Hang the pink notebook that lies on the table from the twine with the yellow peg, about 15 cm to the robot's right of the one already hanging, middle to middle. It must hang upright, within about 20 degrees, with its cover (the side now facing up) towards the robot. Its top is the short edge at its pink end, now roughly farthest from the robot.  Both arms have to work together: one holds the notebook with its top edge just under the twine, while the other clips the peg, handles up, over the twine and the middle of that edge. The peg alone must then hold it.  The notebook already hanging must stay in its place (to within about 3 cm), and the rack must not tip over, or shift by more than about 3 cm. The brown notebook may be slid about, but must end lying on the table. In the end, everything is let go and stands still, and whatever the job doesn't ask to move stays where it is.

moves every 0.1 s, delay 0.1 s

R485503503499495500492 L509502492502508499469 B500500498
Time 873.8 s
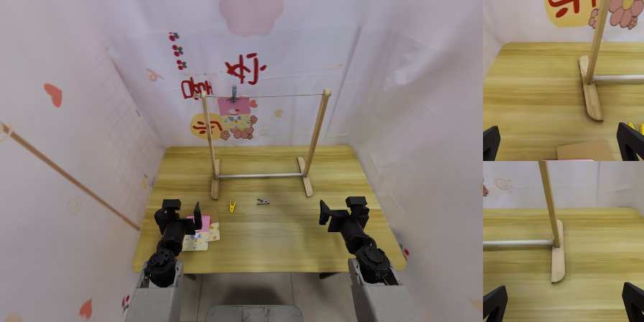C553 R576655328501535594600498500089e572645169 L450657326498536593600501501089e456644166 E500553

R472505506498491499492 L518504484505516498469
R449511509496484498495 L528510462508527497481
R438512512496479497500 L533514446509534497500
R430513510496476497500 L533521432507537495500
R434513509496477496500 L530523425505536493500e444460467
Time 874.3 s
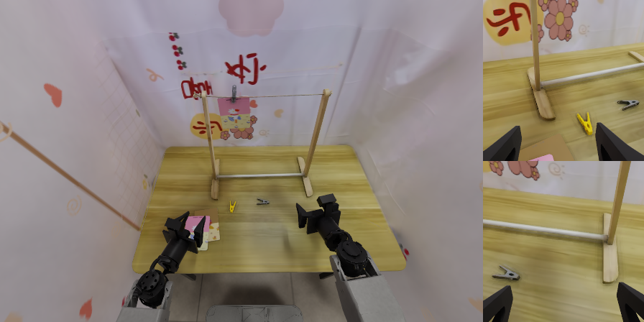C553 R551660329477541588597499526081e578647174 L463656312537520591593496463057e443636155 E500553

R435513506496476496500 L521530424496530487500
R433513504496475496500 L514536428487524483500
R436514501496476495500 L507539440478516479500
R435515499496475495500 L504539448473511477500
R435516497495475495500 L502538458469507478500
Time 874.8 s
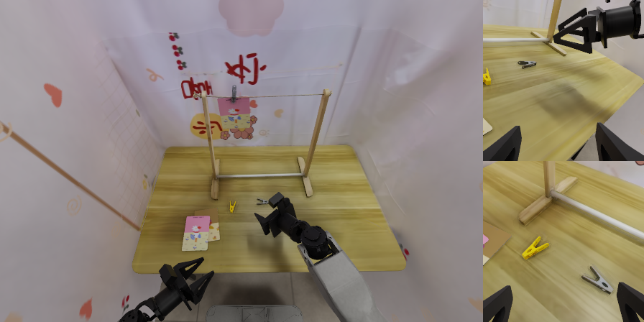C553 R513668327443550565575499566081e587651193 L473670279576511564563461432057e425622144 E500553

R437518498495475494500 L500536465467505479500
R435520499494474492500 L499532468466505479500e497499501
R431524499493472490500e490501577 L500530469467505478500e499501502
R426530501492471487500e480498588 L499525474471503481500
R419535504492469484500e467493599 L500521478475503484500
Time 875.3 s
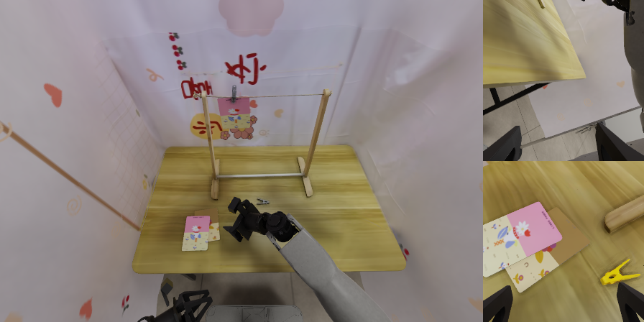C553 R484679322428561533543502590081e588653217 L474685261586510550531411466057e422620144 E500553

R418535505491469483500e457488602 L499514485481503488500
R417535506491468482500e448482605 L498510489486502491500
R425533508492470482500e446478599 L497506495493501496500
R434529510493472482500e445474592 L498504498
R450521511495479486500e455477572
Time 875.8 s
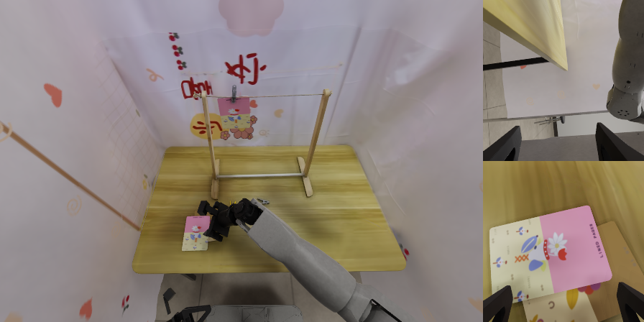C553 R462690320432573505515507599081e578651241 L474691255588507546513402489057e422621144 E500553

R466512512497486489500e467482552
R480503513499492494500e479487533
R493495512
R499495506
R504503502
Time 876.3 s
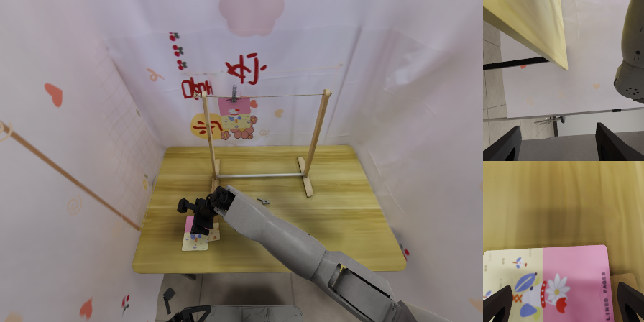C553 R450692322440580492500510600081e567646258 L474691255589507546514402489057e421621144 E500553

R503503502
R502501502
R502500502
hold
hold
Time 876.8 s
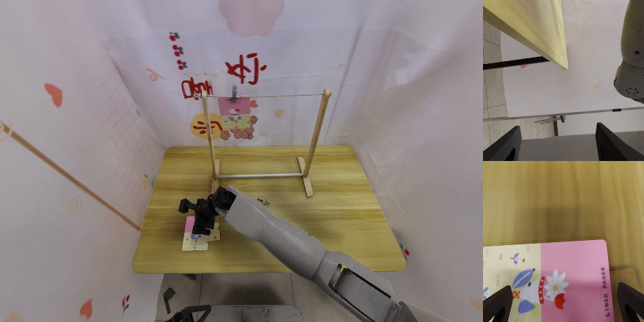C553 R451693322440580492500510600081e567646257 L474691255589507546514402489057e421621145 E500553

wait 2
R500507505
R500514510
R501517509
R500515506
R496508503
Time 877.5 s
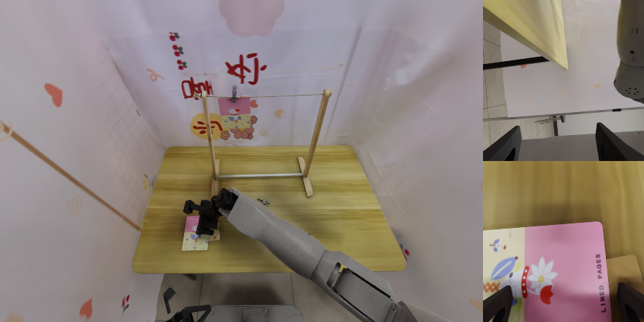C553 R453700324441580492501511599081e567646258 L474691255589507546514402489057e421621145 E500553

R497507502
R499506501
R501505500
R501505492
R501505485
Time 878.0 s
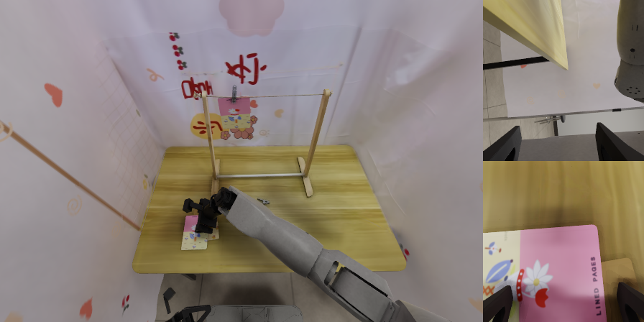C553 R452700326440579493500510600081e566646258 L474691255589507546514402489057e421621145 E500553

R500504479
R500504477
R502503480
R503502482e503506484
R503503482e502506483
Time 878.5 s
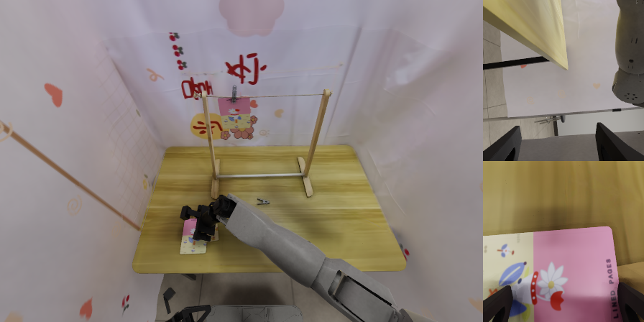C553 R451700319439579494501508600081e568648253 L474691255589507546514402489057e421621145 E500553

R501504479
R500502480
R501502481
R502502484
R502503486
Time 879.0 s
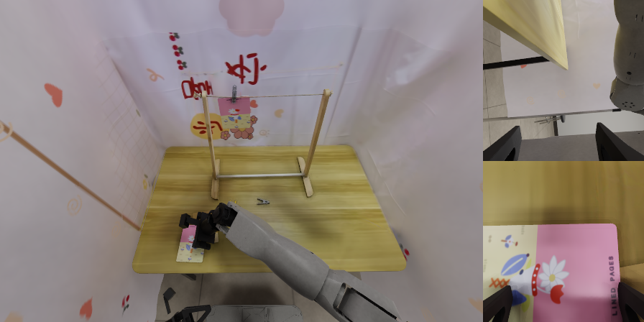C553 R451700311439579493501509600081e569650247 L474691255589507546514402489057e421621145 E500553

R501503491
R501502495
R501502497
R501502497
R501502497
R501502497
R501502497
R501501497
R500501498
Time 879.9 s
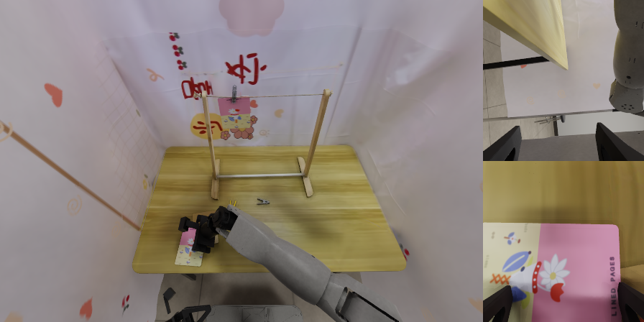C553 R452700309440579493501509600081e570650245 L474691255589507546514402489057e421621145 E500553

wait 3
R500498504
R500495509
R499484507501497499500
R498473505502495498500
R493474500504484496500
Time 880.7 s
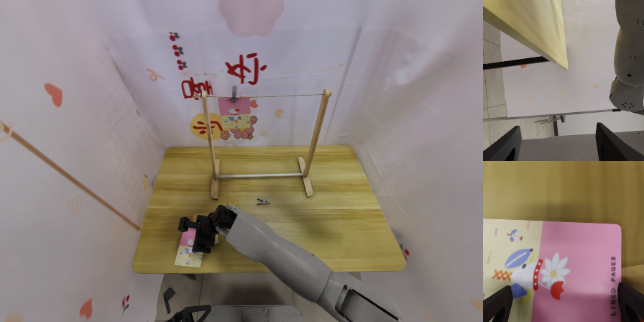C553 R452699307442581489498512599081e570649248 L474691255589507546514402489057e421621145 E500553

R488477500506475496500
R487483502507470494500
R487486504507470494500
R484487502507469494500
R479485499507468495500
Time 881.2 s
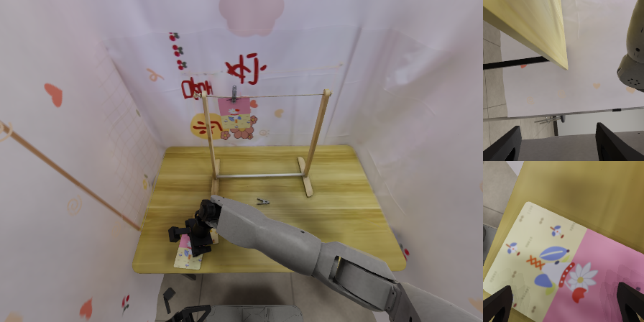C553 R450696301460587471458511590081e568641266 L474691255589507546514402489057e421621145 E500553

R479486501507473496500e467478530
R481487502506477497500e469481522
R485494500504483498500
R489502499503487499500
R492499503502493501500
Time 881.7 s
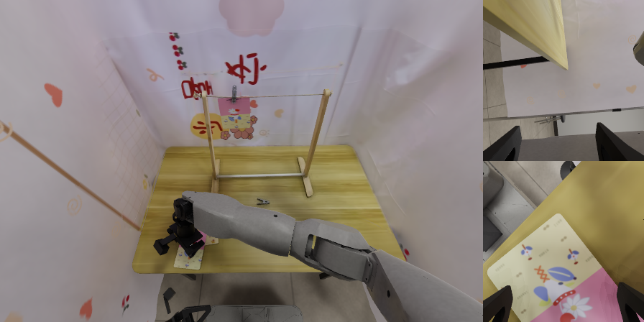C553 R445694298481591464426511567081e556633278 L474691255589507546514402489057e421621145 E500553

R494496504501497501500
R495494505
R495494506
R496494505
R496494504
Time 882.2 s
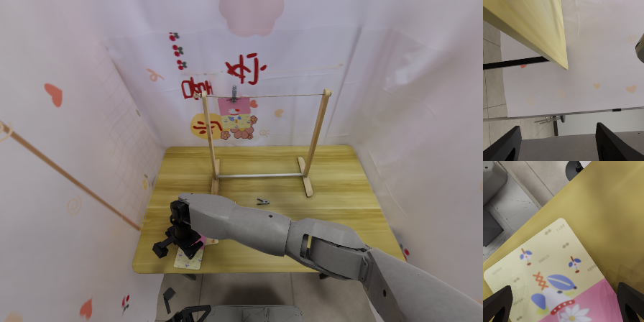C553 R444696297484592463424512563081e554632279 L474691255589507546514402489057e421621145 E500553

R497495504
R497497502
R498498501
hold
hold
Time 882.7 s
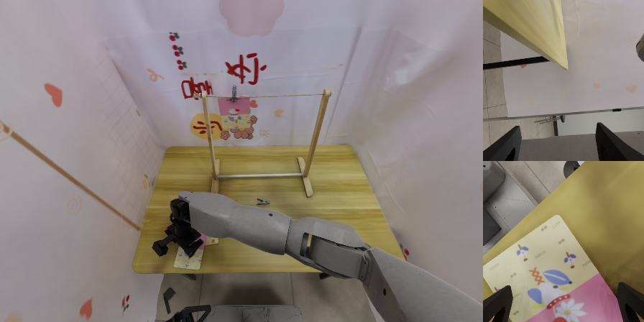C553 R444695298483592464423511563081e553632279 L474691255589507546514402489057e421621145 E500553

R495504494500501501500
R492509489
R494514489
R497517491
R501516496
R502511499
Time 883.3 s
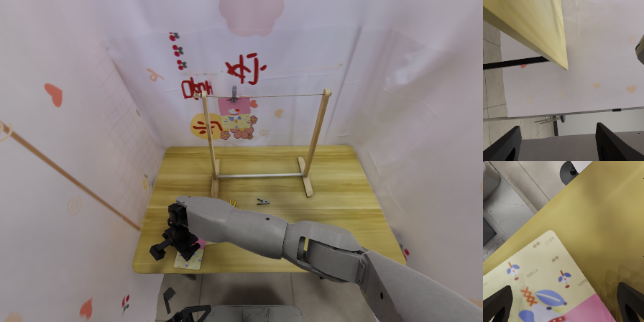C553 R441698296481592465424509564081e552633277 L474691255589507546514402489057e421621145 E500553

R501506499
R500503498
R508502497
R515502496
R519502496
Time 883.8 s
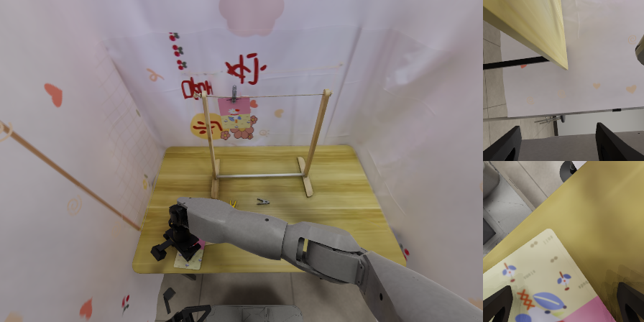C553 R441699296481592465423508564081e552633277 L474691255589507546514402489057e421621145 E500553

R523505499
R522506499
R520504497
R518502496
R519502496
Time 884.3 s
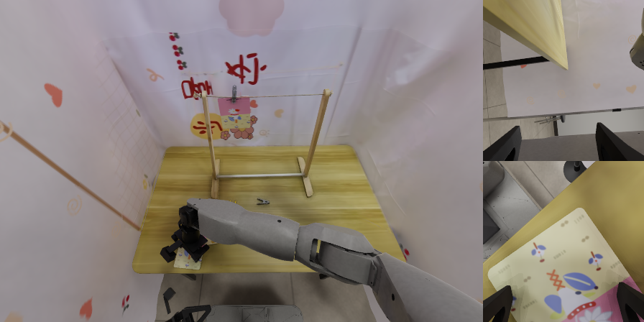C553 R449700295481592465423508563081e560635276 L474691255589507546514402489057e421621145 E500553

R520503497
R520504497
R520504497
R519503497
R519503497
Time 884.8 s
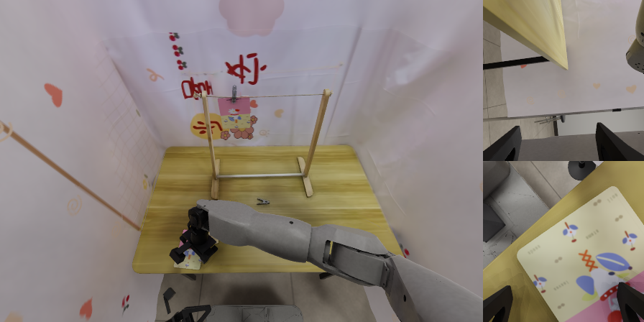C553 R457700294481592465423508563081e568635276 L474691255589507546514402489057e421621145 E500553

R519503497
R517503499
R514503500
R509502500
R506503499
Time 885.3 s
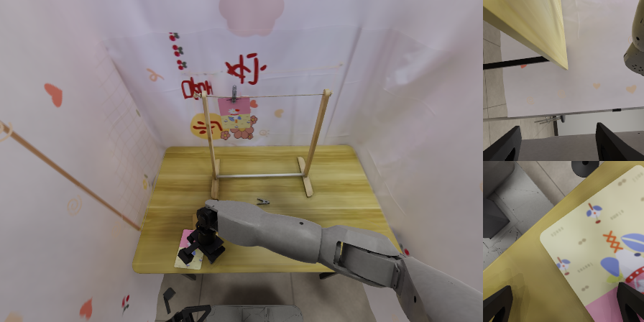C553 R463700294481592465423508563081e574635275 L474691255589507546514402489057e421621145 E500553

R504503499
R504502499
R504502498
R504503499
R503502499
R502502499
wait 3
R497497503
R493494506
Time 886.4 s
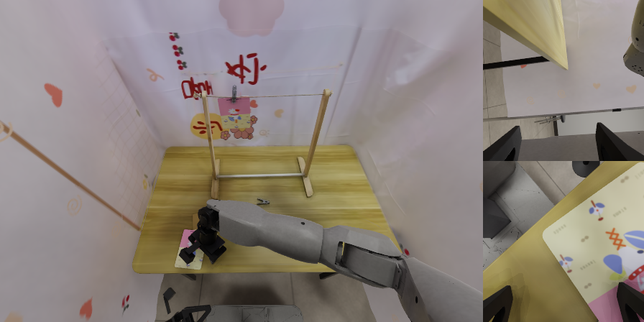C553 R464700294481591464423509564081e574635276 L474691255589507546514402489057e421621145 E500553

R486481507502498499500
R483470507503495499500
R460470510506485499500
R440477512508477498500
R441490510507478498500e430472525
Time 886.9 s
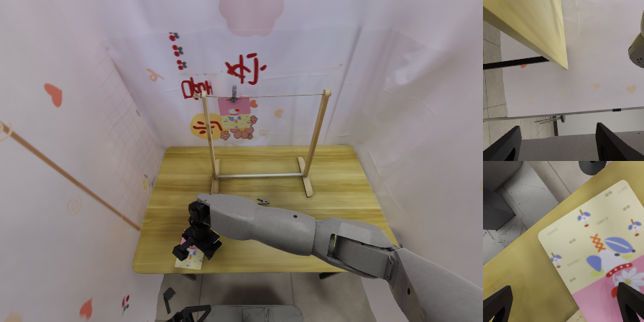C553 R458694297488593465418511556081e567632280 L474691255589507546514402489057e421621145 E500553

R449496507506482499500e439474519
R467497505504489499500e462483511
R484494506502497501500
R495495504
R501501504
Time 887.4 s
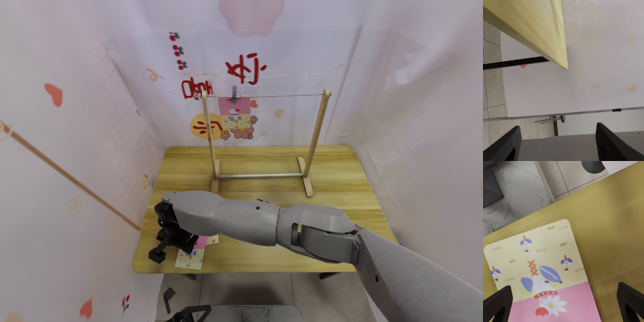C553 R442692298496595469409509539081e548624286 L474691255589507546514402489057e421621145 E500553

hold
R498499500
R498498500
R498499500
hold
R502509500
R505519501
R506524501
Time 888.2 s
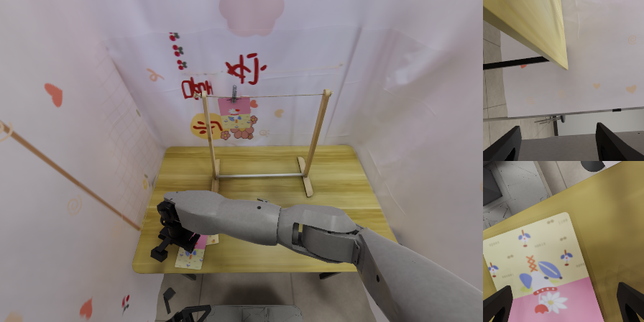C553 R443694299495595469409508540081e549625286 L474691255589507546514402489057e421621145 E500553

R504523499
R501515498
R500509500
R499504499
R499504500
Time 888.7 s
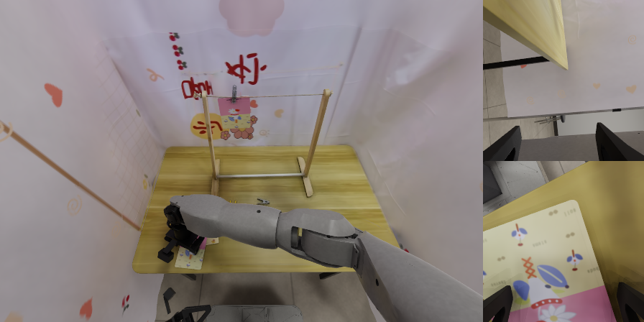C553 R445701300496595469409509540081e549626284 L474691255589507546514402489057e421621145 E500553

R506504499501500500500
R514503498
R517503498
R522503501
R520503503
R520502502
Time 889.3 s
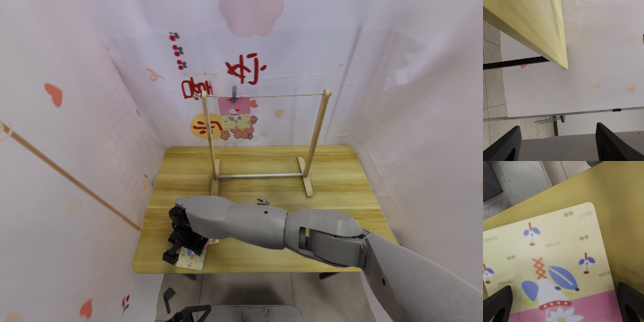C553 R450701299495595469408508539081e554627284 L474691255589507546514402489057e421621145 E500553

R520502501
R521502501
R520502501
R520502500
R520503499
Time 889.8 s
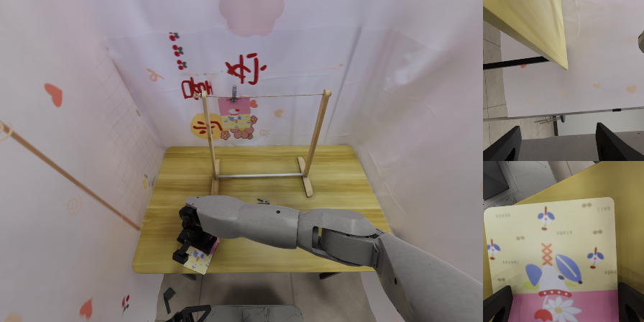C553 R457701299495595469408508539081e562628285 L474691255589507546514402489057e421621145 E500553

R519502499
R519502498
R520503498
R518503498
R516504498
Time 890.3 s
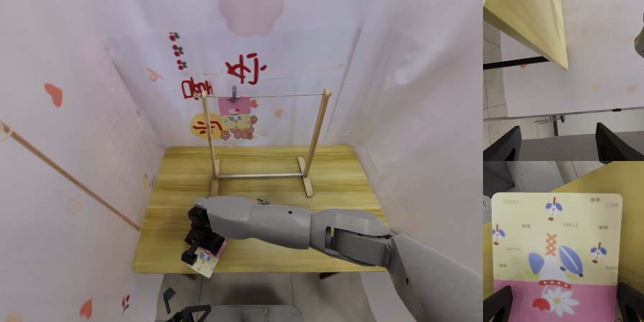C553 R464701298495595470408507539081e569628285 L474691255589507546514402489057e421621145 E500553

R511503498
R507503499
R505503499
R504503499
R505503499
R504503499
R504503499
R504503499
R504503499
R503502500
R503502499
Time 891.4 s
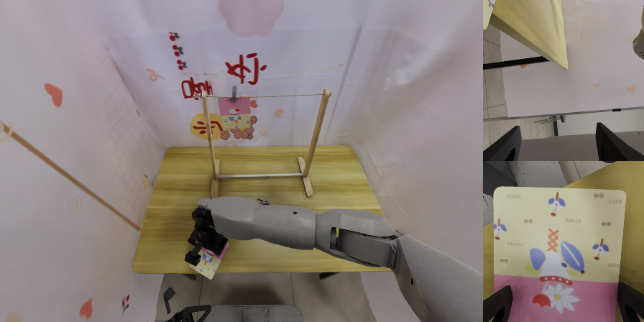C553 R466701298495595470408507539081e572628285 L474691255589507546514402489057e421621145 E500553

R503502499
R503502500
R503502500
R503502500
R502502499
R502502500
R502502500
R503502500
R503502500
R502502500
R502502500
R507502494
R511502489
R513502485
R512502484
R513502486
R514502488
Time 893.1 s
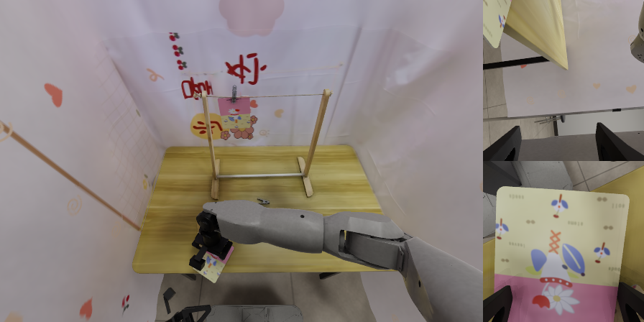C553 R471701294495595471409508540081e577629283 L474691255589507546514402489057e421621145 E500553

R511502490
R510501491
R506501494
R503501495
R501501496
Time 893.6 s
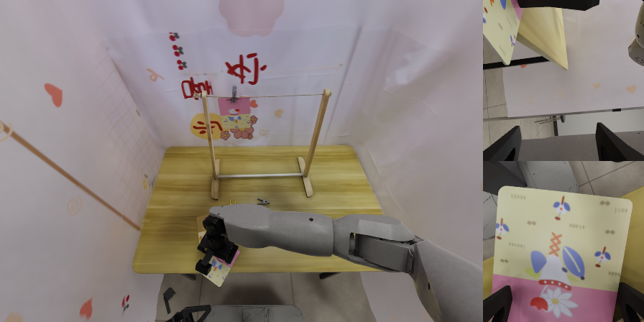C553 R476701292495595471408507540082e582629282 L474691255589507546514402489057e421621145 E500553

R501501496
R500501496
R500501496
R501501497
R500501497
R501501497
R501501497
R500501497
R501501497
R500501497
R496498499
R492495501
R494481505498504502500 L501500502
R495468509497509505500 L501501504
R499469522496522512489 L501503507e494504508
R502477533495532517489 L501505510e493505510
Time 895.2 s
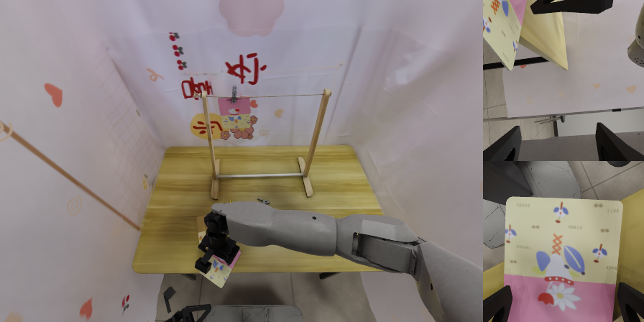C553 R476696292491594466412509547079e585630280 L474691256589507546513401489057e421621145 E500553

R509487536493537518494 L500506511
R513496529492536516500 L498505513499500501500
R509497526493536515500 L499505512
R504493526495534514500 L500505511
R499491518498522510500 L500504507
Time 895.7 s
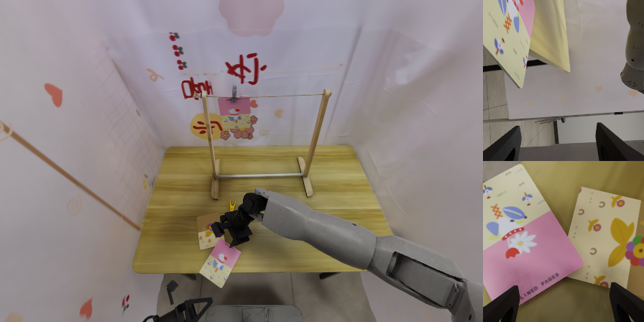C553 R483693309449582475457501590070e601636265 L474693261589508545514401490057e419624150 E500553

R499493518500522508500 L501503507e492502508
R496491517501518506500 L501502504e490500506
R498489523501522507500 L499504506
R496491516500517506500 L497503506
R500492525502526506500 L499504508
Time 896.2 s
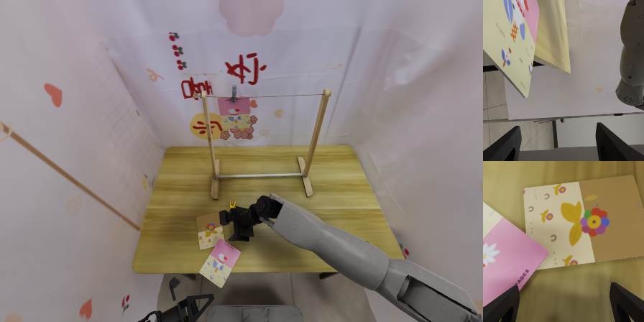C553 R485693316436577493491501600070e603642251 L475695263589507545513401491057e417626153 E500553

R501494530502535506500 L500504509
R504494536502542506500e465527443 L500505509
R501496532501545506500e448529438 L501504509e494503509
R499496530501543505500e438526440 L501503506e492501508
R500495529501542505500e431522444 L500503505
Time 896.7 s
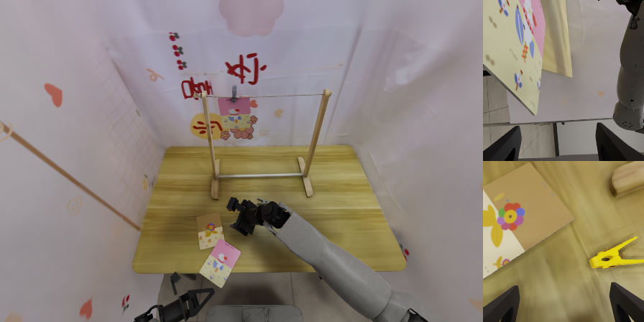C553 R490694329439574528540499591070e595649233 L475696267589507545513401491057e417628156 E500553

R500494526501535504500e436515455 L497502504
R499493521501528504500e443509467 L499501503
R496492513501516504500e464504482
R495490509501506503500
R500491510502502501500
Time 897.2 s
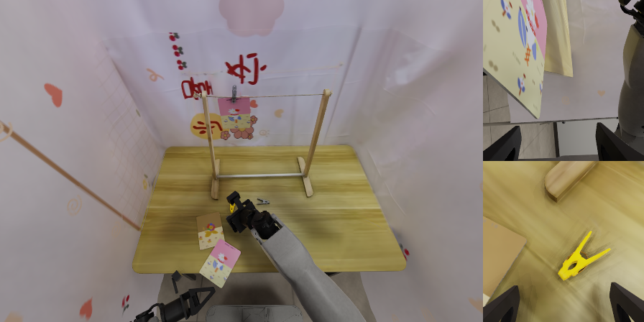C553 R488695334451572550573502569070e574655216 L475697267589507544513401491057e416628157 E500553

R507490515503503500500
R505490514503503500500
R504490513503503500500
R502491510
R500494505
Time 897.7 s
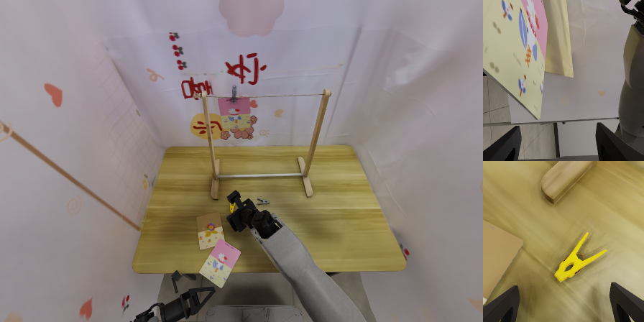C553 R490694336452571551574501568070e574655216 L475697268589508545513401491057e416628157 E500553

R500497502
R500498502
R500498501
hold
hold
hold
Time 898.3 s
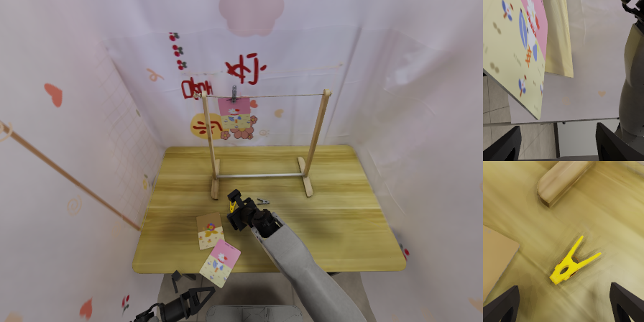C553 R490694337453571552574500567070e574655217 L475697268589508545513401491057e416628157 E500553

hold
hold
R498504506500498500500 L503503506499500501479
R496508513500497500500 L507506512499500501479
R496512517500497500500 L511506518500500500489
R496513515500497500500 L515505520
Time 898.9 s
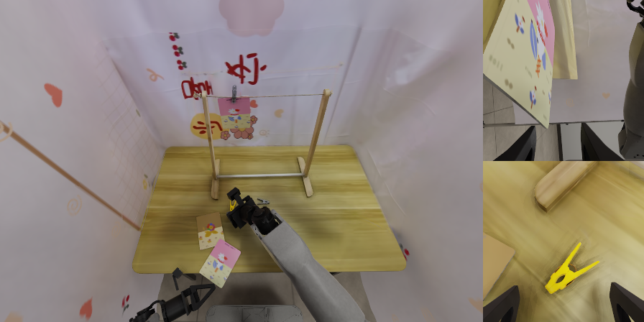C553 R489695340452571551573500568070e574655220 L476699271589510545515402491034e416630159 E500553

R496514507499497500460 L512504517
R497514501499499500460 L508501514e500507512
R499508499500500500460 L504500507500500500465e496502507
R499505498500500500474 L502500501500501500465
R500502499500500500490 L498501499500500500479
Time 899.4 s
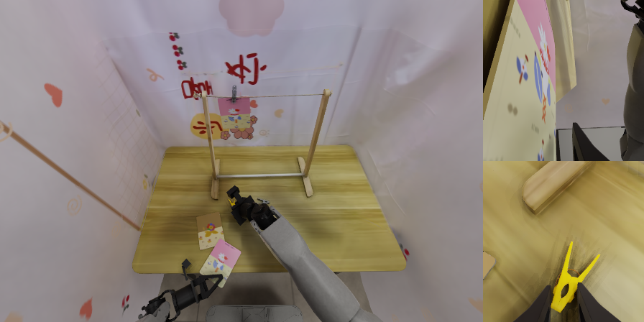C553 R488699343450571550571500570016e574655224 L481700277589508545514401491011e419634164 E500553

R500502499
R500502499
R499502499
R499502499
R500502499
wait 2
R502492499500492500500
R504483500500484500500
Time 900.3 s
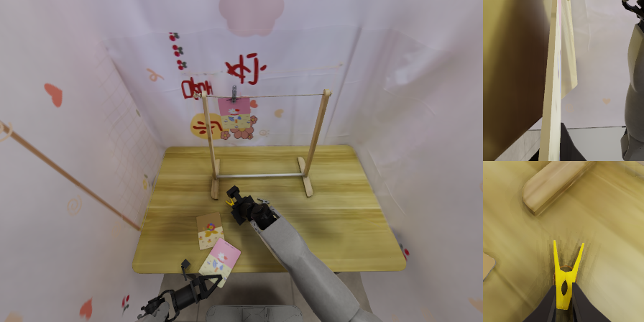C553 R487699343449570549570501571012e575654226 L480700277589509545514401491002e418634164 E500553

R512484505500472499500 L500494500
R526486518503466498500 L500490500
R524490518504464498500e552471568 L501492500
R522495514503471497500e537475553 L502498497e492496501
R518497511502470498500e527475551 L501501497e491496502
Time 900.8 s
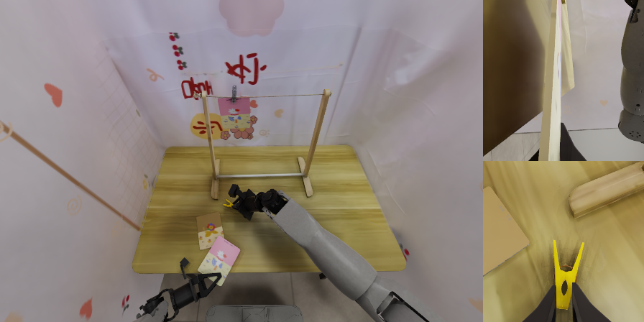C553 R488695341432570521533503595012e591648243 L480698278588508546513401491002e418633164 E500553

R515496512502479498500 L500501498
R512494513502478499500
R507494508502482500500
R507498506501478499500
R505496506501483499500
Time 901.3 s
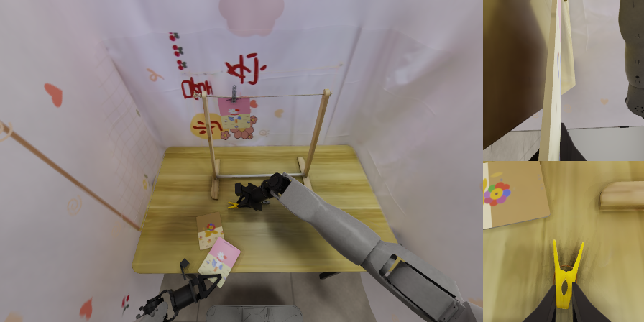C553 R493695342429570493492502600012e597639262 L480698277589508545514401491002e416633164 E500553

R505500508502481499500
R503498508502476501500 Le494498503
R501506506501478500500 Le493498503
R499509509502485500500
R497505506501493500540
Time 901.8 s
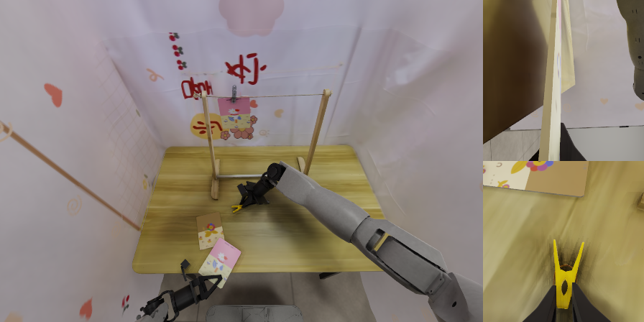C553 R496699343437571469457501590012e592633274 L480698276589509545514401492002e415632164 E500553

R498501502500497500540
R499499499500500500530
R500499500500500500510
hold
hold
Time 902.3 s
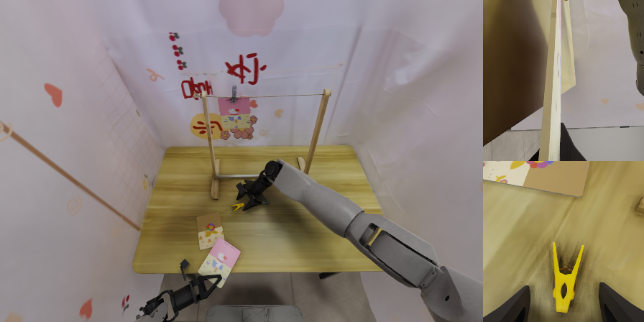C553 R495699344438571466453501588053e589632276 L480698277589509545514401492002e414632164 E500553

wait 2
R498498499506501489500
R495497498511503478500
R490492495515503470500
R489490497518503466500
R486490499519503464500
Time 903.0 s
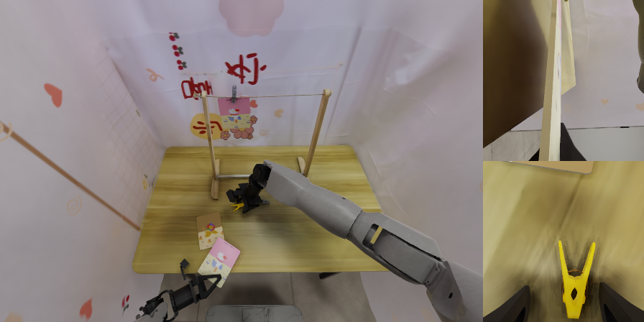C553 R496701342466592481458503591053e590630279 L480698277589509545514401492002e414632165 E500553

R483490500518503464500
R481491501515502470500
R482491502513501476500e458486521
R490493506508501487500e475493510
R495496504503501497500
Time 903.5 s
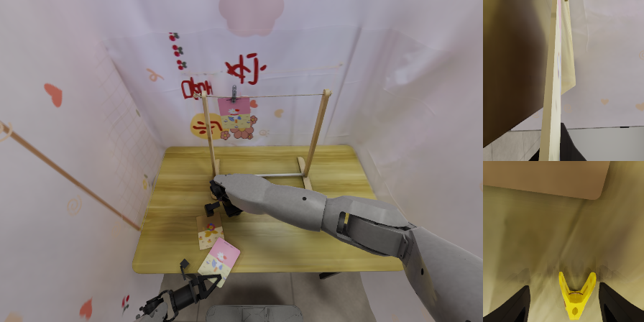C553 R489699340518598507462500592053e576623290 L480698277589509545514401492002e414632165 E500553

R503500503
R505501503
R503501501
hold
hold
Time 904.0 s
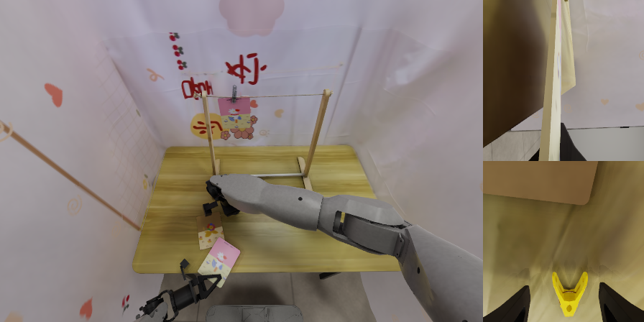C553 R489699340519598508463500593053e574623290 L480698277589509545514401492002e414632165 E500553

R499505502499500500485
R497509504499500500485
R497509503499500499492
R495505499
R494502495500499501463
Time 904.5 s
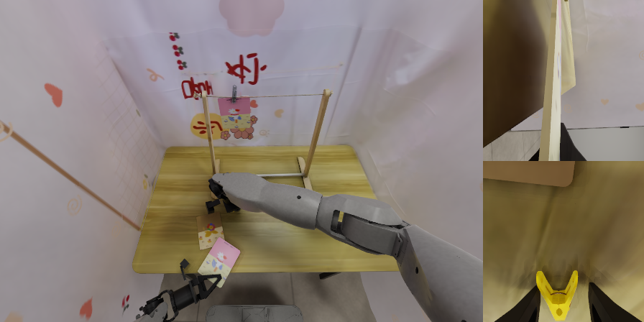C553 R491701343521598508464500593037e573623290 L480698277589509545514401492002e414632165 E500553

R496501496500499501463
R498502496499500500477
R498501497499500500488
R499501498500500500488
R500501499500500500488
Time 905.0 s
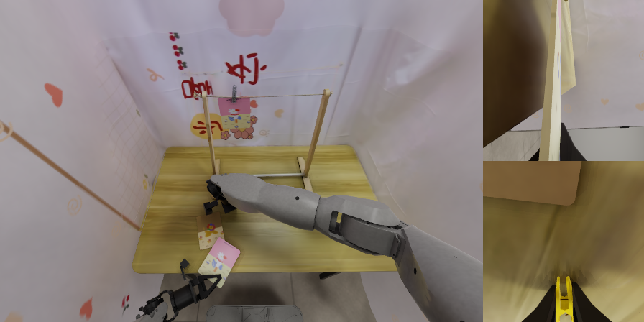C553 R489701342520598508463500593013e572623290 L480698277589509545514401492002e414632165 E500553

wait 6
R500486500
R500472499
R499476501
R501486509e502497503
R503496508e501501499
R503500502
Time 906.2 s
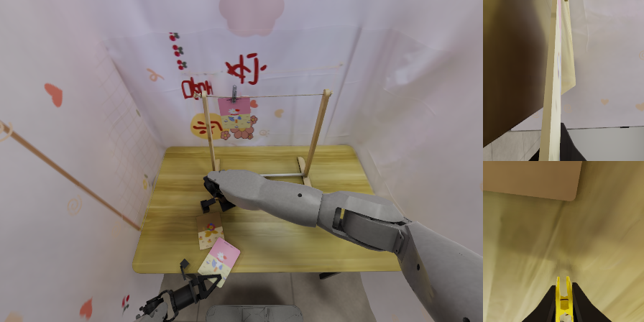C553 R487694342519598508463500593013e574621292 L480698277589509545514401492002e414632165 E500553

R503502499
R502501501
R502499502
hold
hold
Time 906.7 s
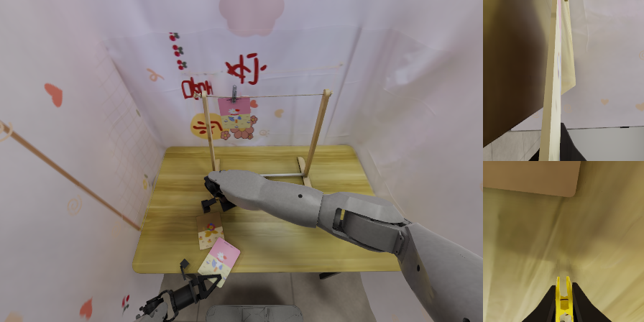C553 R488695342520598508463500593013e574621291 L480698277589509545514401492002e414632165 E500553

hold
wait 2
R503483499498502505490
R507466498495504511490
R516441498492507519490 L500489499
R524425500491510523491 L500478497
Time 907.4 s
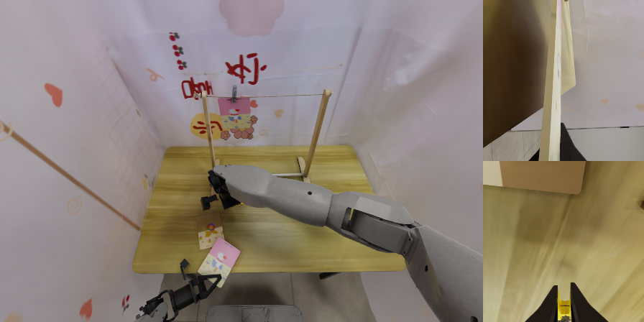C553 R488686340509600501466502594005e580621291 L480698277589509545514401492002e414631164 E500553

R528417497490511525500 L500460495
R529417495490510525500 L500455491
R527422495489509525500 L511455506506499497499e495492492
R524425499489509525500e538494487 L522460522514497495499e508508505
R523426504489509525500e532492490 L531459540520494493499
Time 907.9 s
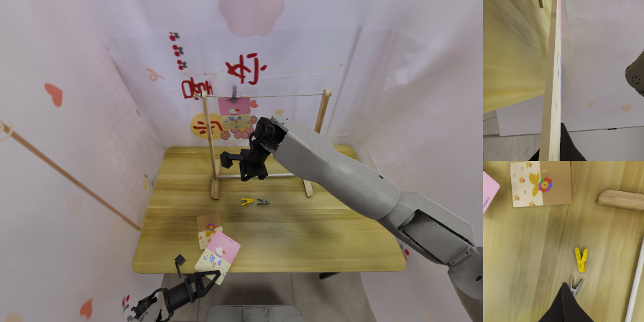C553 R499642341463592486481507598000e603619286 L482679278588505547512402486002e413628160 E500553

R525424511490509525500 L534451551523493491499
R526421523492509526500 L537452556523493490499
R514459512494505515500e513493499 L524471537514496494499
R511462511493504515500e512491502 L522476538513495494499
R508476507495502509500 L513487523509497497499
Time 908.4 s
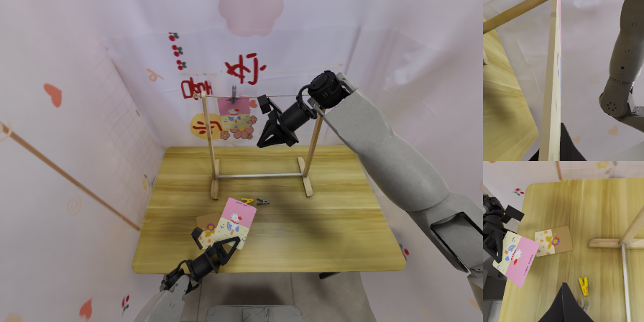C553 R509609347429567480489517598000e612616283 L496660299582477553503410456002e426640171 E500553

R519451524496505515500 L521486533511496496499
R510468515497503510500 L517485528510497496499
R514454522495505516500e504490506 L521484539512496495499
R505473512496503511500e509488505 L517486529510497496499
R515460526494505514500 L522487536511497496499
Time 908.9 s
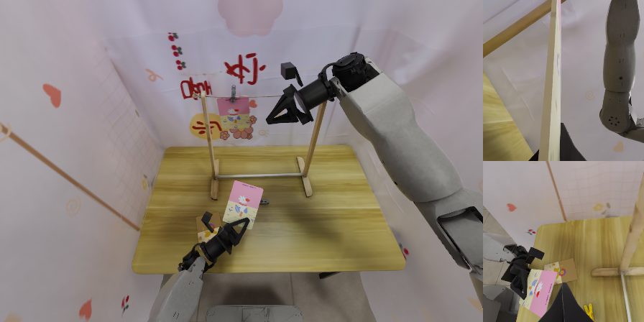C553 R514590354414547479489523597000e613614285 L504654313577463552501419442002e436648183 E500553

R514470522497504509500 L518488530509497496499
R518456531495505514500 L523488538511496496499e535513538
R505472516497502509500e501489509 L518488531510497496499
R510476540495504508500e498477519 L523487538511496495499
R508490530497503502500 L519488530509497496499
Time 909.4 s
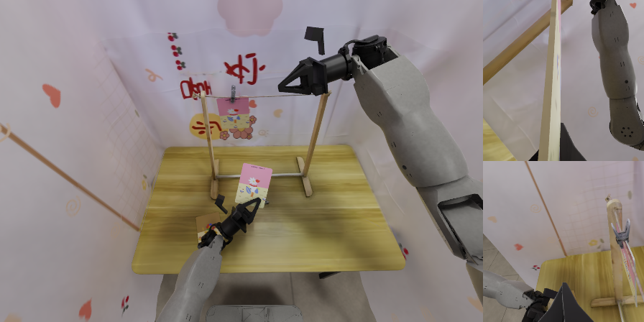C553 R520574366406528481490530595000e612609289 L514649328571449549500430428002e449654199 E500553

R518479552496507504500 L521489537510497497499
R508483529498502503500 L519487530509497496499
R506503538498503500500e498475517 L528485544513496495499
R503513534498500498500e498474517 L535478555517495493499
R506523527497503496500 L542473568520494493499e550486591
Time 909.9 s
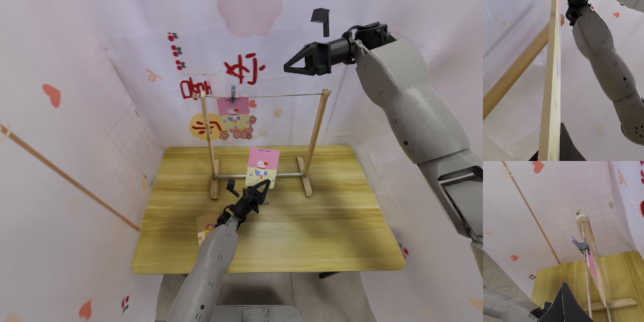C553 R525572384404524485494535594000e611600296 L522645343564437543500444417002e460655218 E500553

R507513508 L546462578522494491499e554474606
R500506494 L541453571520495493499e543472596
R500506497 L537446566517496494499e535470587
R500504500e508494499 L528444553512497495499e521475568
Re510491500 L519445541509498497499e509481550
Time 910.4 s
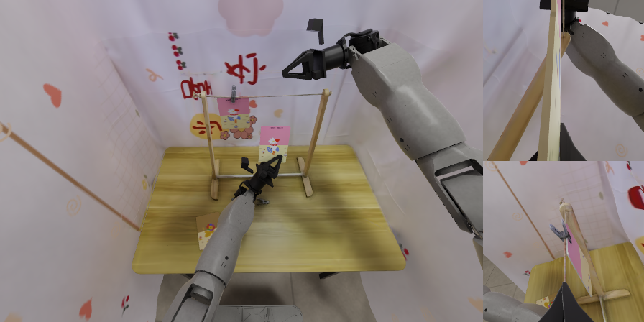C553 R526577387404526486496536593000e611598298 L533635364557425534502460408002e472650243 E500553

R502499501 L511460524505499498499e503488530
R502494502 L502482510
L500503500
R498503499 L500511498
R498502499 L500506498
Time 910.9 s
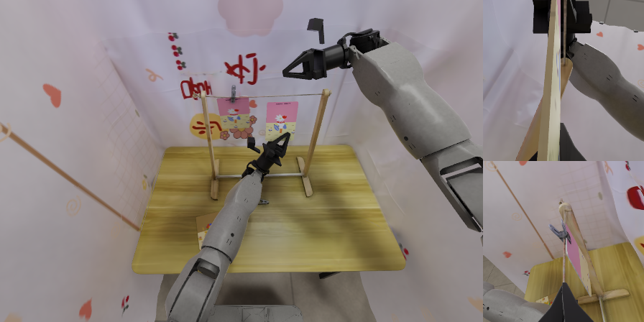C553 R526577388404526487497536593000e613596298 L538621373554421530502466406002e475645255 E500553

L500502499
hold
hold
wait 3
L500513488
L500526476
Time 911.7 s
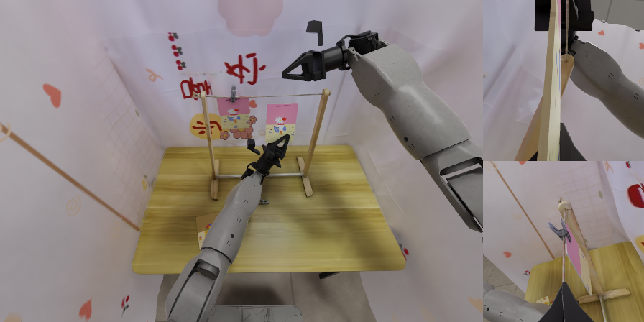C553 R526577388404526487497536593000e613596298 L537622372554421530502466406002e474646253 E500553

L492535448494502503499
L484538428487504506499e455527420
L473533409483506507499e438526397
L470530410482506507499e438518397
L473524415483506506499e445511404
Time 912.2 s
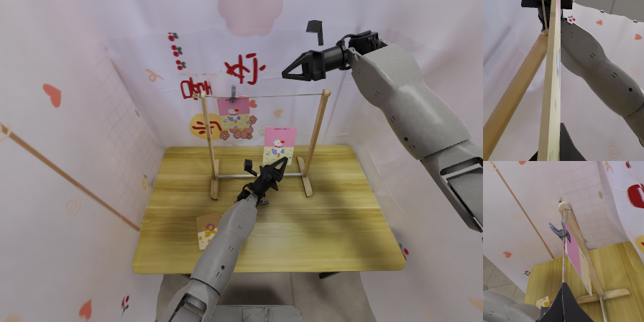C553 R526577388404526487497536593000e613596298 L534633354558427535502458409002e466652235 E500553

L473524413483506506499e447504404
L478522420485506506499e454499414
L476524420485505506499e455494415
L479521429487505505499e461491426
L477525429487504505499e462486427
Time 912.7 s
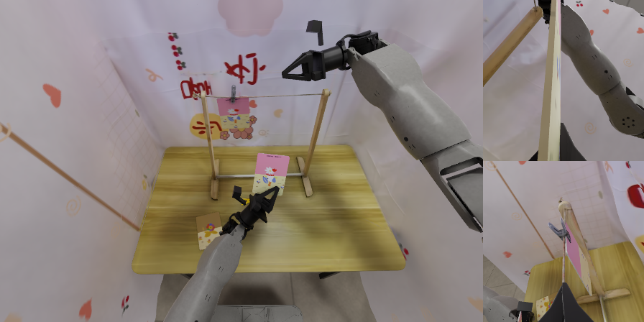C553 R526577388404526487497536593000e613596298 L526640329565437543500443418002e450654207 E500553

L480523441490503504499e469486441
L478526441490503504499e470482442
L482521453492503503499
L481524452491502503499
L485518463494502502499
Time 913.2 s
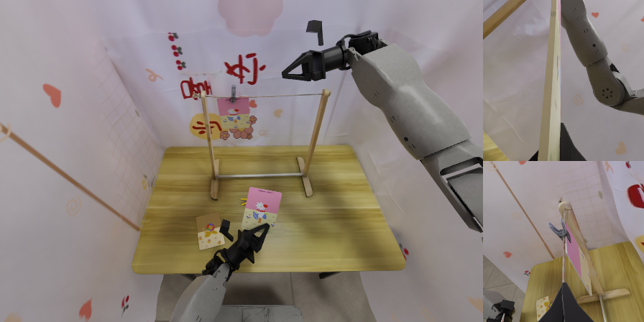C553 R526577388404526487497536593000e613596298 L517651304571448548500432427002e437648182 E500553

L482520458493502502499
L486518464494502501499
L483521459494502502499
L482524453493502503499
L482521456493502502499e486477468
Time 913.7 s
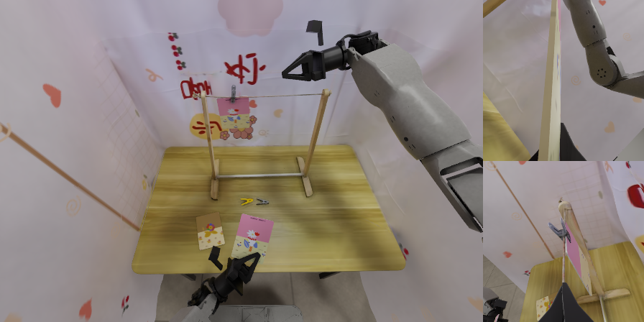C553 R526577388404526487497536593000e613596298 L510660285574456551500425434002e429640168 E500553

L484519461494502502499e489480473
L493511480497501501499
L499503493
hold
hold
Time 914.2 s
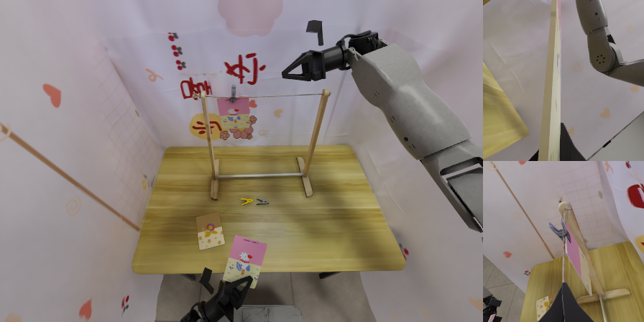C553 R526577388404526487497536593000e613596298 L505666273576461552501420439002e425633159 E500553

hold
L500499502
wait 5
R497490496501499500500
R493480491
R479485463504496499500
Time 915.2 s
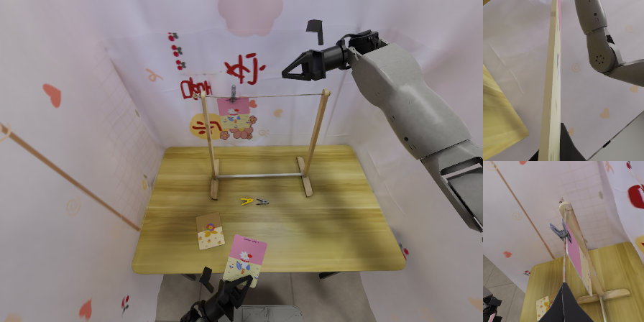C553 R526576387404526486497536593000e614596297 L505666273576461552501421439002e424634159 E500553

R467497437507494498500
R461527430507492491500
R461557440506492483500e516509484
R463570457508493478500e510497495
R467565465510492476500
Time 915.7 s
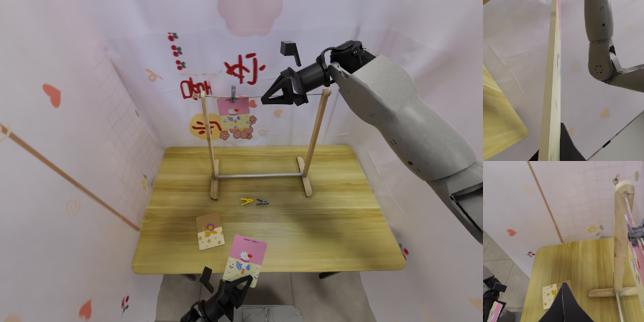C553 R509587361412543480491526596000e618601292 L505666273576461552501421439002e425634159 E500553

R471560476511493476500
R471563479511492475500
R477571483510491473540
R480574485510490473540
R490574493511491473540
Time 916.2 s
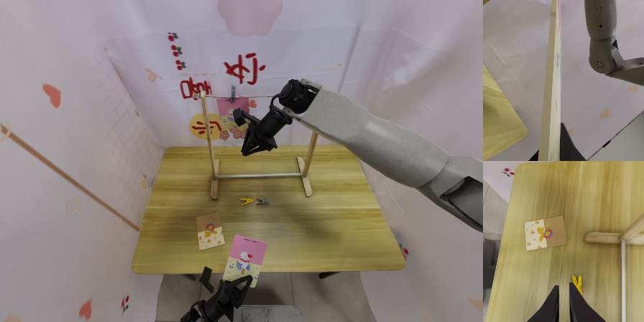C553 R498624349444581481486513598018e615596296 L505666273576461552501421439002e425634159 E500553

R497573500512492473526
R502574504511492472513
R503575505511492472505
R503575506510492473500
R502575505510492474500
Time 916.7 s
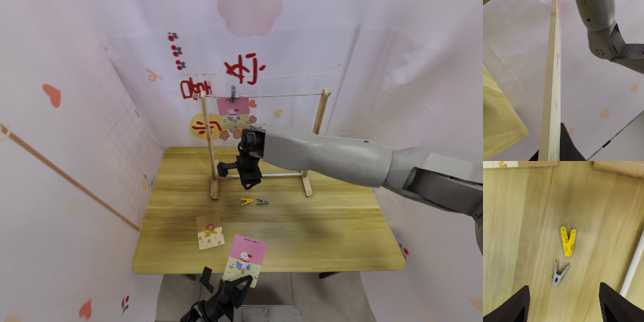C553 R500665348493600495475503597054e601594304 L505666273576461552501421439002e425634159 E500553

R500566504508494480500e455525500
R496556501506495485500e461534491
R494546496502498493500
R498542491499499497500
R499522495
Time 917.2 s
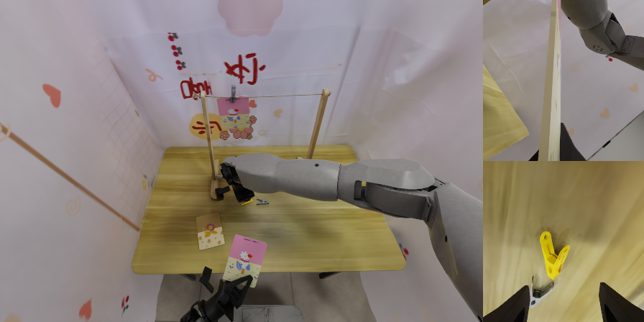C553 R501693350520598507467500594054e584602304 L505666273576461552501421439002e425634159 E500553

R500508499e498512492
R498498502e499508495
R498500500
R500504495
R500504495
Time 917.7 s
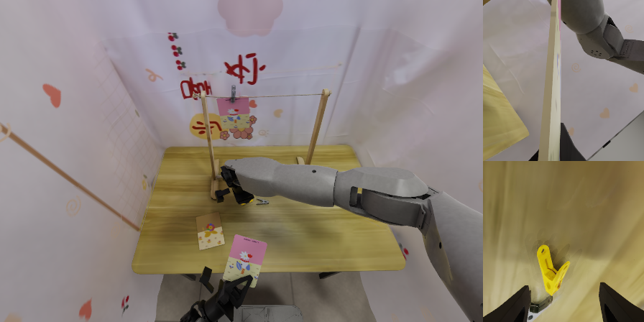C553 R501695351519598507467500594054e582607302 L505666273576461552501421439002e424634159 E500553

R499501498
hold
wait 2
R494502503
R489503506
R489503510
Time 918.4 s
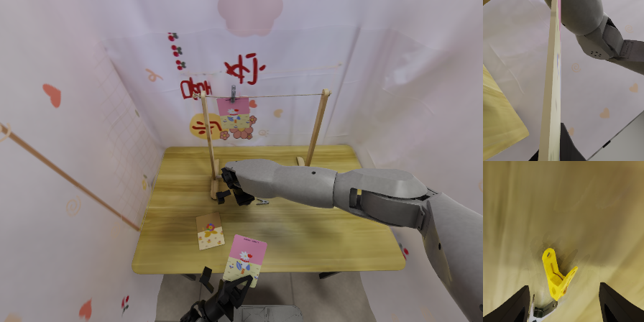C553 R501697351521598506468501595054e582608301 L505666273576461552501421439002e424634159 E500553

R486500511e482514493
R489500512e485515491
R494506508
R498508503
R497504506
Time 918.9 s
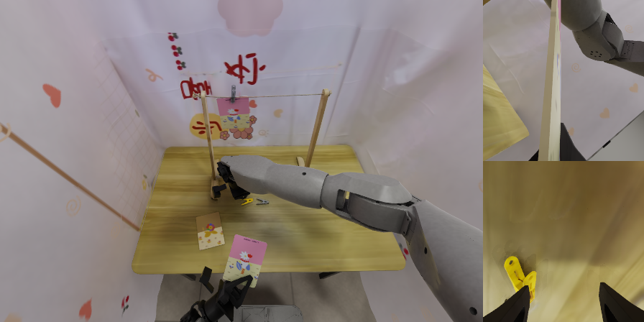C553 R497697357520598507468500595054e575611300 L505666273576461552501421439002e424634159 E500553

R498502503
R498500500e497507495
R503497491e508509493
R507498481
R511501476
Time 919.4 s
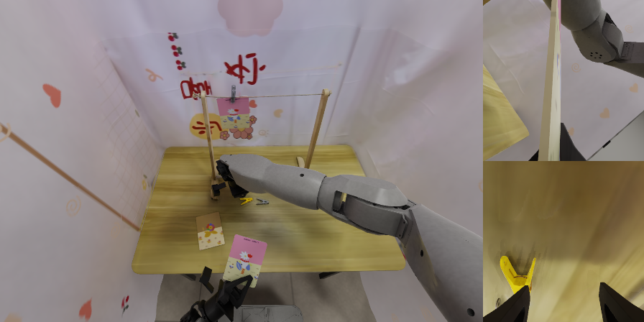C553 R496696357519598507467500594054e574613298 L505666273576461552501421439002e424634159 E500553

R517504483
R513503492
R506501497e505505496
Re500504497
R498500498
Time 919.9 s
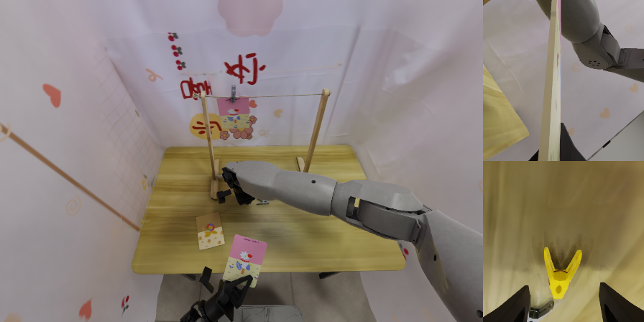C553 R502697351521598506468501595054e582615296 L505666273576461552501421439002e424634159 E500553

R498499498
R498499499
hold
hold
hold
R495504498500502500485
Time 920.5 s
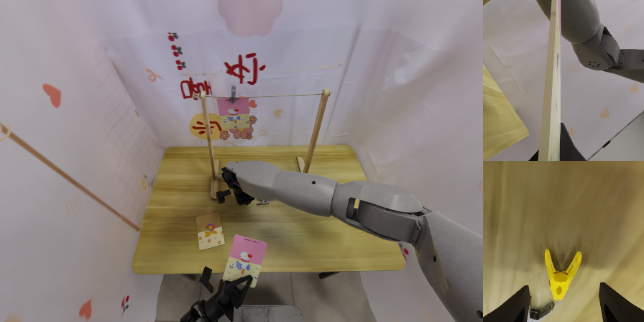C553 R501697351520598506468501595054e581615296 L505666273576461552501421439002e424634159 E500553

R491508496500504500484
R488511494500505500491
R488513492500505500500
R493509496500503500500
R497506499e494510492
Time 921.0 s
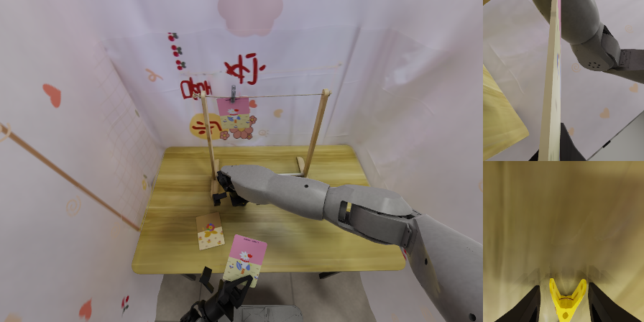C553 R497701348521598505473501596037e577618294 L505666273576461552501421439002e424634159 E500553

R500503501500501500463e497508493
R501504499499501500463
R501504497499500500477
R501503498500500500491
R501503498500500500491
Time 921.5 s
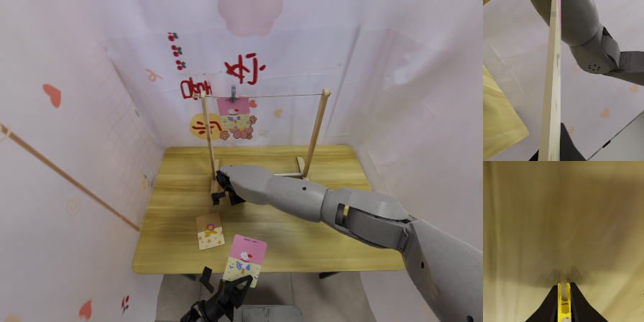C553 R497701349520598505475500597010e576619293 L505666273576461552501421439002e424634159 E500553

R501503498499500500491
R501503498
R501503498
R501503498
R501503498
R501502498
R501502498
R501488498
R501474498
R499476500
R500483511
R501490511503501500491
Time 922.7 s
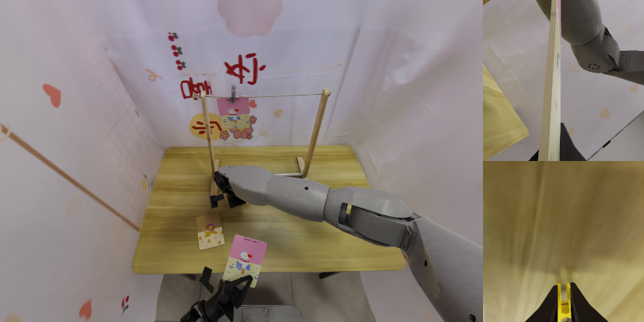C553 R495697345520598503473503596010e577618294 L505666273576461552501421439002e424634159 E500553

R502494507
R502494506
R502494506
R501496504
R500496503
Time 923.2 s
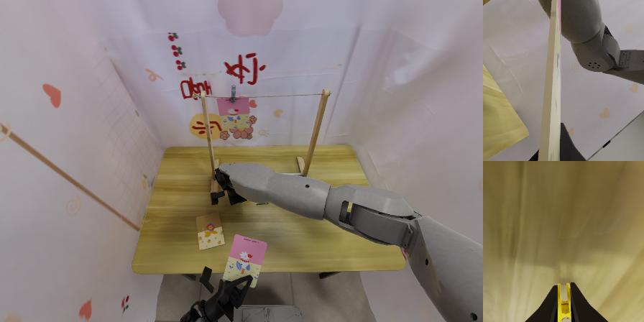C553 R496696347520598504474502596010e578618294 L505666273576461552501421439002e424634159 E500553

R499497502
R499498501
hold
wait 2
R503483497498501505491
R506467494496503510491
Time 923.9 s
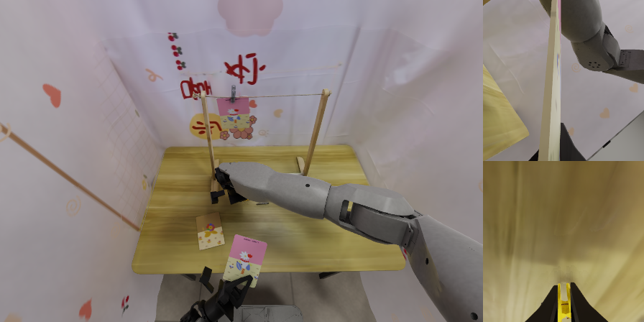C553 R496695347519598504474501596010e580617295 L505666273576461552501421439002e425634159 E500553

R513440493494507519491 L504495510501499499499
R521426492492509523491 L509489521503499499499
R525416488490509527491e563497480 L515480539506498498499
R525413485490509528491e558499476 L520474551508497497499
R525415486490508528491e550501475 L523471557509497496499
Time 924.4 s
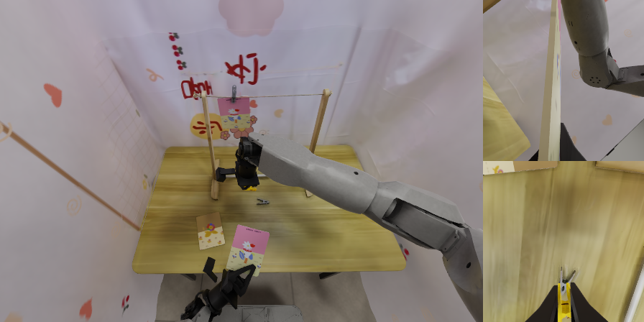C553 R500661345484598493484505599010e599614291 L508662282574457551501424435002e428638165 E500553

R524419491490508527491 L523470557509497496499
R522424500490507526491 L522473557508497497499
R519427505490507526491 L522474557508497497499
R517427513491506527491e513497494 L522476558509497496499e538520550
R515428518492505527491e509494499 L522476559510497496499e541518553
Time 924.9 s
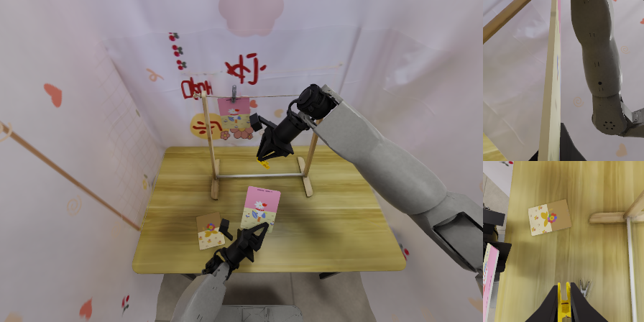C553 R510617346437576483493517598010e614615283 L519649309569446548500434425002e441650186 E500553

R519428527492505525491 L522478558510497496499
R515455523496505515491 L513485538506498497499
R510456522496504516491 L512487537506498497499
R499474508496500511491e502492505 L508494523504498498499
R507459524494503516491e500488511 L512496538505497498499
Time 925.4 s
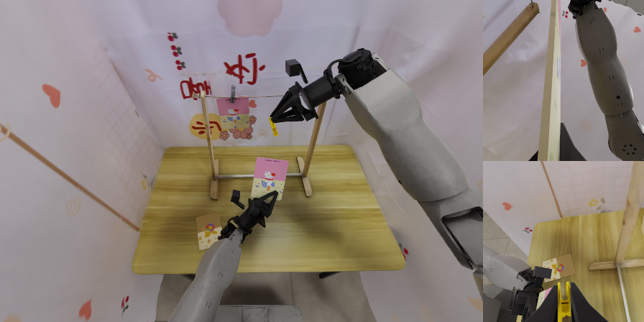C553 R517588356414548482493524597010e614612285 L526641330565437542499444417002e455655207 E500553

R517444537494505519491 L516487549510497496499
R525442563494508518491 L520487564512496496499e536495573
R518462572494506511491 L522481569513496495499e537488582
R507495564495504503491e489462531 L522478572513496495499e536481586
R506510552497503499491e496464524 L522475575513496495499e536473591
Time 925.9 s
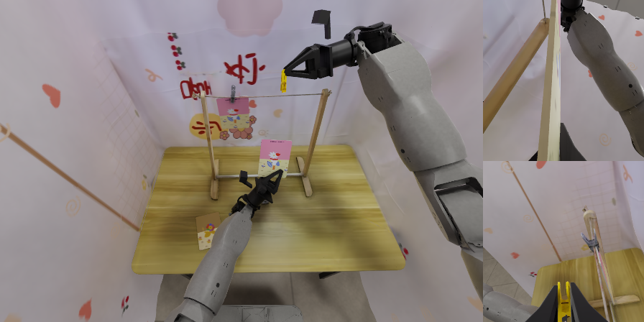C553 R525569380404525486495534594010e609604294 L532638350560428536501456410002e466653230 E500553

R506518526498502497491 L518467566510496496499e526475577
R509513508 L514458557508497497499e517477564
R503511496 L509457541506498498499e507483545
R500510497 L505462525504500499499e499489528
R500505499e507496499 L502481510
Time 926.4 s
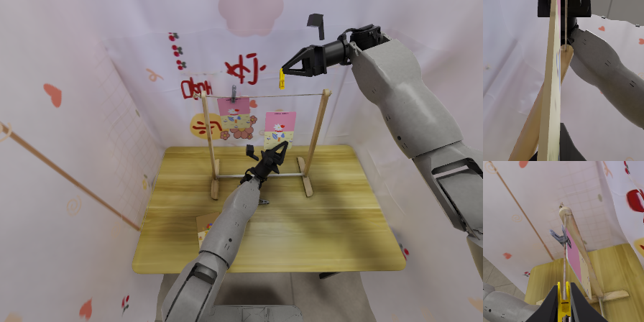C553 R526575388404526487497536593010e609598299 L537625371555422530503466406002e473647253 E500553

Re507494499
R503498501 L500508499
R503496502 L499506499
L500503499
R498503499
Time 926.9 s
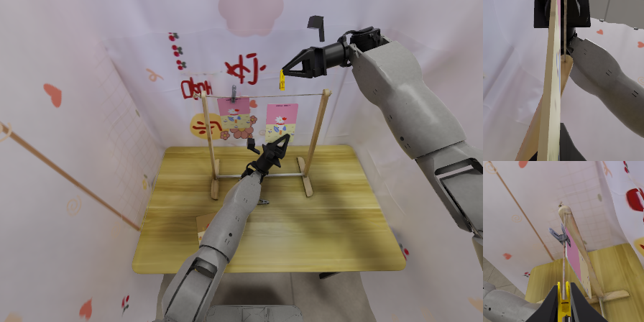C553 R526575388404526487497536593010e611597298 L537622373555422529502467406002e473645256 E500553

R499502500
hold
hold
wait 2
R502502499 L499496500
R504504498 L498491500
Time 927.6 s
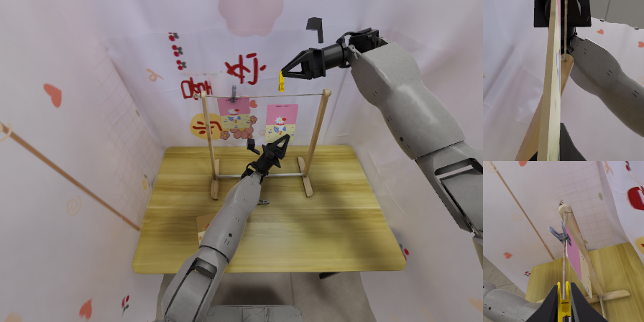C553 R526576388404526487497536593010e611597298 L537622373555422529502466406002e472646256 E500553

R505504498 L497486500
R505503497 L497484500
R503506497e511496496 L498487501e487500503
R501509496e511496496 L498491501e487499505
R502513496 L497495502
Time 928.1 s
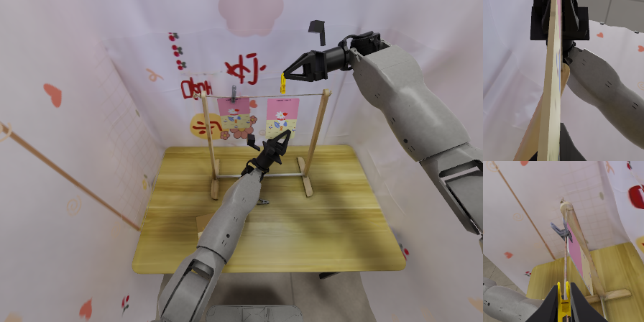C553 R527578387404526487497537593010e613597297 L538617372555422530501465406002e470646255 E500553

R502509496 L495495504
R500511495 L498496502
R500514495 L499497501
R500510496e506501496 L499497501e494499504
R500504498e505498498 L499497501e494499504
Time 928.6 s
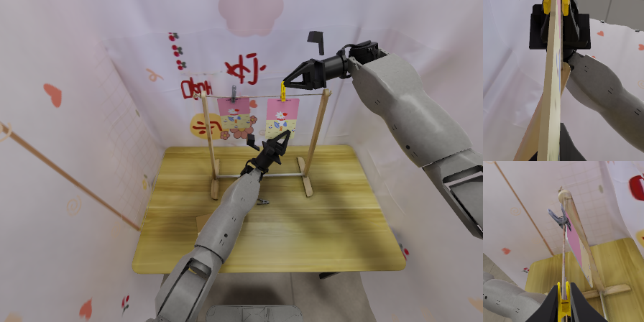C553 R528583385404526487497536593010e616599295 L537617373555422530502465406002e468646256 E500553

R501503499 L498498502
R500503500 L498499502
R500502500
R500502500
R500502500
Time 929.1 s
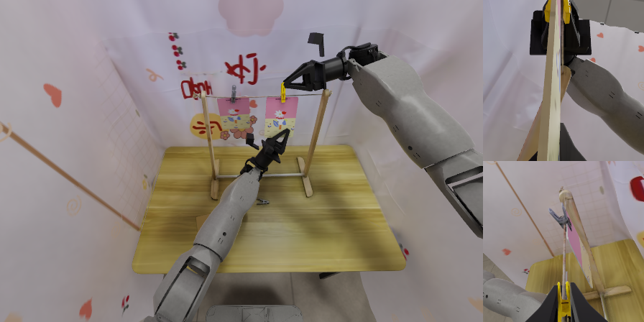C553 R528583385404525487497536593010e617598294 L536616373555422530502466406002e467646257 E500553

R500502500
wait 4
R500502499
R500502499
R500502499500500500536
R500502500500500501536
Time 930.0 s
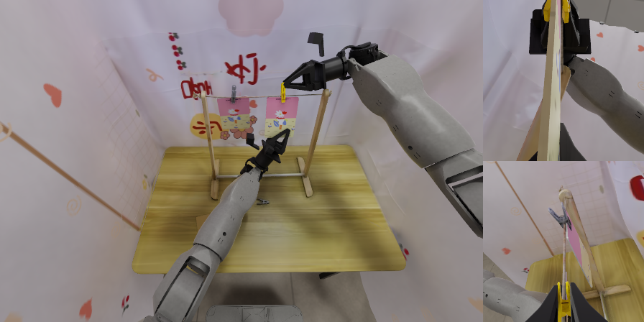C553 R528583385404526487497535593013e617598294 L537616373555422529502466406002e467646257 E500553

R500502499500499501529
R500499499500499501509
R499496500
R500497501
hold
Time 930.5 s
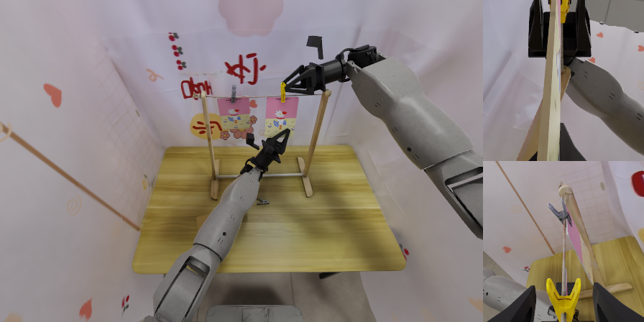C553 R528585384404526486497536593044e617599294 L537616373555422529502466406002e467646257 E500553

hold
hold
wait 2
R500493502 L500499500500500500540
R501487505 L500499500500500500540
R503476508 L500500500500500500540
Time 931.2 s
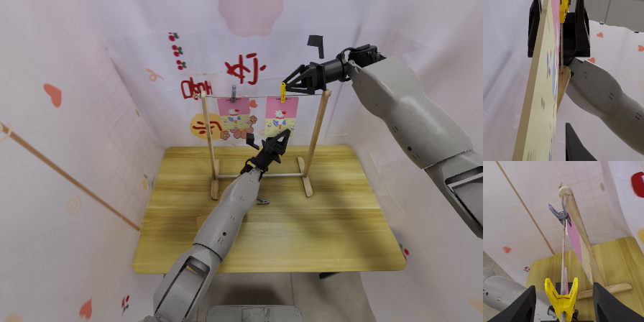C553 R528584385404526486497536593044e617598294 L537616373555422529502466406021e467646257 E500553

R503469511e501478512 L500500500500500500540
R501473509e502479510 L500500500500500500540e493499502
R501479507 L500500500500500500531e492499503
R501490504 L495507498500500500514
R501500502 L489512496
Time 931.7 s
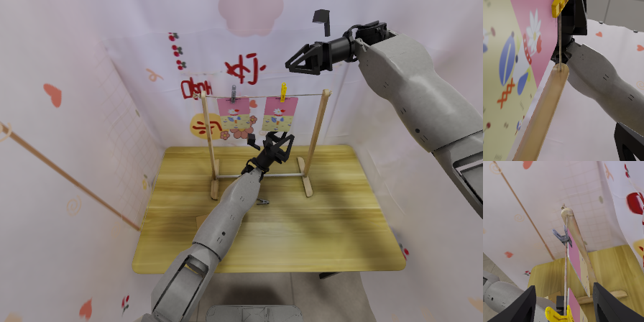C553 R529572389404526487496534594044e617590299 L537616373555422529501466406087e465646257 E500553

R500504500 L484524490
R500503500e506495499 L479534487
R500503499e507494499 L482534489
R501503500 L487526492
R504496501 L495511496
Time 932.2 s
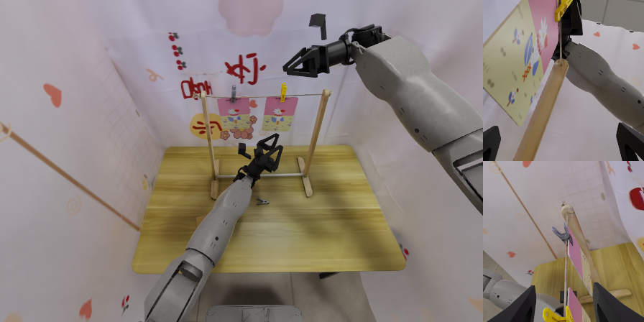C553 R528574388404526485496537593044e617589299 L529627369555422529502466406089e462647254 E500553

L499503498
R499502500
R498502500
hold
hold
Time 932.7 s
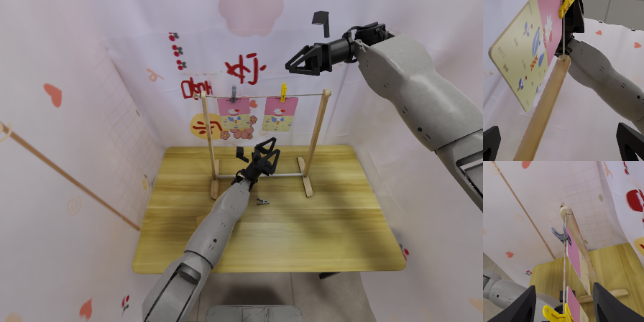C553 R529573389404526486496536593044e618589299 L528629369555422530502465406089e461648253 E500553

hold
hold
hold
hold
hold
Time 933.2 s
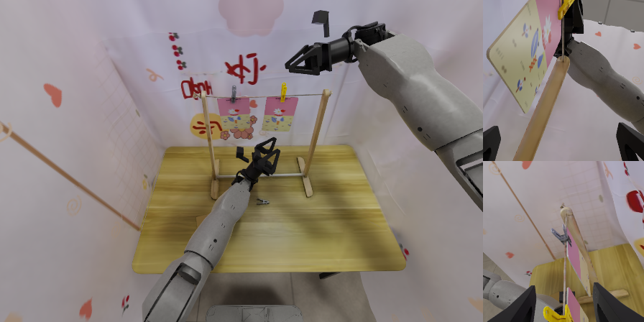C553 R529573389404526486496536593044e618588299 L528629368555422530502466406089e461648253 E500553

hold
hold
hold
hold
hold
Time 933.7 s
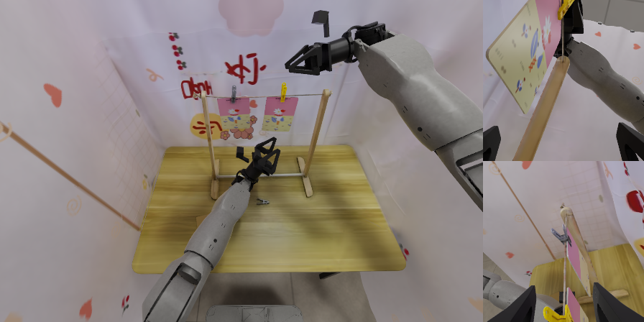C553 R529573389404526486496536593044e618588299 L528629368555422530502466406089e461648253 E500553

hold
hold
hold
hold
hold
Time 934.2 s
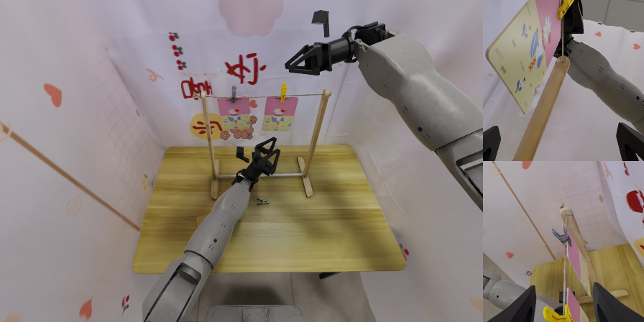C553 R529573389404526486496536593044e618588299 L528629368555422530502466406089e461648253 E500553

done
